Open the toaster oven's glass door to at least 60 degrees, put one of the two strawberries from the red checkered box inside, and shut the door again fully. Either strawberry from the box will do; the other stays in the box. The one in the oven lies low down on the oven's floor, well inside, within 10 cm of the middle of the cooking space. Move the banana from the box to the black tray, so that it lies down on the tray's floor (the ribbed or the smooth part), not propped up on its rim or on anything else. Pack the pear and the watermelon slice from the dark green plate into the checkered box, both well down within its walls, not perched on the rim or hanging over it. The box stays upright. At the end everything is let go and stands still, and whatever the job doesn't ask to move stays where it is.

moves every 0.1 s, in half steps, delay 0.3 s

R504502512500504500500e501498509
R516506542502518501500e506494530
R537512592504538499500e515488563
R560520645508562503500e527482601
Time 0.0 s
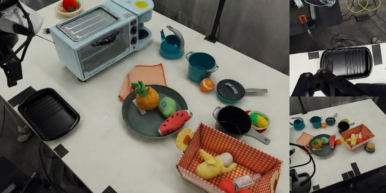C549 R404617368468595497435480573089e390531258

R582530690508582507500e545482638
R605540719509598516500e568488663
R625548733511608523500e594498675
R645552732512614532500e614512672
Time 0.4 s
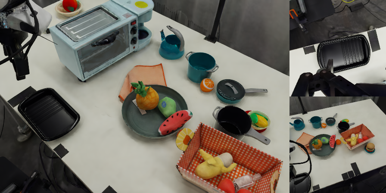C549 R410619379469595507449477583089e392530264

R656552719513614539500e628526657
R659550694515610542500e629538637
R653544663515600542500e621544612
R630530627514584537500e605542581
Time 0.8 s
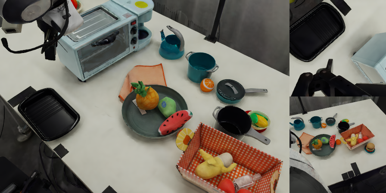C549 R431626414472590533509468594089e405530287

R594514592512562530500e579534552
R551500559508538520500e547522528
R519490537506520513500
R500484523504512508500
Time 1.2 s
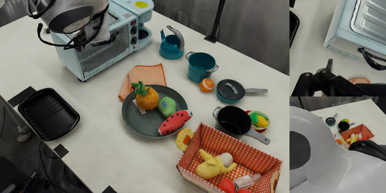C549 R451634431476584549549468581089e418534301

R496484516505508504500
R498488510503506503500
R502490507503506503500
R503492503
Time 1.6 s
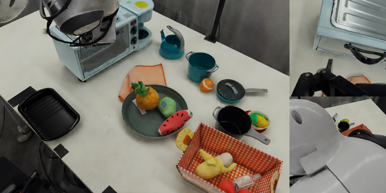C549 R455634436476582552559469575089e423536304

R503494503
hold
hold
hold
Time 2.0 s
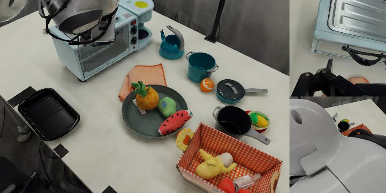C549 R455633437476581554561469573089e423536304

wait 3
R495516507
R493532514
R487556525
R481576535
R479586539
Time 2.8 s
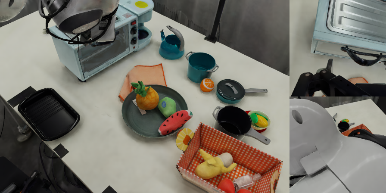C549 R455633437477581554562469572089e423536304

R480588542500500500500
R488576534
R492564527
R498550516
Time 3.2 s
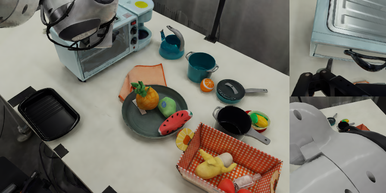C549 R452642441477580555563470571089e427539308

R503542510503498497500
R514530497506500500500
R523524483509504505500
R536524466512504509500
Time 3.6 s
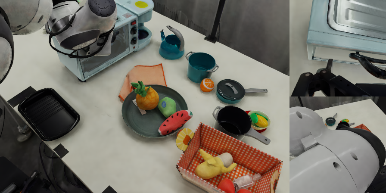C549 R451651443477580555565470570089e431543313

R546530451513502511500
R548538445513500511500
R544544444513498511500
R538542444512506509500
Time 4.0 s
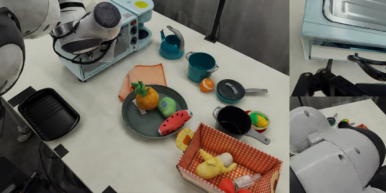C549 R454654442476576560568470566089e435545313

R533538444509514505500
R525532439504524501471
R518528434499532497471
R502532430494534498473
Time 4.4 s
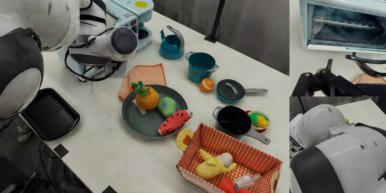C549 R463659435475571566574470561089e441546308

R493534427491534497483
R486542429488528498463
R484548432485520499471
R479554441485514501460
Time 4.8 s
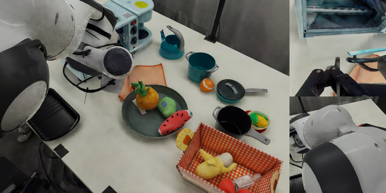C549 R468663426486570570584471545063e444546305

R476560449487510502460
R476564461487508502462
R477570470487504502472
R489568477489502500482
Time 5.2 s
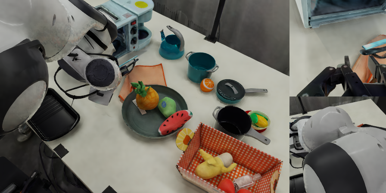C549 R466671416495575566591476534028e444546305

R501562481492498499492
R512544473494498498500
R516528463
R517502449
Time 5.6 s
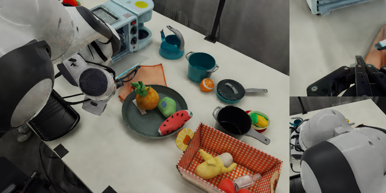C549 R463679411496578562593480532000e444548307

R512478432501496496500
R506432430503494497500
R502392430504492495500
R494356440503492497540
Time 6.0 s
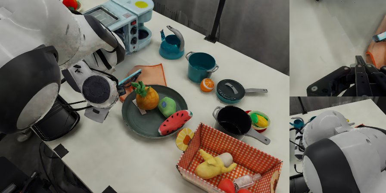C549 R465684405496580560593481531000e445548307

R484340445499494496540
R476354444495494496540
R474372444491496495540
R474416448491496495540
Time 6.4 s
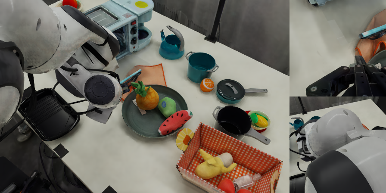C549 R469671401495577563593480531007e437540298

R480454455492498497538
R486484463494496500529
R491498473495496502520
R494502481495494502511
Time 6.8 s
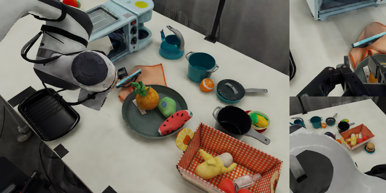C549 R467653398497577563592478531044e411531293

R495500485497494503500
R495498490
R496496494
R496496499
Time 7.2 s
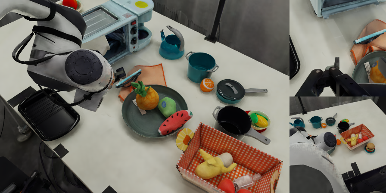C549 R466652394496579561592479532069e405530292

R496496501
hold
hold
hold
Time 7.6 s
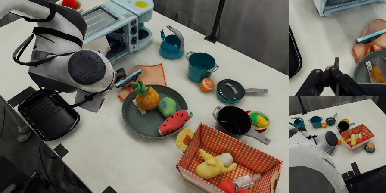C549 R466652393495579561592480534069e404530292

hold
hold
hold
hold
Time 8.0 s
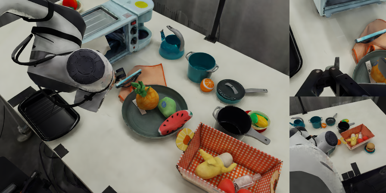C549 R466651393495579561592479534069e403530292

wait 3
R506500502501500498500e506500500
R511496504501494496500e511500500
R523490508501486492500e522500499
R538482512501474485500e533500497
R553476517503464480500e548502496
R568474518504454476500e563502497
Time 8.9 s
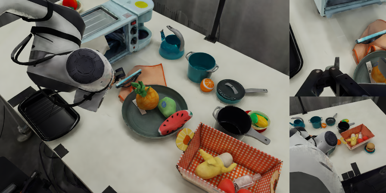C549 R465651393495579561591479535069e403530292

R582478515504448472500e577506498
R597484508503442469500e588508498
R610492498500436466500e596512501
R621504483494432464500e601516503
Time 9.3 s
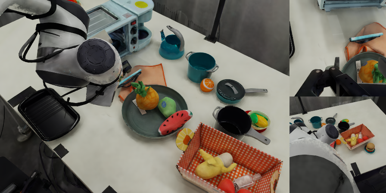C549 R474647393494581558579468552069e407530291

R631516467490428462500e604522506
R640526449486426463500e604526506
R649538431481426463500e604530508
R652548415475426463500e600534511
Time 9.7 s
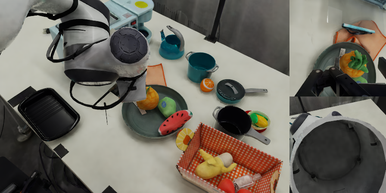C549 R487645390493584553556459572069e416531290

R652556400470426466500e595536514
R648560388467426469500e590538516
R643560378463428474500e584540516
R635558370461432477500e577540517
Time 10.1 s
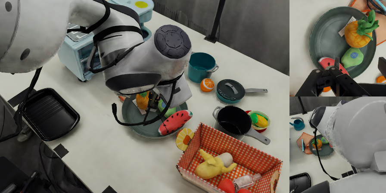C549 R508649377495592540520462590069e427533290

R627552370460436481500e570538517
R614546374461442486500e561538518
R600538385462448488500e555534518
R584532403467456492500e547532517
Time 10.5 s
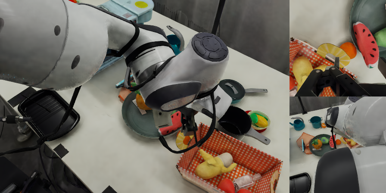C549 R530657354500599516480484597069e438538291

R566526424474464497500e539528514
R548520451481472499500e531522514
R530514475489480500500e524518511
R521512490493486502500
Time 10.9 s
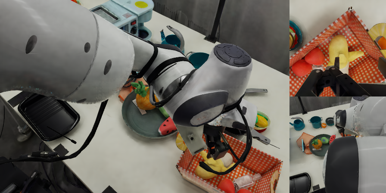C549 R542661337504600499461502592069e443541292

R511510498495490502500
R511510498497492503500
R511510498497492501500
R511510498497492501500
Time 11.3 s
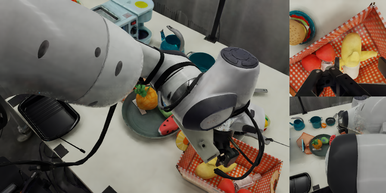C549 R545662334505600496457506590069e445542293

R510510497497494501500
R506508500
R504504501
hold
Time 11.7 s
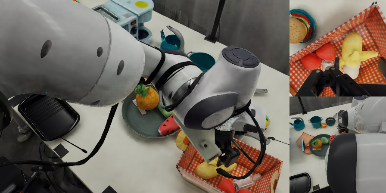C549 R546663333505600495454507589069e445543294

hold
hold
hold
R497498497
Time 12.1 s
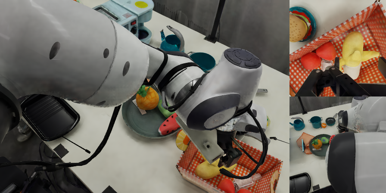C549 R546663334504600494453507588069e446543294

R497498497
hold
hold
hold
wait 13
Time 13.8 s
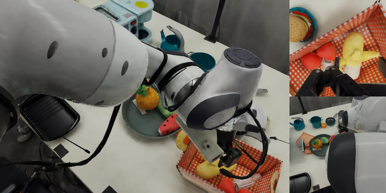C549 R546663333504600494454507588069e446543294

hold
R498518499504496501500
R497536497506494502500
R498564495510492502500
R500588500513492500500
R504588506515494501500
R509592512513496500500
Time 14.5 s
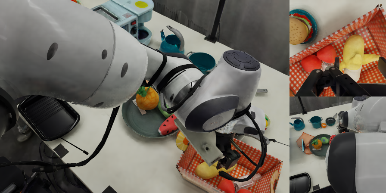C549 R545665332503600494452507587069e446543294

R513584517511498500500
R514576520509500499500
R516566521507500498500
R516556521507500498500
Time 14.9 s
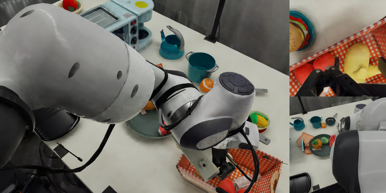C549 R543677330502600497449504586069e450546294

R518548520508500496500
R518542520508500496500
R518538520508500496500
R517534517507500498500
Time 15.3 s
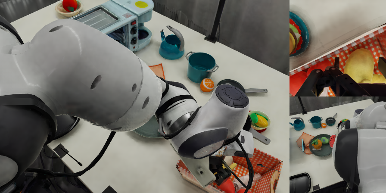C549 R543684330501600497449504586069e453549295

R517532517507500498500
R519532518507500498500
R519532518507502498500
R521528518507502498500
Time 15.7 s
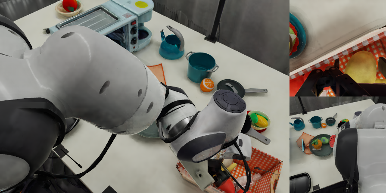C549 R543688330502600497449503586069e455551296

R521524518507502498500
R519520518507502498500
R519518518507502498500
R519518518507502498460
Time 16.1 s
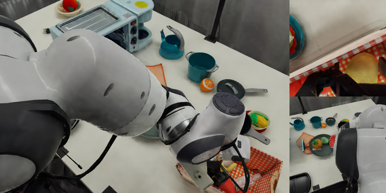C549 R543689330502600497449503586069e456552296

R519518518507502498460
R518516515505500498460
R513512511504500499460
R510506508503500499460
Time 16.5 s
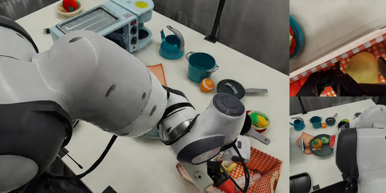C549 R544690331502600498449503586061e457552296

R506504507503500499460
R503504503501500498460
R499502502500500500460
hold
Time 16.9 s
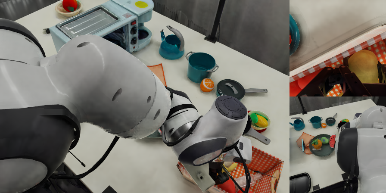C549 R545692332502600500449501586043e458554296

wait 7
R497482501
R497464501
R496420501
R494380498
R488340493
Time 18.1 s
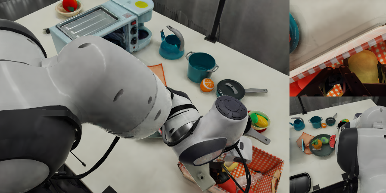C549 R546692332503600500449501586043e458554296

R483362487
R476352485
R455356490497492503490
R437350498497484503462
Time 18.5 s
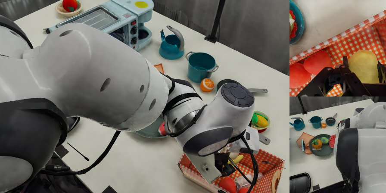C549 R548677334504600501449501586043e453549295

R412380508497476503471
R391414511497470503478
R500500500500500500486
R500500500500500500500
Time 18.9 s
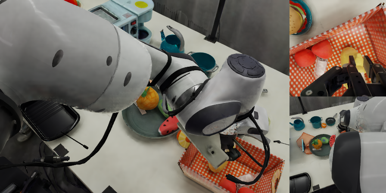C549 R546662336504600501445501584018e446543293

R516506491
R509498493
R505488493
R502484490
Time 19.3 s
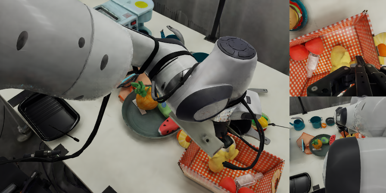C549 R542657340504600502440501580000e442540292

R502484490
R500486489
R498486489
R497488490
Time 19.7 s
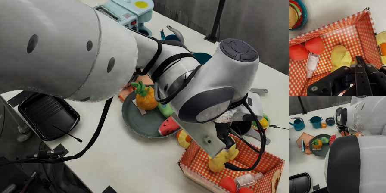C549 R543658340504600502440501580000e443541292

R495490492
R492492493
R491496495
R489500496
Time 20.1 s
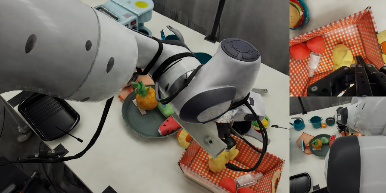C549 R544657339505600502440501580000e443541292

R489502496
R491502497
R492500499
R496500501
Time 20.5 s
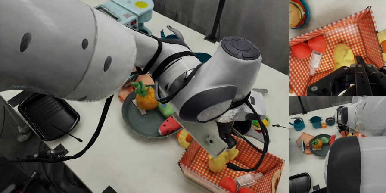C549 R544656339505600502441501580000e442540292

hold
hold
hold
hold
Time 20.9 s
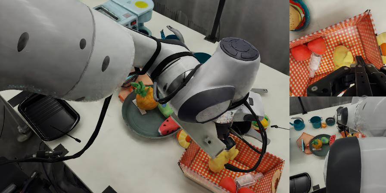C549 R543656339505600502441501580000e442540291

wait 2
R504502499501500498540
R505502498502500494540
R512506496505500487540
R517510494509498480540
R522514491513498471540
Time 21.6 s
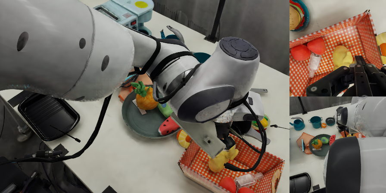C549 R543656339505600502441501580012e442540291

R522516491514498469540
R519514490514498469535
R512508491510498478526
R512506491509498480517
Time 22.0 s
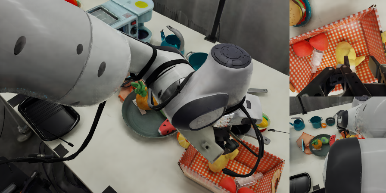C549 R546658338515599506441504580049e441539291

R515504493510498478507
R517504494511498476500
R515504495509498480500
R510504495506498483500
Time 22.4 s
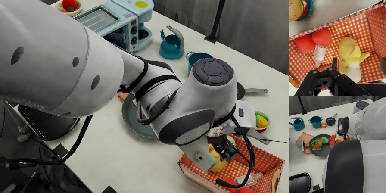C549 R547660337524596510441506580075e439538290

R510500497505498487500
R509498499504498489500
R509496499503498491500
R509496499503498492500
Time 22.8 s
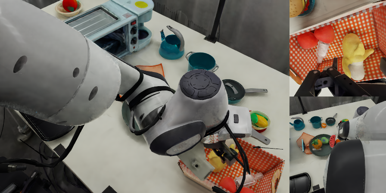C549 R548661336531594513441508580074e439538290

R509496499503498492500
R509496499502498494500
R504496499
hold
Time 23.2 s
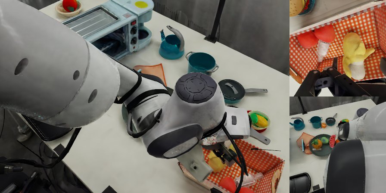C549 R549661336533593514441509580074e439538290

R501498504
R499500504
hold
hold
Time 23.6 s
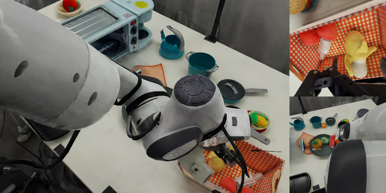C549 R549661335535593515441510580074e439538289

hold
hold
R507516505501496498500
R512530507499494497500
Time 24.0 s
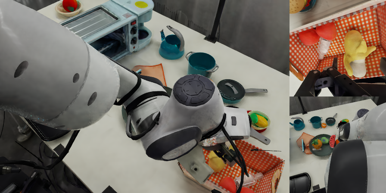C549 R549661336535593515441509580074e440538289

R523558513499490497500
R534582519499490497500
R536584518499490497500
R546588521499494497500
R549584522
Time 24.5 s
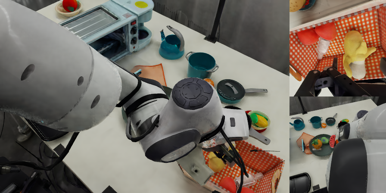C549 R549664336535592516438510578074e441539290

R549576522
R546566521
R542558520
R536550518
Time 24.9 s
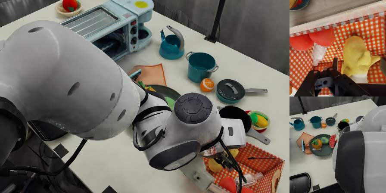C549 R552674337535592517437511577074e449545292

R535542515
R531538514
R529534513
R526534512
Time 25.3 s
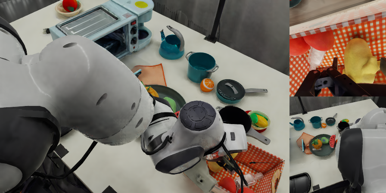C549 R555681339535592517437510577074e454549294

R526534512
R526534512
R524530509
R521524508497496497500
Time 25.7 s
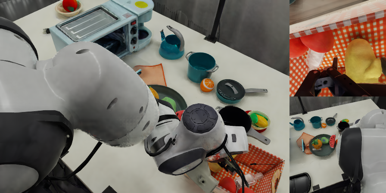C549 R557684340535592517437510577074e457552295

R519520507497496497500
R517516506
R517516506496496499460
R515514506496498499460
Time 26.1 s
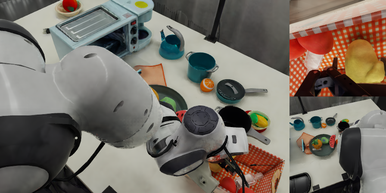C549 R558686340536592518437510577074e458554295

R513514505496498499460
R509512503496500499460
R506508502498500499460
R504504501500502500460
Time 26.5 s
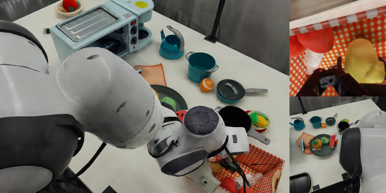C549 R559687341536592517436511576057e459554296

R500504500501502503460
R500504500501502503460
R498504499
R498504499
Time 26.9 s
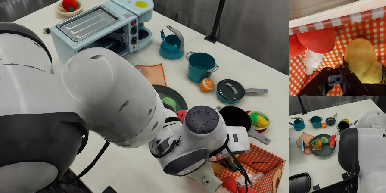C549 R560688341537592517435513575043e460556297

R496504499
R496504499
R496504499
R496504499
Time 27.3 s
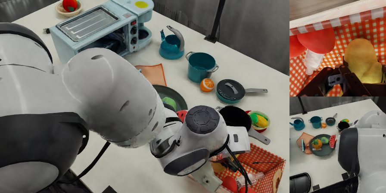C549 R560688341537591517436512576043e459555297

R496504499
R496504499
R496504499
R496504499
R496504499
R496504499
R489486496
R482468491
R465428485
R449388477
R430350470
R430372470
R418364463
R400368465495496507490
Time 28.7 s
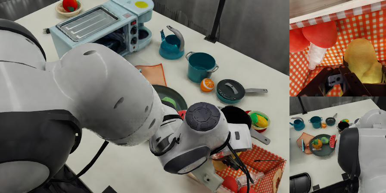C549 R560682341538591517436513576043e457552295

R384360468495492507490
R398392476495492507490
R390420487493486508490
R384450498490480511490
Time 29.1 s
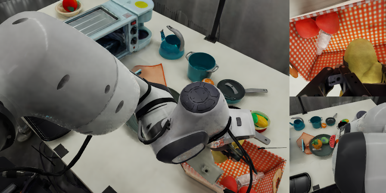C549 R554662339537591517435513575043e443541290

R375466510487474512490
R397474507490478509490
R396478511488474509490
R393484514486472510490
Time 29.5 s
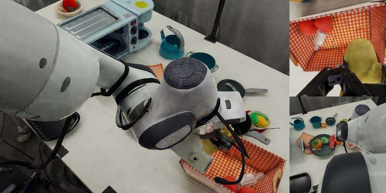C549 R542652340533593515430513570043e431534287

R384488519483468511490
R404486512486474508490
R402486511486472508490
R400488510485470507490
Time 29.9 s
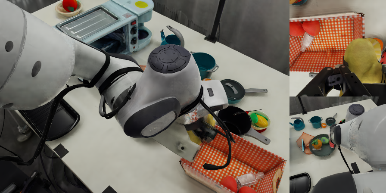C549 R531652345528595514422514561043e425532286

R390488515482468508490
R410488507485474507490
R407486509485474507490
R404488507485470507490
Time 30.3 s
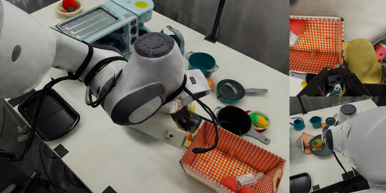C549 R521652349523597512415514551043e421531287

R393490512484466509490
R411488506487474506490
R411488506485474507490
R406488506485472507490
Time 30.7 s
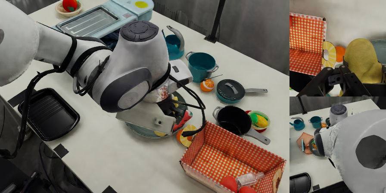C549 R511652354518598509409514540043e417530287

R398490512482466508490
R417488506487474506490
R415488505485472505490
R411488506485470507490
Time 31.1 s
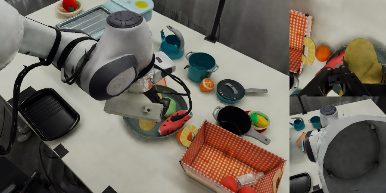C549 R500652359514599505405512527043e414530287

R400490510482466508490
R420488505487474506490
R421486507485472505490
R420486509485470507490
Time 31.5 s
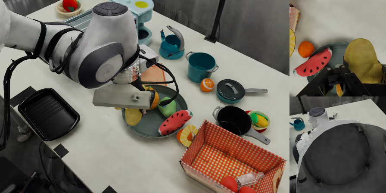C549 R487653365509600499401509512043e412530288

R409486516482466508490
R428484510486474508490
R425486513486474508490
R422488514484470509490
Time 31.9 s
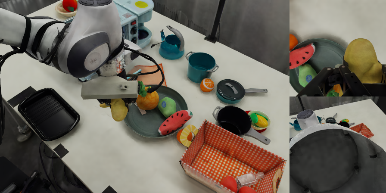C549 R477653368507600495400507501043e410529288

R411492521481466510490
R430492517486474508490
R427494518486472510490
R425496519484470509490
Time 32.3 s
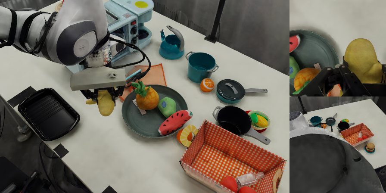C549 R467652372505599490401504489043e409530289

R415496524481466510490
R431496519486474510490
R429496521486472510490
R427494520483472511490
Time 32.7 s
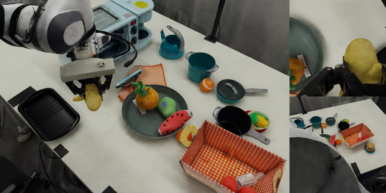C549 R455652377503599483403499475043e409530292

R416494525481466512490
R433494520486474510490
R430494521485472512490
R426494522483470511490
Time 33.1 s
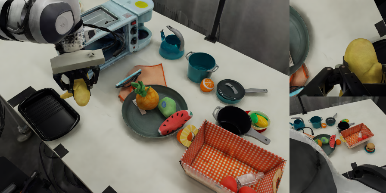C549 R446653381502598479407495465043e410531295

R416494527481466512490
R431494519484474509490
R429496521483472511490
R426496522483470511490
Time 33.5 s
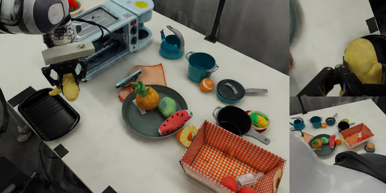C549 R436653386502596473412489454043e413533300

R416498527481466512490
R431496519485474512490
R438518513485476512490
R444538507485476512490
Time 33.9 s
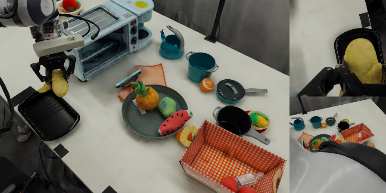C549 R425654391503594467419483444043e415535306

R442554502483472511490
R452570491486478510490
R468578482489484507490
R486582476492490505490
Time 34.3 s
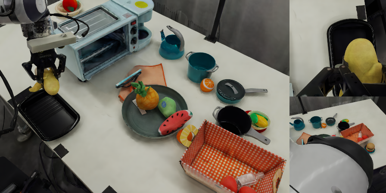C549 R416659395503593462427476436043e419540314

R494564481497494503490
R497568478
R499572474
R497558473
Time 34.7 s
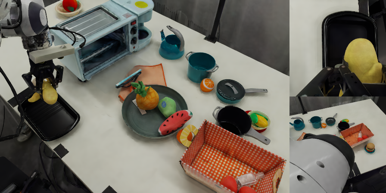C549 R413672393503590457431471433043e422546321

R495550473
R494542476
R495534479
R495530479
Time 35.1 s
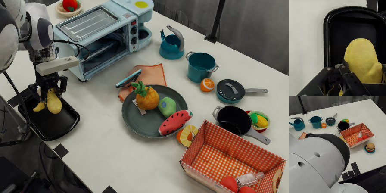C549 R413681391503590457432470433043e425549325

R494516483
R493506485
R492496486
R492496486
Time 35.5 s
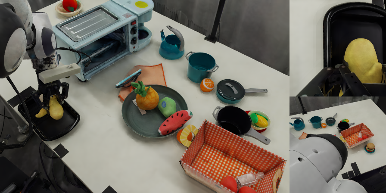C549 R414688390503590457432470433043e426551327

R492496486502498501521
R492496486502498501521
R495494485502498501521
R497492486500498500515
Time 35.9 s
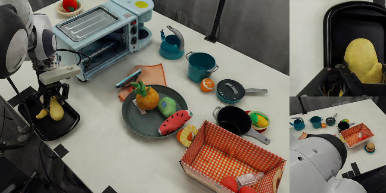C549 R413689390503590457432470433043e426552327

R499488491501498498506
R501486496
R503488499
R503494499
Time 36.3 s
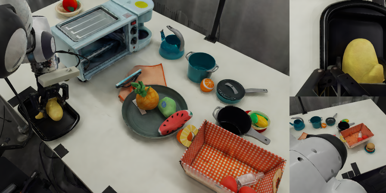C549 R412689388503590457432470432064e426551327

hold
hold
R496504501
R495504502
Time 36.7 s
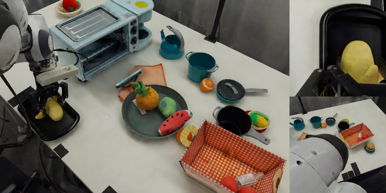C549 R413687388505591458432472432064e425550325

R496488505
R497472508
R497436514
R499402521
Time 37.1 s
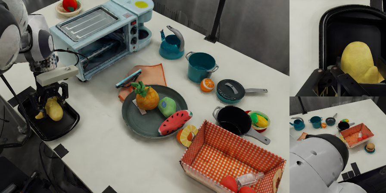C549 R413687388504591458432472432064e425549325

R498368523
R498348523
R501340522
R501340520
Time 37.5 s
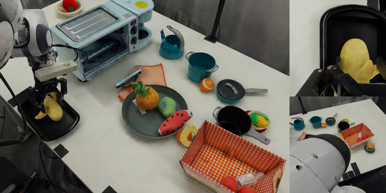C549 R412681390503591459432472432064e423547323

R502344518
R502346518
R503364516495500502500
R503380514495500502500
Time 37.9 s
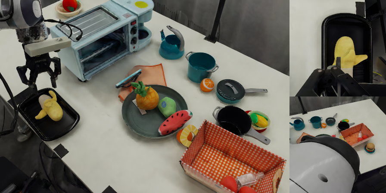C549 R411659394504591460432473432064e418541316

R504422508494500504500
R504456501494500504500
R505480498492500504500
R507490494492500504500
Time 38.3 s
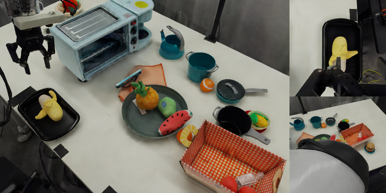C549 R411640397505592460432474431064e414538312

R504492495493500502500
R505492498495502502500
R504494499
R503496503
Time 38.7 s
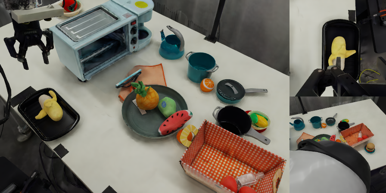C549 R411637397505591460433473431064e414538311

hold
R499502504
hold
hold
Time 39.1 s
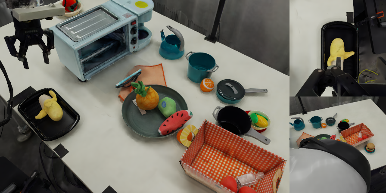C549 R412636397503591458432471432064e415538312

hold
hold
hold
R517504500500504494500e501500498
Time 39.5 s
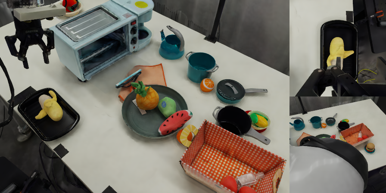C549 R412636398502591458433470432064e416539312

R561514503505516487500e508500496
R626530506510532474500e517500494
R703548504517550459500e529500489
R769566492523566449500e538500484
R707556488519552460500e528500487
R731558463521558454500e530498481
R759556437525568443500e533496474
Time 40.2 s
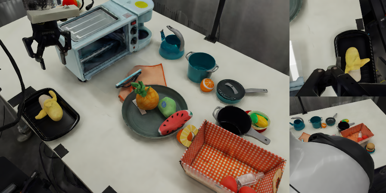C549 R436640398509592461416486447064e419539312

R703542446522552453500e522494476
R733542411522558451500e527494467
R752538375526564446500e529492462
R691528397521548454500e518492468
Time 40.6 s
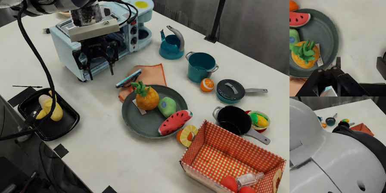C549 R473647391519592465403511477064e426540309

R699528364524552453500e519490460
R693524341524556451500e518488456
R697522312527558448500e518488451
R676520298526556452500e516486446
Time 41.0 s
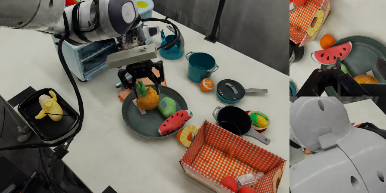C549 R504652377528590466405531504064e431540306

R635516313525546460500e508486448
R586510353522536468500e499486457
R541504406516522478500e490484469
R508498456511510487500e484486479
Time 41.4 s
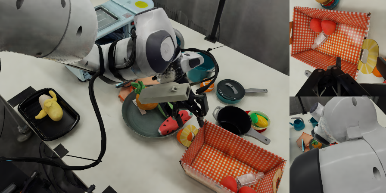C549 R539656345540584464424552539064e437540300

R490494488507502492500
R485492501507498494500
R484492503504496495500
R485494501504496495500
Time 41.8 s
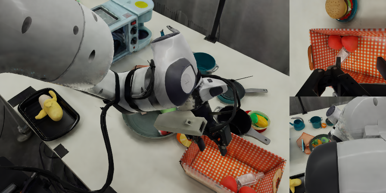C549 R546657333542583464433556549064e438540297

R485496501503494497500
R487496500503496497500
R491496497
R497496497
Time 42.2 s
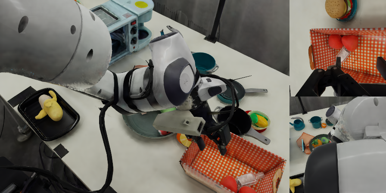C549 R546657334544583465434556550064e438539296

hold
hold
R504502501
R504502501
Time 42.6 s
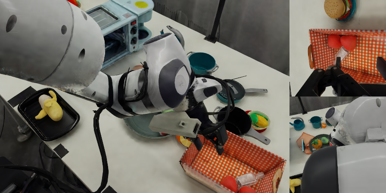C549 R544656333545583466434556549064e436538295

R504502501
R504502501
R504502501
R503502503
R503502503
R503502503
R504502501
R504502501
R504502501
R504502501
R504502501
R504502501
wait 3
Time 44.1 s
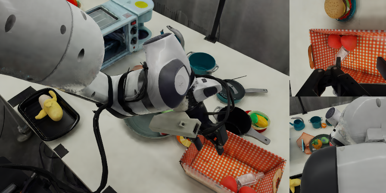C549 R544656333545583466434556549064e436538295

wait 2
R508510496500506500500
R515520493500510500500
R532544488500520500500
R544564484499528502500
R540558485499526502500
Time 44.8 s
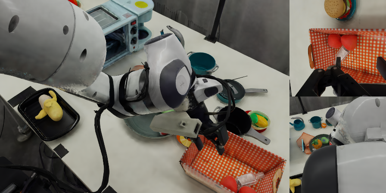C549 R545657333545583466434556551064e438539296

R541568481499524504500
R540572478499520504500
R537572473499518504500
R537576469501514503500
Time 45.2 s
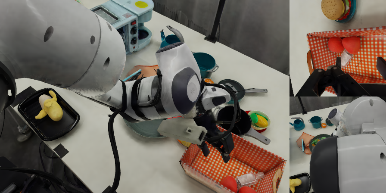C549 R550664331542583462440556556064e443543299

R534572470501510503500
R531566473502506501500
R527552480
R524542486
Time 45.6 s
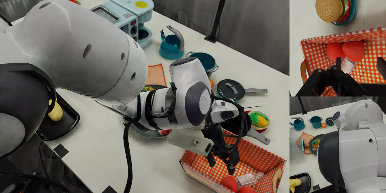C549 R556675327538582458443557560064e451550302

R521532490
R518526492
R515522493
R514520492
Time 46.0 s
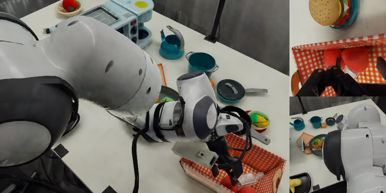C549 R559683323537583457444556561064e456555304

R510514495
R510514497
R510514497
R510516495
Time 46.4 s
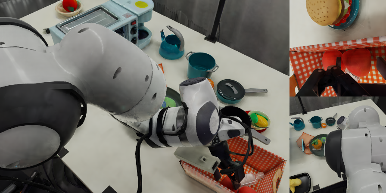C549 R561686321537582457444557561064e458557304

R508514495
R508510496
R507506498
R504504501
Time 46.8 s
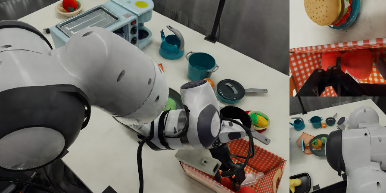C549 R561688321537582457444557561064e458558304

R504502501
R504502501503500499460
R502502501502500501460
R500502500502500501460
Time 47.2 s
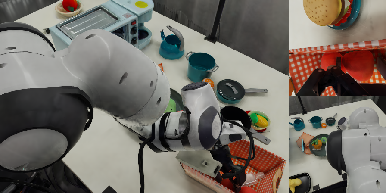C549 R562688320537582457444557561064e459559304

R500502500502500501460
R497502501502500501460
R497502501502500501460
R497500501499500502460
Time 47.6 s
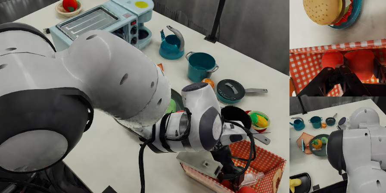C549 R563689320538583458445556561042e459559304

hold
hold
hold
hold
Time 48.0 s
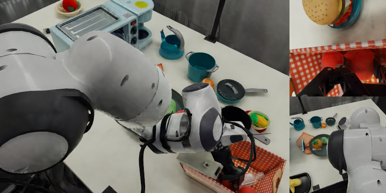C549 R563689320537583459445556562042e459559304

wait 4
R492482505
R484466513
R467430533
R451398546
R437368556
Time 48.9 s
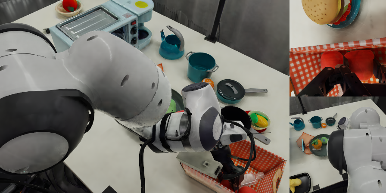C549 R562688321537583458444556561042e459558304

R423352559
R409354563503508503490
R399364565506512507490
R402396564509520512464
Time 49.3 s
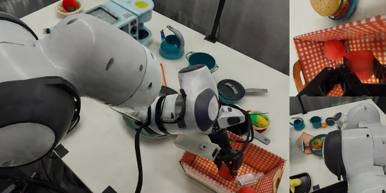C549 R560677329538582458444557561042e454554304

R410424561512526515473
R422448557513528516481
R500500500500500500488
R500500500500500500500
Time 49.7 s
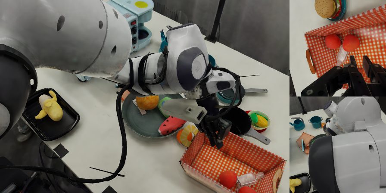C549 R548658341534584458447554566016e445545303

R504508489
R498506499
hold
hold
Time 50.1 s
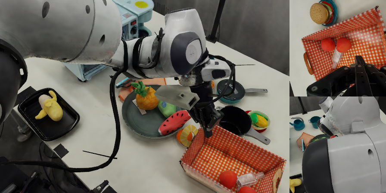C549 R544654344529586458449551569000e442544303

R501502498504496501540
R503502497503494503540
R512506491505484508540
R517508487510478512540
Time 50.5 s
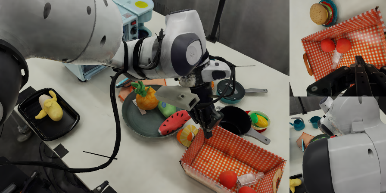C549 R544654344529586458448551569003e443544303

R524512481513470517540
R523512479515468518534
R518512481513470517524
R506508489510480512515
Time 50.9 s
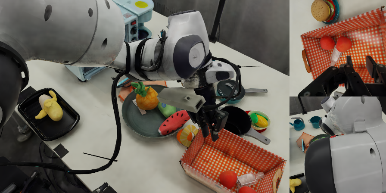C549 R546655343528588461439547564040e443544301

R499508496511482510506
R498508499511482510500
R501508498511482510500
R505508493511482510500
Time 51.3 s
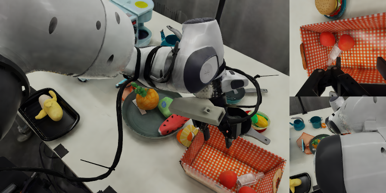C549 R550656339526591467429541557064e445544299

R507508494511482510500
R503506497508488507500
R499506502508492503500
R497504508506496500500
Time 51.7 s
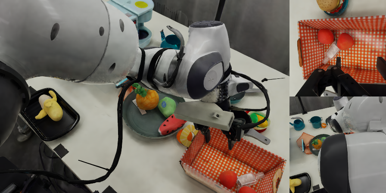C549 R551657338523593471422535552064e446544297

R495504509506498500500
R495506507506500500500
R496506505506500500500
R497504503
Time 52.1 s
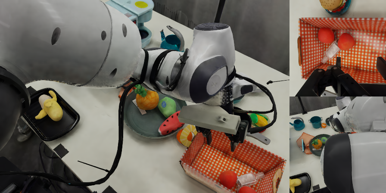C549 R552657337522594473419533549064e446544296

R496502501
hold
R496498499
R496496499
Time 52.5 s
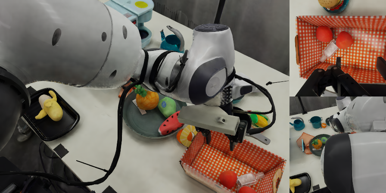C549 R552658338522594475419532549064e446544296

R498494499
R498494499
R498496499
R496496499
R498498499
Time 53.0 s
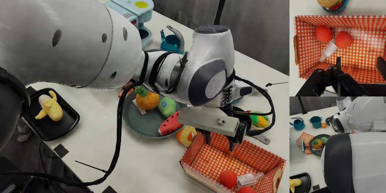C549 R552658338522594476419532549064e446544296

R498500499
hold
R501502498499498502500e502500501
R504502495501494504500e504504499
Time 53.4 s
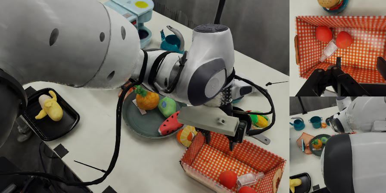C549 R551657338523594476419532549064e446544296

R510504489501490509500e509506499
R518506481502484513500e515510499
R526508475500478517500e523516500
R535508474501474520500e530522500
R541512477503468522500e537528503
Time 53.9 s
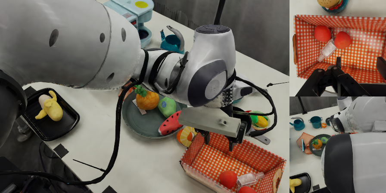C549 R551658337520595478416528546064e446544295

R542516477504466525500e543534505
R544520478506464525500e547538506
R545520480506462525500e549540507
R544520484507462522500e549540507
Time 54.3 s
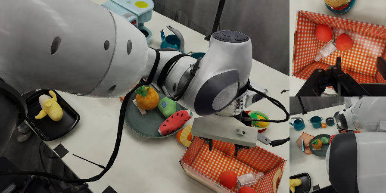C549 R553658333515597482408520535064e447544294

R543518488508464520500e544538508
R537516492508468518500e540536508
R532514495505474515500e535534509
R526512499503482510500e529528508
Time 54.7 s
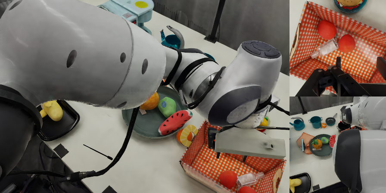C549 R557659330507599489402509517064e451547294

R520512503500490506500e524524509
R516510504498496506500
R511510504
R511508504
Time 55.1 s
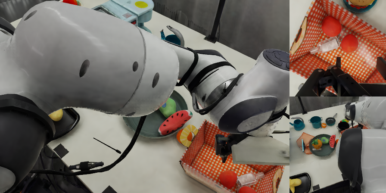C549 R560660328503600494400503505064e454549293

R509508503
R511508504
R509506503
R506504502
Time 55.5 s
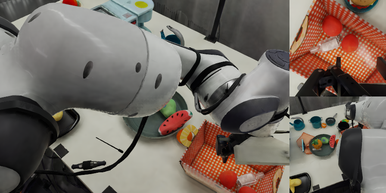C549 R561660328502600494400502504064e455550294

hold
hold
R498496499
R496496499
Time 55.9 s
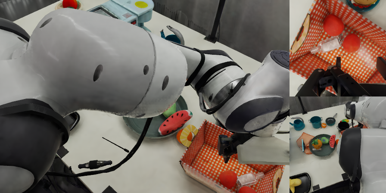C549 R562662329500600494400501504064e457552294

R496498499
R497498497
R496498499
R496498499
R496498499
R496498499
R496498499
R496498499
R496498499
R496498499
R496498499
R496498499
R496500499
R496500499
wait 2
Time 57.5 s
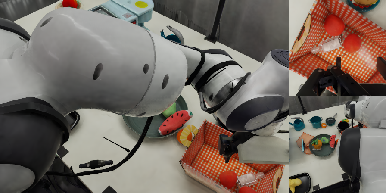C549 R562661329501600493400501504064e457552295

hold
hold
hold
R496506501501504492500
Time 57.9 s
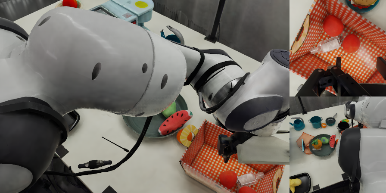C549 R562661328500600493400501504064e456551294

R491510501499508485500
R485520501497516473500
R478530501493522466500
R482554496493520468500
R488572491494516470500
R498570489496510477500
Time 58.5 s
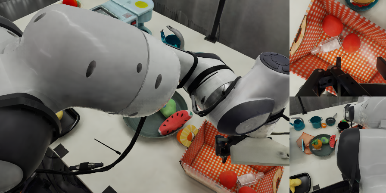C549 R561664329508599493401509510064e454550295

R511574487495506483500
R523574489498502489500
R530574494496500492500
R533566497498500493500
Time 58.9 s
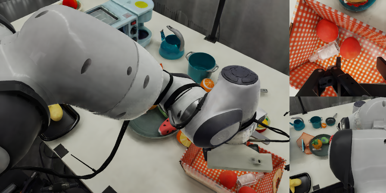C549 R557673328517598490403519517064e452549297

R533558502498498493500
R535548504498498493500
R537540505498498493500
R537534505498498493500
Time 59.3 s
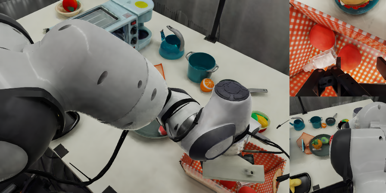C549 R557682326518598490403519518064e455552298

R537532505498498493500
R537534505498498493500
R533536503498498495500
R531538503
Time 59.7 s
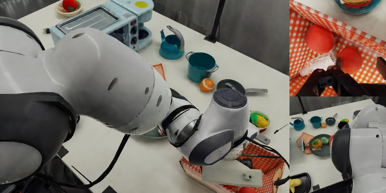C549 R558686325518598490404520518064e457554299

R528538504
R526534505
R523530506
R525522507498498495500
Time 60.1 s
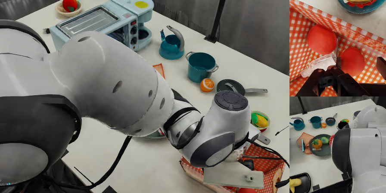C549 R560687325519598490404520518064e458555299

R527516508498498493500
R525512507498498495460
R518508504499500496460
R511504504501500498460
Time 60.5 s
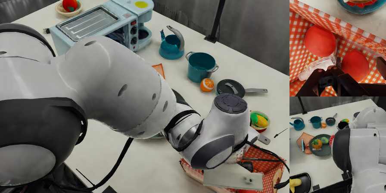C549 R561690325519598489404521517064e460557300

R504500501500500500460
R500498500500500500460
R498498499500500500460
R496498499500500500460
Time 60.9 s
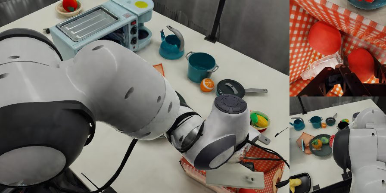C549 R563691326521597489404523517042e461559301

R496498501
R496498501
R496500501
R496498501
R496500501
R496500501
R496500499
R496498499
R496498499
R496498499
R496498499
R496498499
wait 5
R496478501
R495460502
R490418505
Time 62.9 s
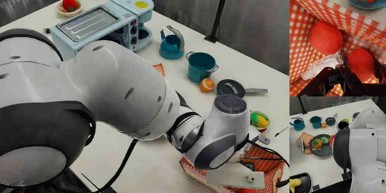C549 R563691326521597489404523517042e461559301

R485382505
R472356511498506506490
R460342517499510508490
R440362542499524515490
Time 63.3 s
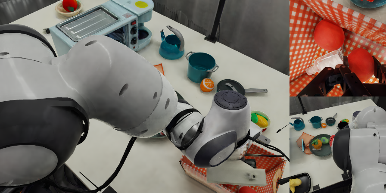C549 R563684327523597490405524517042e457554299

R423388564499536519490
R419428581501544522490
R425454588503546522490
R449478571502538518490
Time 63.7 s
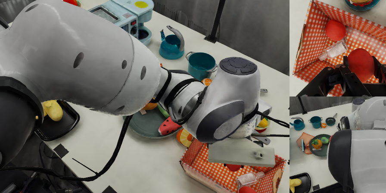C549 R558662330519597487406522525042e449546297

R456484569502538518490
R455482571503542520490
R463484565502536518490
R462482575502536518490
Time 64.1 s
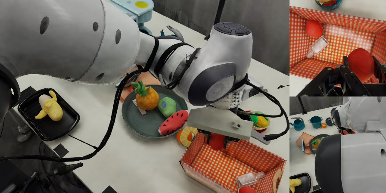C549 R548656340510598485410516542042e444543299

R459484583503540520490
R464490574502534518490
R462488580503536520490
R458488585503538520490
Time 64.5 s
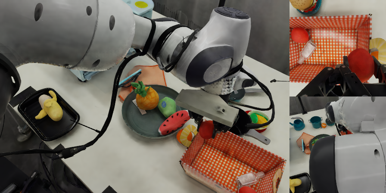C549 R541652347501599485419510558042e443544301

R464490574501534520490
R460486581501536520490
R456484586503538520490
R461486577504534518490
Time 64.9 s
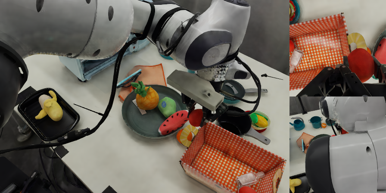C549 R534649357491599487432504573042e444545303

R457484582503534520490
R451484587503538522490
R458486579501532520490
R455484583501534520490
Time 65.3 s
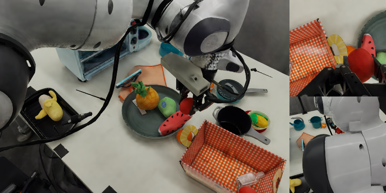C549 R527646365483598490446499584042e444547306

R451482588503538520490
R456486580503532520490
R453482583503534520490
R447480587503538522490
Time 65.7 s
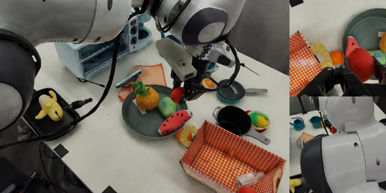C549 R522644373476597494460496592042e445548308

R454484579501532520490
R450482584503534520490
R446480589503536522490
R453482576503530520490
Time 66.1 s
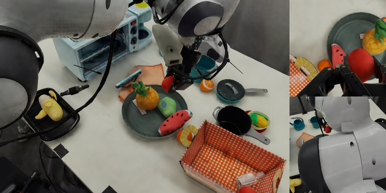C549 R514641383469595501481493598042e444549309

R449480581503532520490
R443478586503536522490
R451480576503530520490
R447478581503532520490
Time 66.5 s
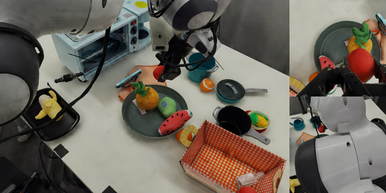C549 R509638391464593507496491600042e444549310

R443476586503536520490
R450478578504532518490
R448476583505534517490
R447472587506538517490
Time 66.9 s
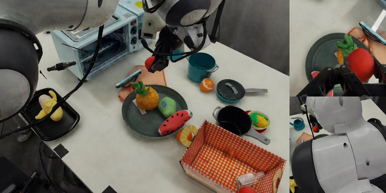C549 R502636400459590514514492599042e443549311

R453474576505532515490
R445474576505536517490
R439472580506538517490
R445476569506534517490
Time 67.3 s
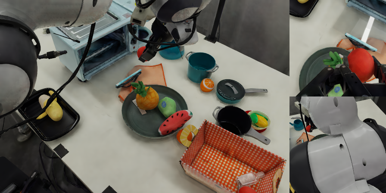C549 R496633409456587521532493595042e441549313

R440480572505534517490
R436484575505536517490
R440488572505534517490
R436502575505532515490
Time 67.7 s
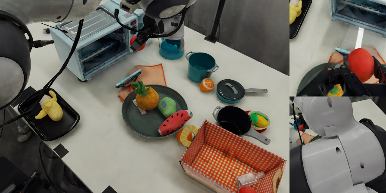C549 R489630420455584531550495587042e438547313

R436514577503530514490
R432524580503528514490
R444520565504522512490
R450534561504514508490
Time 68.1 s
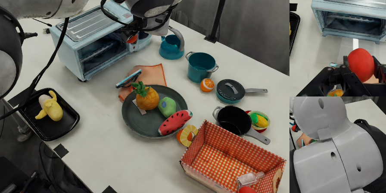C549 R481630430456581539564497577042e436546314

R455548558504510508490
R453562564504508506490
R462556558504508506490
R463564561502506505490
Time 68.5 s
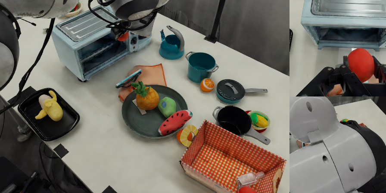C549 R474634437458581542570499572042e433547317

R463566561502504505490
R460574564502502505490
R466562558504502506490
R467564562504502506490
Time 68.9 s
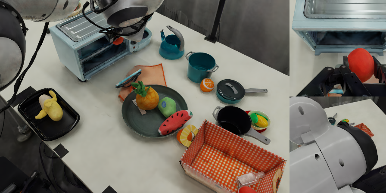C549 R469642441459581542571499570042e433549320

R466566569504502506490
R464572574505502504490
R469560567505502504490
R466564570511502510490
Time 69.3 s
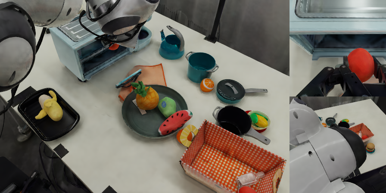C549 R464652446459581542571500570042e433553324

R463566572515502516490
R468562569517500517490
R469562567522500521490
R474556565526500522490
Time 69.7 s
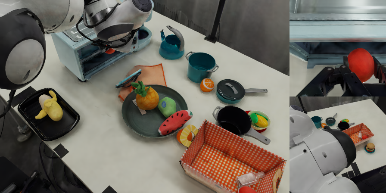C549 R458662452458580543572501569042e435558329

R477548562528500523490
R486534550524500517490
R489528547522500516490
R489524547520500516490
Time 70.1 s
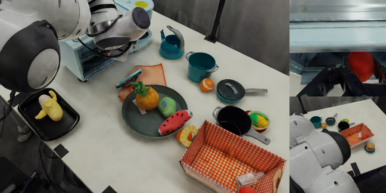C549 R454669457452574548572501569042e437564332

R488522545520500514490
R489522543519500513490
R490522539517500513490
R493516536514500509490
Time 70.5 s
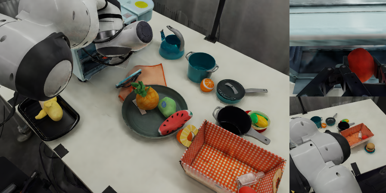C549 R452674460447566554572501569042e441569334

R493516536514500509490
R491516535515500512490
R492516533515500512490
R493514530513500511490
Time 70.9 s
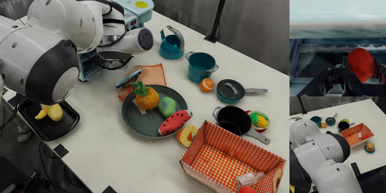C549 R451676462445562556572501570042e443572335

R497510526510500508490
R497506525510500508527
R497502525509500505527
R496502524509500505527
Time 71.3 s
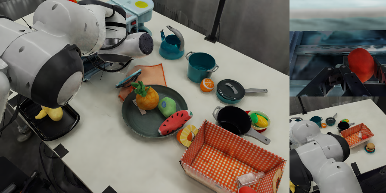C549 R450677463444560557572501570042e444574335

R497504520507500505520
R495506513505498504511
R495504507
R497502503
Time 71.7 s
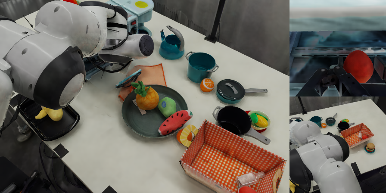C549 R450677465444557560572500569066e445576336

hold
hold
R499498497
R499500496
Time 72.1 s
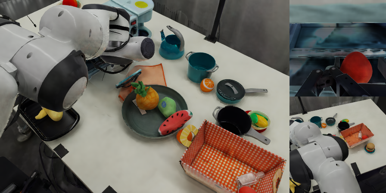C549 R450678466442555560572500570068e445578337

R500500494
R502500494
R502500494
R500498494
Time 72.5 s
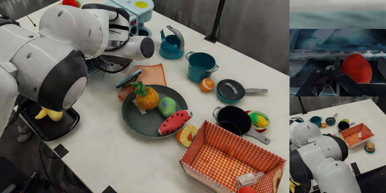C549 R449678467442555560572499570068e445578337

R499498496
R497498497
R497498497
R497498497
R499496496
R499498496
R499498496
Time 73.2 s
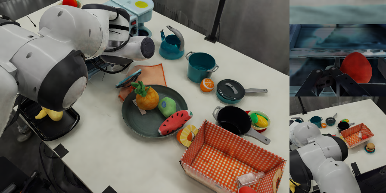C549 R450678466442556560572499570068e445578337

R499500496
R499500496
hold
hold
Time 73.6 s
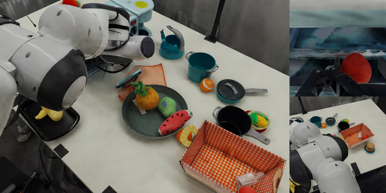C549 R450678466442556560572499570068e445578337

hold
hold
hold
R509482493
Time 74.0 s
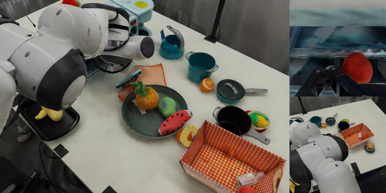C549 R450678466442556560572500570068e445577336

R516464485
R547438470496500499500
R573418458495498496500
R588422458492498493500
R592438459489496490500
R587456466487494489500
R561476480491494490500
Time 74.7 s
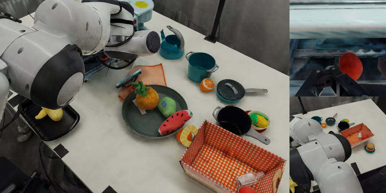C549 R457669463443557560572500569068e445573334

R562484487491494490500
R569490487491494490500
R583488483490494488500
R570490489493494491500
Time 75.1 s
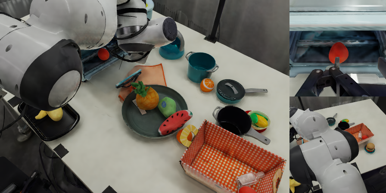C549 R470660457445562556572500570068e446568330

R575502487493494491460
R579516482491494490460
R589526477490494488460
R573528486493494491460
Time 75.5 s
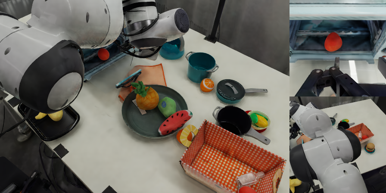C549 R479657453447566553571500571067e448568329

R574534484493494491460
R575542481493494491464
R584548475491494488474
R570542483493496491484
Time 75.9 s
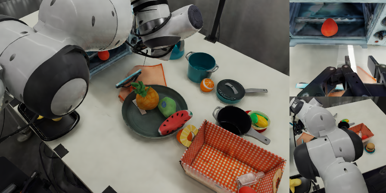C549 R489657448449570549570500572031e450570328

R570548483493494491493
R571554481491494490500
R577560477491494488500
R563580485493494491500
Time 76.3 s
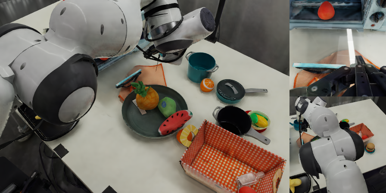C549 R499661442451574546569500572000e454575328

R544598495496494492500
R526588505498494495500
R512596513500494494500
R508598520501494492500
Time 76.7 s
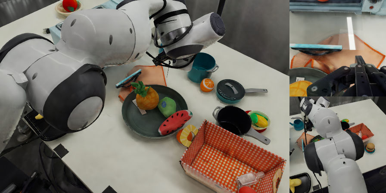C549 R508667437453577543569501573000e457580328

R501594526503494492500
R498592533503496491500
R491572543503496491500
R486554550505496491500
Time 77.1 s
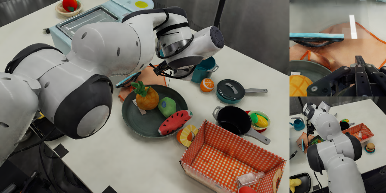C549 R507680436452578540568504573000e458587330

R482534555505498491500
R482524555505498491500
R482518555505500491500
R480518554503500492500
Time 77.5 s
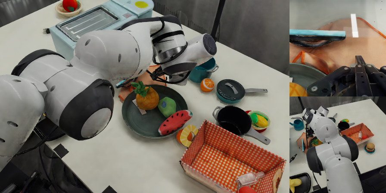C549 R503687440451578540567504574000e458592332

R487508546503502492500
R496498539502502494500
R504486529502502494500
R505474527504502495500
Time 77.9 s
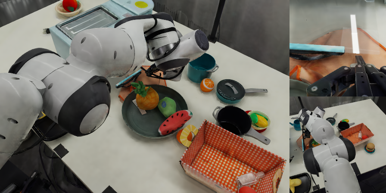C549 R499687444452578540566503575000e456592334

R500452528504500495500
R495432526
R485412531503500497500
R473398533503502499500
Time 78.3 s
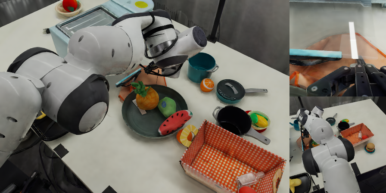C549 R499684446453579540567502574000e455591334

R457398542507512505500
R444402548512522509500
R431418556519532513500
R427432560520540514500
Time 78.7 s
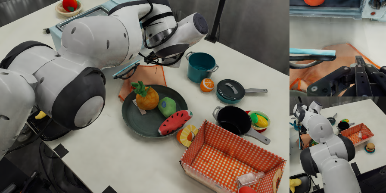C549 R499672450455578543569500573000e454586334

R423452559519540513500
R426466552515536512500
R439478539512528509500
R448488532507518505500
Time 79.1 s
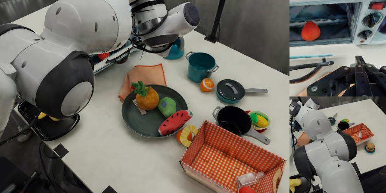C549 R490658460457569558580500560000e449575332

R459494530504512501500
R471496526503508499500
R475498527503506499500
R477500528503504499500
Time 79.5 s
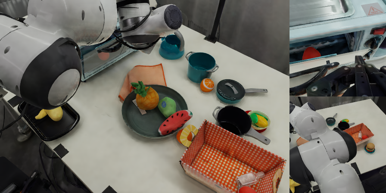C549 R482654465461565565586501551000e445569331

R480500527
R481500527
R485500529503504497500
R485500531503504497500
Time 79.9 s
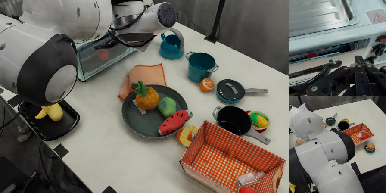C549 R479654467461565565587502550000e444568332

R486498531503504497500
R490500528
R495500526
R498500523
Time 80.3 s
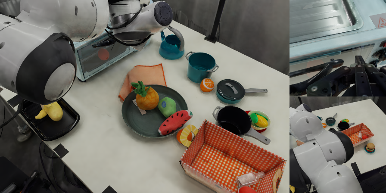C549 R477654468461565565587502550000e443568332

R501500522
R501500522
R501500522
R499500521
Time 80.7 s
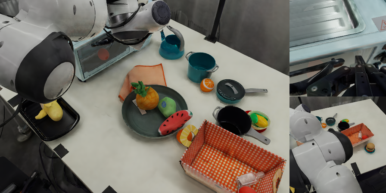C549 R476654469461565565587502550000e442568333

R496502518
R494502515
R493502514
R493504514
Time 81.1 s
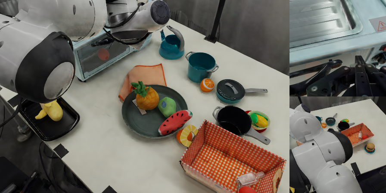C549 R477653470463565566587500548000e442568333

R500490500
R507476486
R526450452501496498500
R542426420499494497500
R550430393495486492540
R547444372490476486540
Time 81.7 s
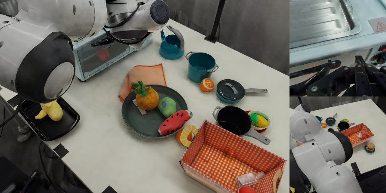C549 R477652470464565567588500548000e442568332

R541466370486472480540
R534488372484466475540
R532504373481460470540
R531514375478456466540
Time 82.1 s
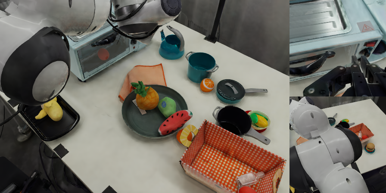C549 R485642461464566566586496551017e443561327

R533516376479454465530
R535516376479454465521
R535514376479452465512
R535514376476452466500
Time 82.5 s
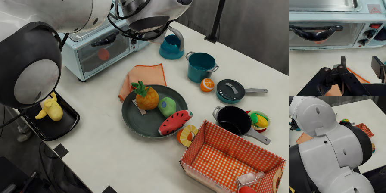C549 R491641446465577553573487567058e442556322

R537512375476454466500
R537512375476454466500
R537510375476454466500
R535510374476454466500
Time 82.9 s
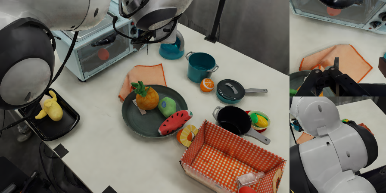C549 R497643434471587539555482582070e441554319

R533510374476454466500
R533510374476454466500
R533508374477454464500
R537508375477454464500
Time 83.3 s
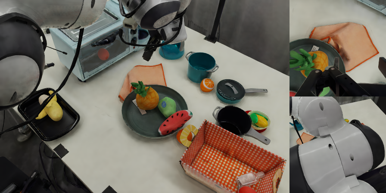C549 R503644423479594527536482591070e440551317

R538508378480454463500
R540508378480454463500
R540508378480454463500
R538508378480454463500
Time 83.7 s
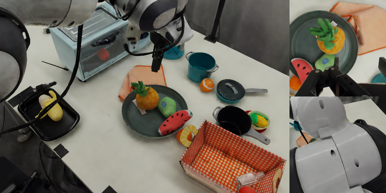C549 R508645410491599514513487598070e437547314

R538508378479454465500
R536514385480458467500
R531520398482464472500
R526522412485470477500
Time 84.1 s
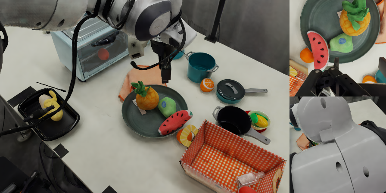C549 R514647397508600506491495599070e433542310

R521520427487474483500
R518520440490480488500
R513518452493486491500
R513516458494490493500
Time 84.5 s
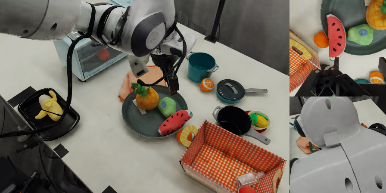C549 R519651386522598501475505597070e431540306

R514516462493492495500
R516516463493492495500
R517516466493492495500
R519520466493492495500
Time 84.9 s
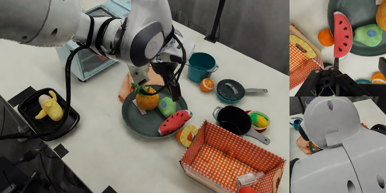C549 R520653384524597501471506596070e431539305

R518518468493492495500
R517514470495492496500
R516510474494494498500
R516508474494494498500
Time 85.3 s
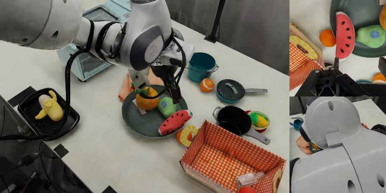C549 R521655382525597501470507595070e431539305

R516506474494494498500
R516506474494494498500
R513506477494496498500
R507504486
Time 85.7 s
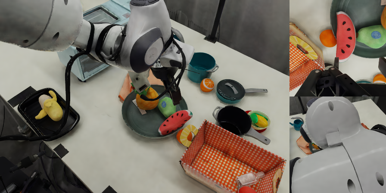C549 R521656382526597501470507595070e431539305

R504502495
hold
hold
hold
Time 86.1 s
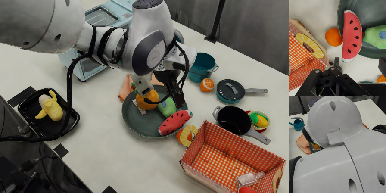C549 R523656379526596499468510594070e431540305

R509504505497504508500
R518510509494506515500
R532534512490512526500
R541558515488516534500
R539556516489514530500
R530574517494508521500
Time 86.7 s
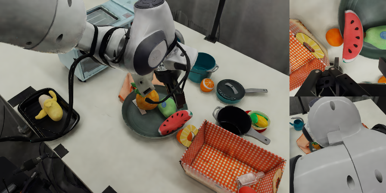C549 R523657379524597497468511594070e433541306

R518580515496506516500
R505580510500504513500
R502564511501504509500
R503552514504502508500
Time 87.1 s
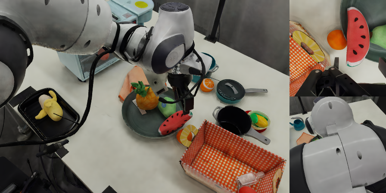C549 R529666378515598491472513595070e440548313

R503542514506502507500
R504536512506504507500
R504530512507504505500
R502526513507504505500
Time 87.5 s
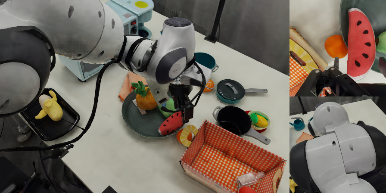C549 R530676378512599488472515595070e444553316

R501518515507502505500
R500516513504504506500
R500516513504504506500
R502518513504504506500
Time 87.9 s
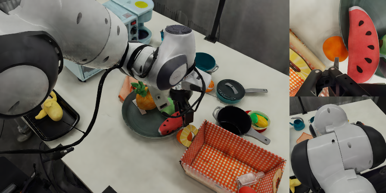C549 R530681377513599489472514595070e445555318

R502518513507504505500
R502514511507504505500
R500510511507504505500
R498504510504504506500
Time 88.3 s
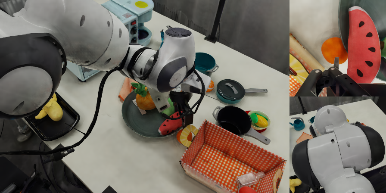C549 R531683378512599489472514595070e446556318

R498502510504504506500
R498500510504504506460
R498500510504504506460
R498500510504502506460
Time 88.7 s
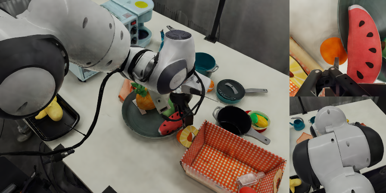C549 R531685378513599489472514595070e447557319

R498502506502502505460
R497502501501500504460
R496504499499500502460
R496502499497500501460
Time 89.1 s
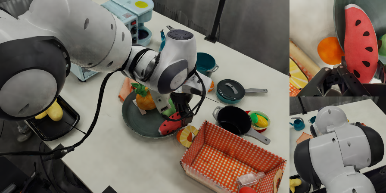C549 R531684379511599492473511596043e447557318

R496502499497500501460
R496502499
R496500499
R496500499
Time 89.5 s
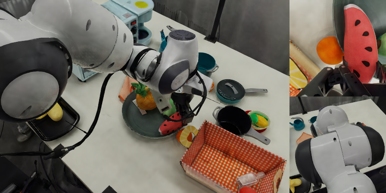C549 R531685379510599492473511596043e448557318

R496500499
R496500499
hold
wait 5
R498482499
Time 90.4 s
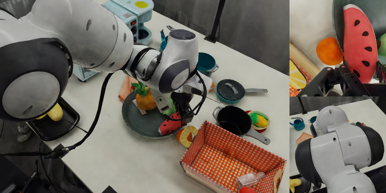C549 R531685379509599491473511596043e448557318

R497464501
R492424504
R491386507
R490350509
R488330509
R496326494504496501490
R504332482505490504490
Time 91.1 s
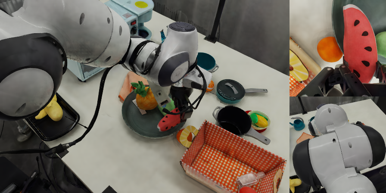C549 R529678381509599490472512595043e446555317

R527372461507480511490
R546412444509472516490
R550450446509474516490
R559476443510470519490
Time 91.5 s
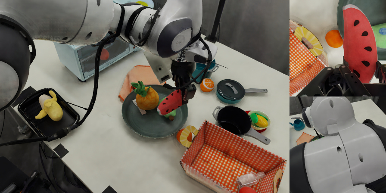C549 R529651380508599491468511594043e440547311

R561488444510466521490
R555492460509472516490
R562494459511470517490
R567494456510468519490
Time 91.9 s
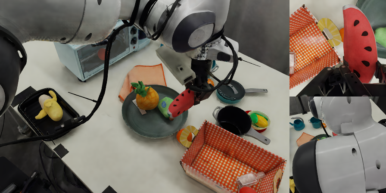C549 R535646371500600494456506590042e442546307

R560494464511472517490
R568494459511470517490
R574498455512468519490
R564498464512472515490
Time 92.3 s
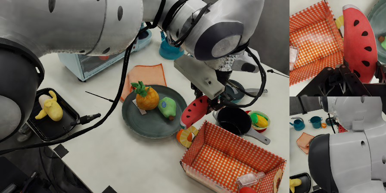C549 R541645362491600495442499582042e448549305

R567516463512472515490
R565534462512470515490
R559538466512472515490
R546558479511480510490
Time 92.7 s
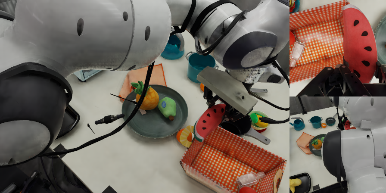C549 R549646353482598497430489571042e457556303

R532574493508488507490
R519586501507492505490
R514562507506496500490
R516562510508498496490
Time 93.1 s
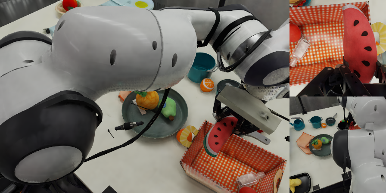C549 R554653348475597496424483562042e463563303

R515566512508500495490
R509578510507502494490
R508562507507502494490
R504568506507502494490
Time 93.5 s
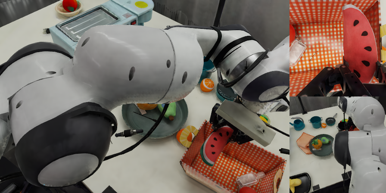C549 R553664348471596495423480560042e467568304

R504570506507502492490
R504564506507502492490
R505558504507502494490
R507546505507502494490
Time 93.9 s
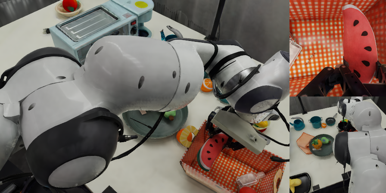C549 R552675348471596496423479560042e468571305

R509536503505502493490
R511522504505500493490
R513510505505500493490
R516502504505500491490
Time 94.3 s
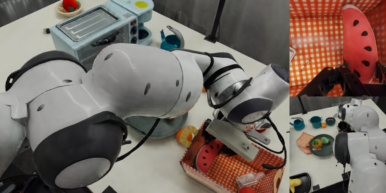C549 R550685348471596496423479560042e469573305

R518500504505502491490
R516500504505502491521
R514500503505502493521
R510498502504502495521
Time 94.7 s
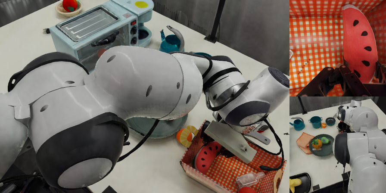C549 R550686349471596496423479560042e469574306

R504496499503502497515
R501494496503500499506
R499494496
R497494497
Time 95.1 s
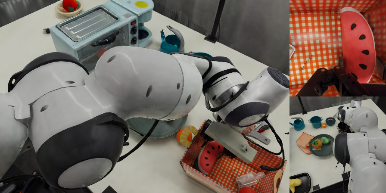C549 R552687349474596497422481560060e469574305

R496494499
R496496501
hold
hold
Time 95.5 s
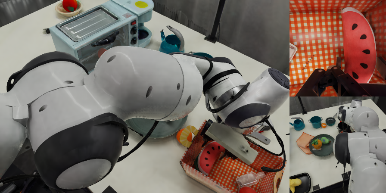C549 R552686349474597498422481560063e469573305

hold
R504488501
R506472500
R509436499
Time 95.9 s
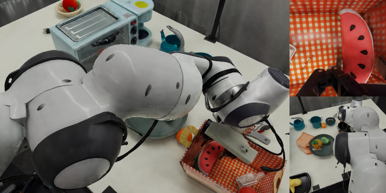C549 R552686349474597498422480560063e469572305

R511406500
R509376499499500502524
R511360500499500504524
R509368499499500504521
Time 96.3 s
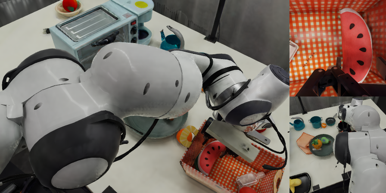C549 R553682349475597499422481560063e468571304

R509386499499502504512
R507430498
R503466499496502505500
R500492500496502505500
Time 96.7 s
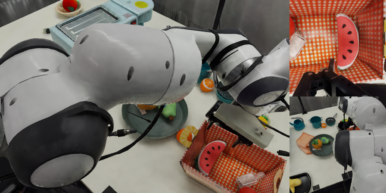C549 R555660349476597500421481559087e465565303

R500502500496502505500
R502502501496502505500
R502502501496502505500
R506502502
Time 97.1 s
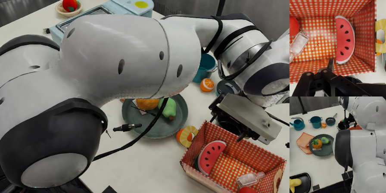C549 R555656349476597500421481559087e464563302

R509502503
R509502503
R506500502
hold
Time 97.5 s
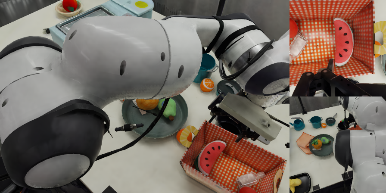C549 R554656349474597499422479559087e465564302

hold
hold
hold
hold
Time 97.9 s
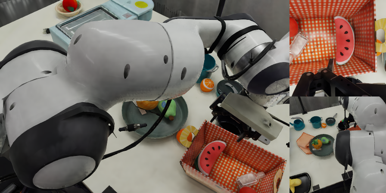C549 R555656349474597499423479560087e466566303

hold
hold
hold
hold
R499500496
R499500496
R499500496
R499500496
R499500496
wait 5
R497498503500498500500e496496501
R493500514504490499500e492492504
R485500531508478496500e488488509
R476502549514464497500e481482512
R470502566519452494500e476476514
R464504581524444492500e470472517
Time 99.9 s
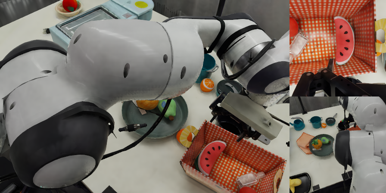C549 R554657350474596498421479558087e465566303

R457506593531436490500e464466517
R448506600534430489500e460464517
R441506602536426490500e458460516
R434504599536422490500e455460513
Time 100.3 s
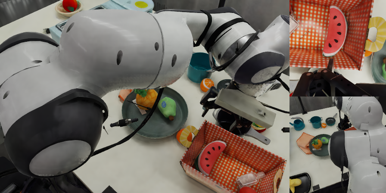C549 R550657358476597498410478538087e463564306

R433504595534422489500e455460511
R434502589535424487500e454460509
R434502582533428486500e455462507
R436500575532434488500e458464504
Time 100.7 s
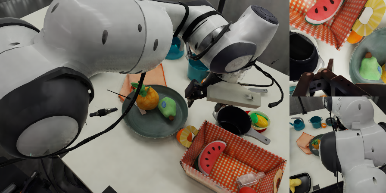C549 R541658373479598503402479499087e457560309

R442500564528440489500e463468501
R453498553525450490500e468472501
R465498543522460491500e475478499
R478496530517472494500e482482498
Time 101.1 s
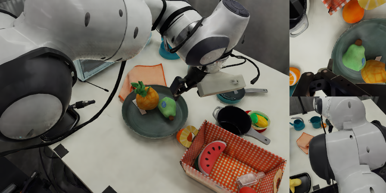C549 R531659385482598508409487462087e451556312

R491496520515484495500e489488496
R502496513512492496500
R506496513511496498500
R506496513511498498500
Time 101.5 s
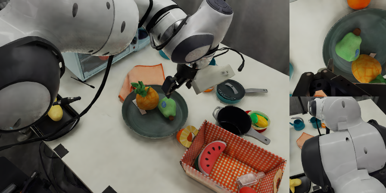C549 R525660390483598511418492444087e448553312

R507496515510498497500
R505496510507500498500
R504496508
R501498504
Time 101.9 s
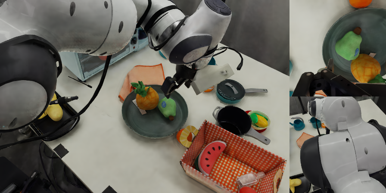C549 R525659391484598513419495442087e447552312

hold
hold
hold
R496516505
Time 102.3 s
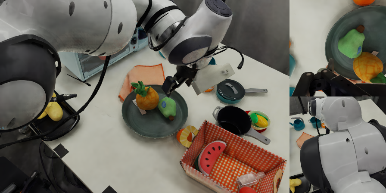C549 R525659392484598515419496442087e447552312

R493532508
R488560515498502499500
R484584520496502501500
R487586523
R489594524
R494590523
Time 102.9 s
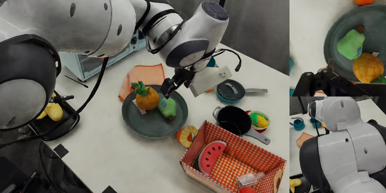C549 R523663392485598515419496442087e447553312

R496584522
R498570518
R498558518
R498548518
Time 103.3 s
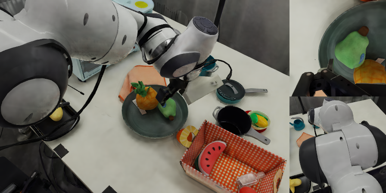C549 R521675394485598514419495441087e449557316

R499540519
R500536517
R500534517
R501526515
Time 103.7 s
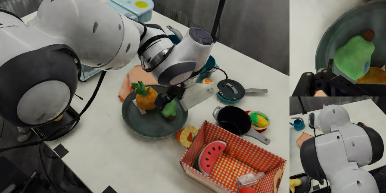C549 R520683394485598513419495442087e450560318

R500526517
R500526517
R500530517
R500528517
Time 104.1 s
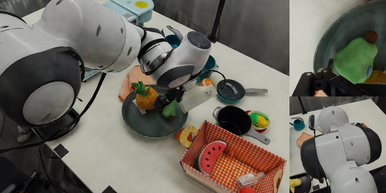C549 R520686395485598513419495442087e451561319

R501522515
R501518515
R503512516
R503512516
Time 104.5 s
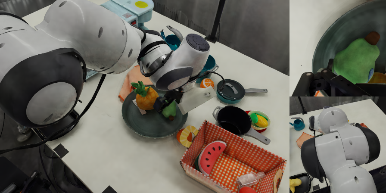C549 R519688395485598513419495442087e452562320

R503512516500502500460
R503510514500502500460
R505508510500504500460
R504506506498502499460
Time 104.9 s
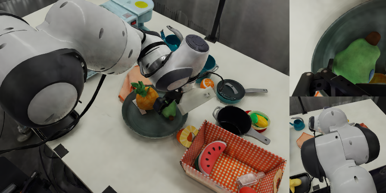C549 R519688395485598513419495442086e452563320

R504504501498502499460
R502504501498500499460
R502502501498500499460
R501502498498500499460
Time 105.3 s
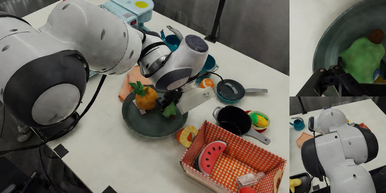C549 R519689397485598514418496443060e452564320

hold
hold
hold
hold
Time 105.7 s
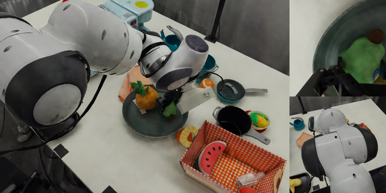C549 R519690397485598514418496443060e452564321

hold
hold
hold
hold
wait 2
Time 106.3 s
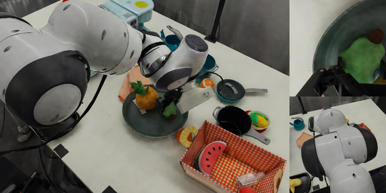C549 R520690397486598513418496443059e452563320

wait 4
R502480494
R505462491
R512418485
R518376481
R522338476
R520316475
R510356478
R520376456
R532392435499502502490
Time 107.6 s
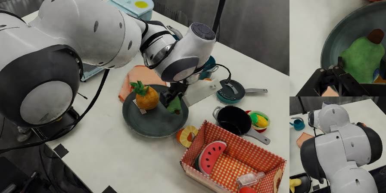C549 R524674395486598512418496443059e450559317

R544420420499504502490
R549438413499504502490
R546456415502502501490
R531468439
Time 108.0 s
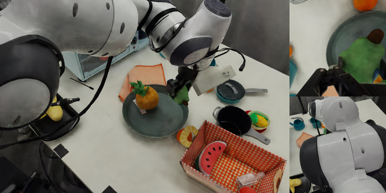C549 R529659387487598512416495445059e448553312

R528472440502500501490
R527472438
R534472430502500501490
R528470440
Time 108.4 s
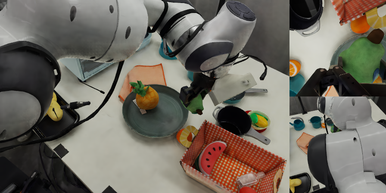C549 R538656375488599511414495449059e449552308

R530470436502500501490
R532468437
R538468431503500499490
R531468443
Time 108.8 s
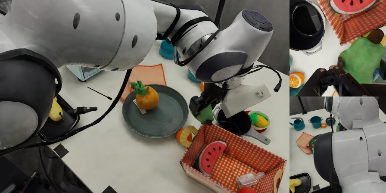C549 R543656366488599510413495451059e451551306

R532470441502500501490
R535470438502500501490
R542470432
R535474445503498499490
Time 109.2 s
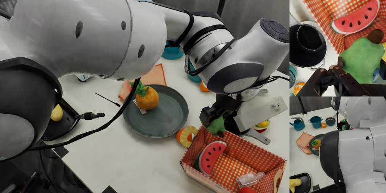C549 R550655356489599510412495453059e452551303

R540480444503500499490
R542488443
R549492437502500501490
R542494449
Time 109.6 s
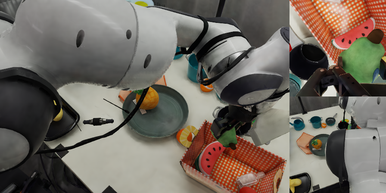C549 R556653344491599509410496456059e454552300

R536518460
R529542472502498501490
R525564477
R523550489
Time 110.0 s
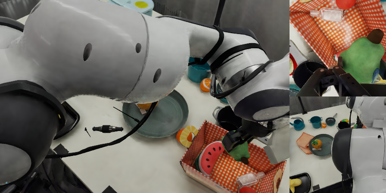C549 R561653335491599509409495458059e457553298

R521558501506496496490
R516562514507496494490
R510572521508496495490
R504560523508496496490
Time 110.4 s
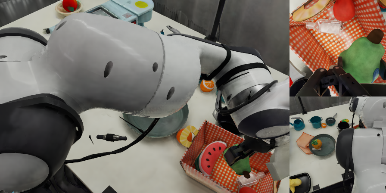C549 R563664330489599506409492459059e461557298

R499566525510498497490
R499570527510498495490
R499554527510498495490
R499546525510498495490
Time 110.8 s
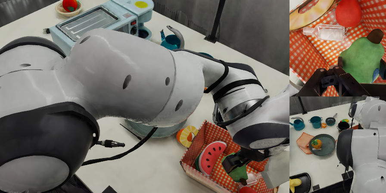C549 R564675330489599505409492458059e464562300

R500538523510498497490
R502530524512498496490
R503526522512498496490
R503514522512498496490
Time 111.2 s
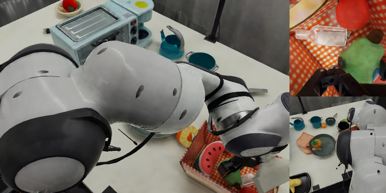C549 R563684331490599505409492458059e466565301

R503502520511498498490
R503496520511498498490
R501496520511498498490
R501496520511498498516
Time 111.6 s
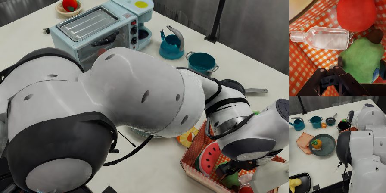C549 R563689331490599505409493458059e467567302

R501496520511498498516
R502496518510500497516
R502496513505500498511
R501496504
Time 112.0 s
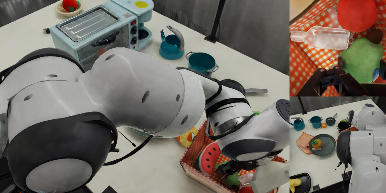C549 R563689332490599507410494458064e467567302

R498496499
R499496497
R498496495
R497494497
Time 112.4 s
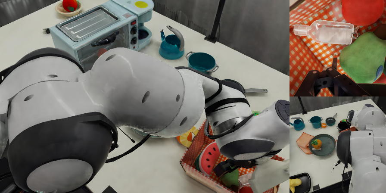C549 R564689334491599509410496457075e467567301

R497494497
R498494499
R496494499
R498480499
R499468497
R499436497
R498408495
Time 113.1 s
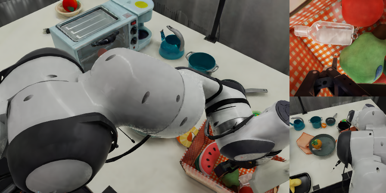C549 R564689334491599509410496458075e467567301

R495380490
R493362485
R494356481496500505514
R495356479494500504514
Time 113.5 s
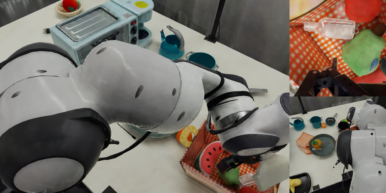C549 R565678335493599511410499457075e464562300

R499376480492500504512
R501394481492502504500
R502436484492502505500
R501470485490504505500
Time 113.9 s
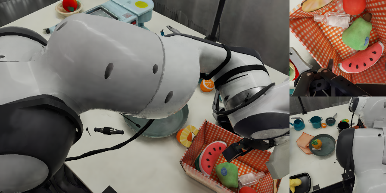C549 R565657334493599513410500456089e459555297

R503494486490504505500
R503504486490504505500
R505506487490504505500
R505504487490504505500
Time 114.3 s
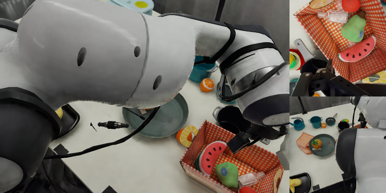C549 R564648334493599514410500456089e456552296

R507504492492502504500
R510504497495502502500
R508504501
R506504502
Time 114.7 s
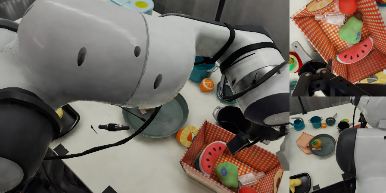C549 R564648332491599511410497457089e457552296

hold
hold
hold
R498496499
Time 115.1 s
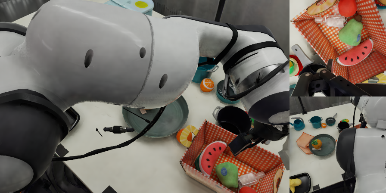C549 R565649332491599510409496458089e458554296

R498498499
R496498499
hold
hold
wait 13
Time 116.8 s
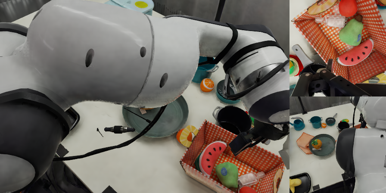C549 R565649332491599510409496458089e458554297

hold
hold
hold
hold
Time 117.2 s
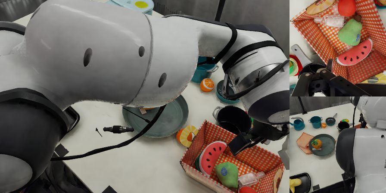C549 R564649332491599510409495458089e458553296

done
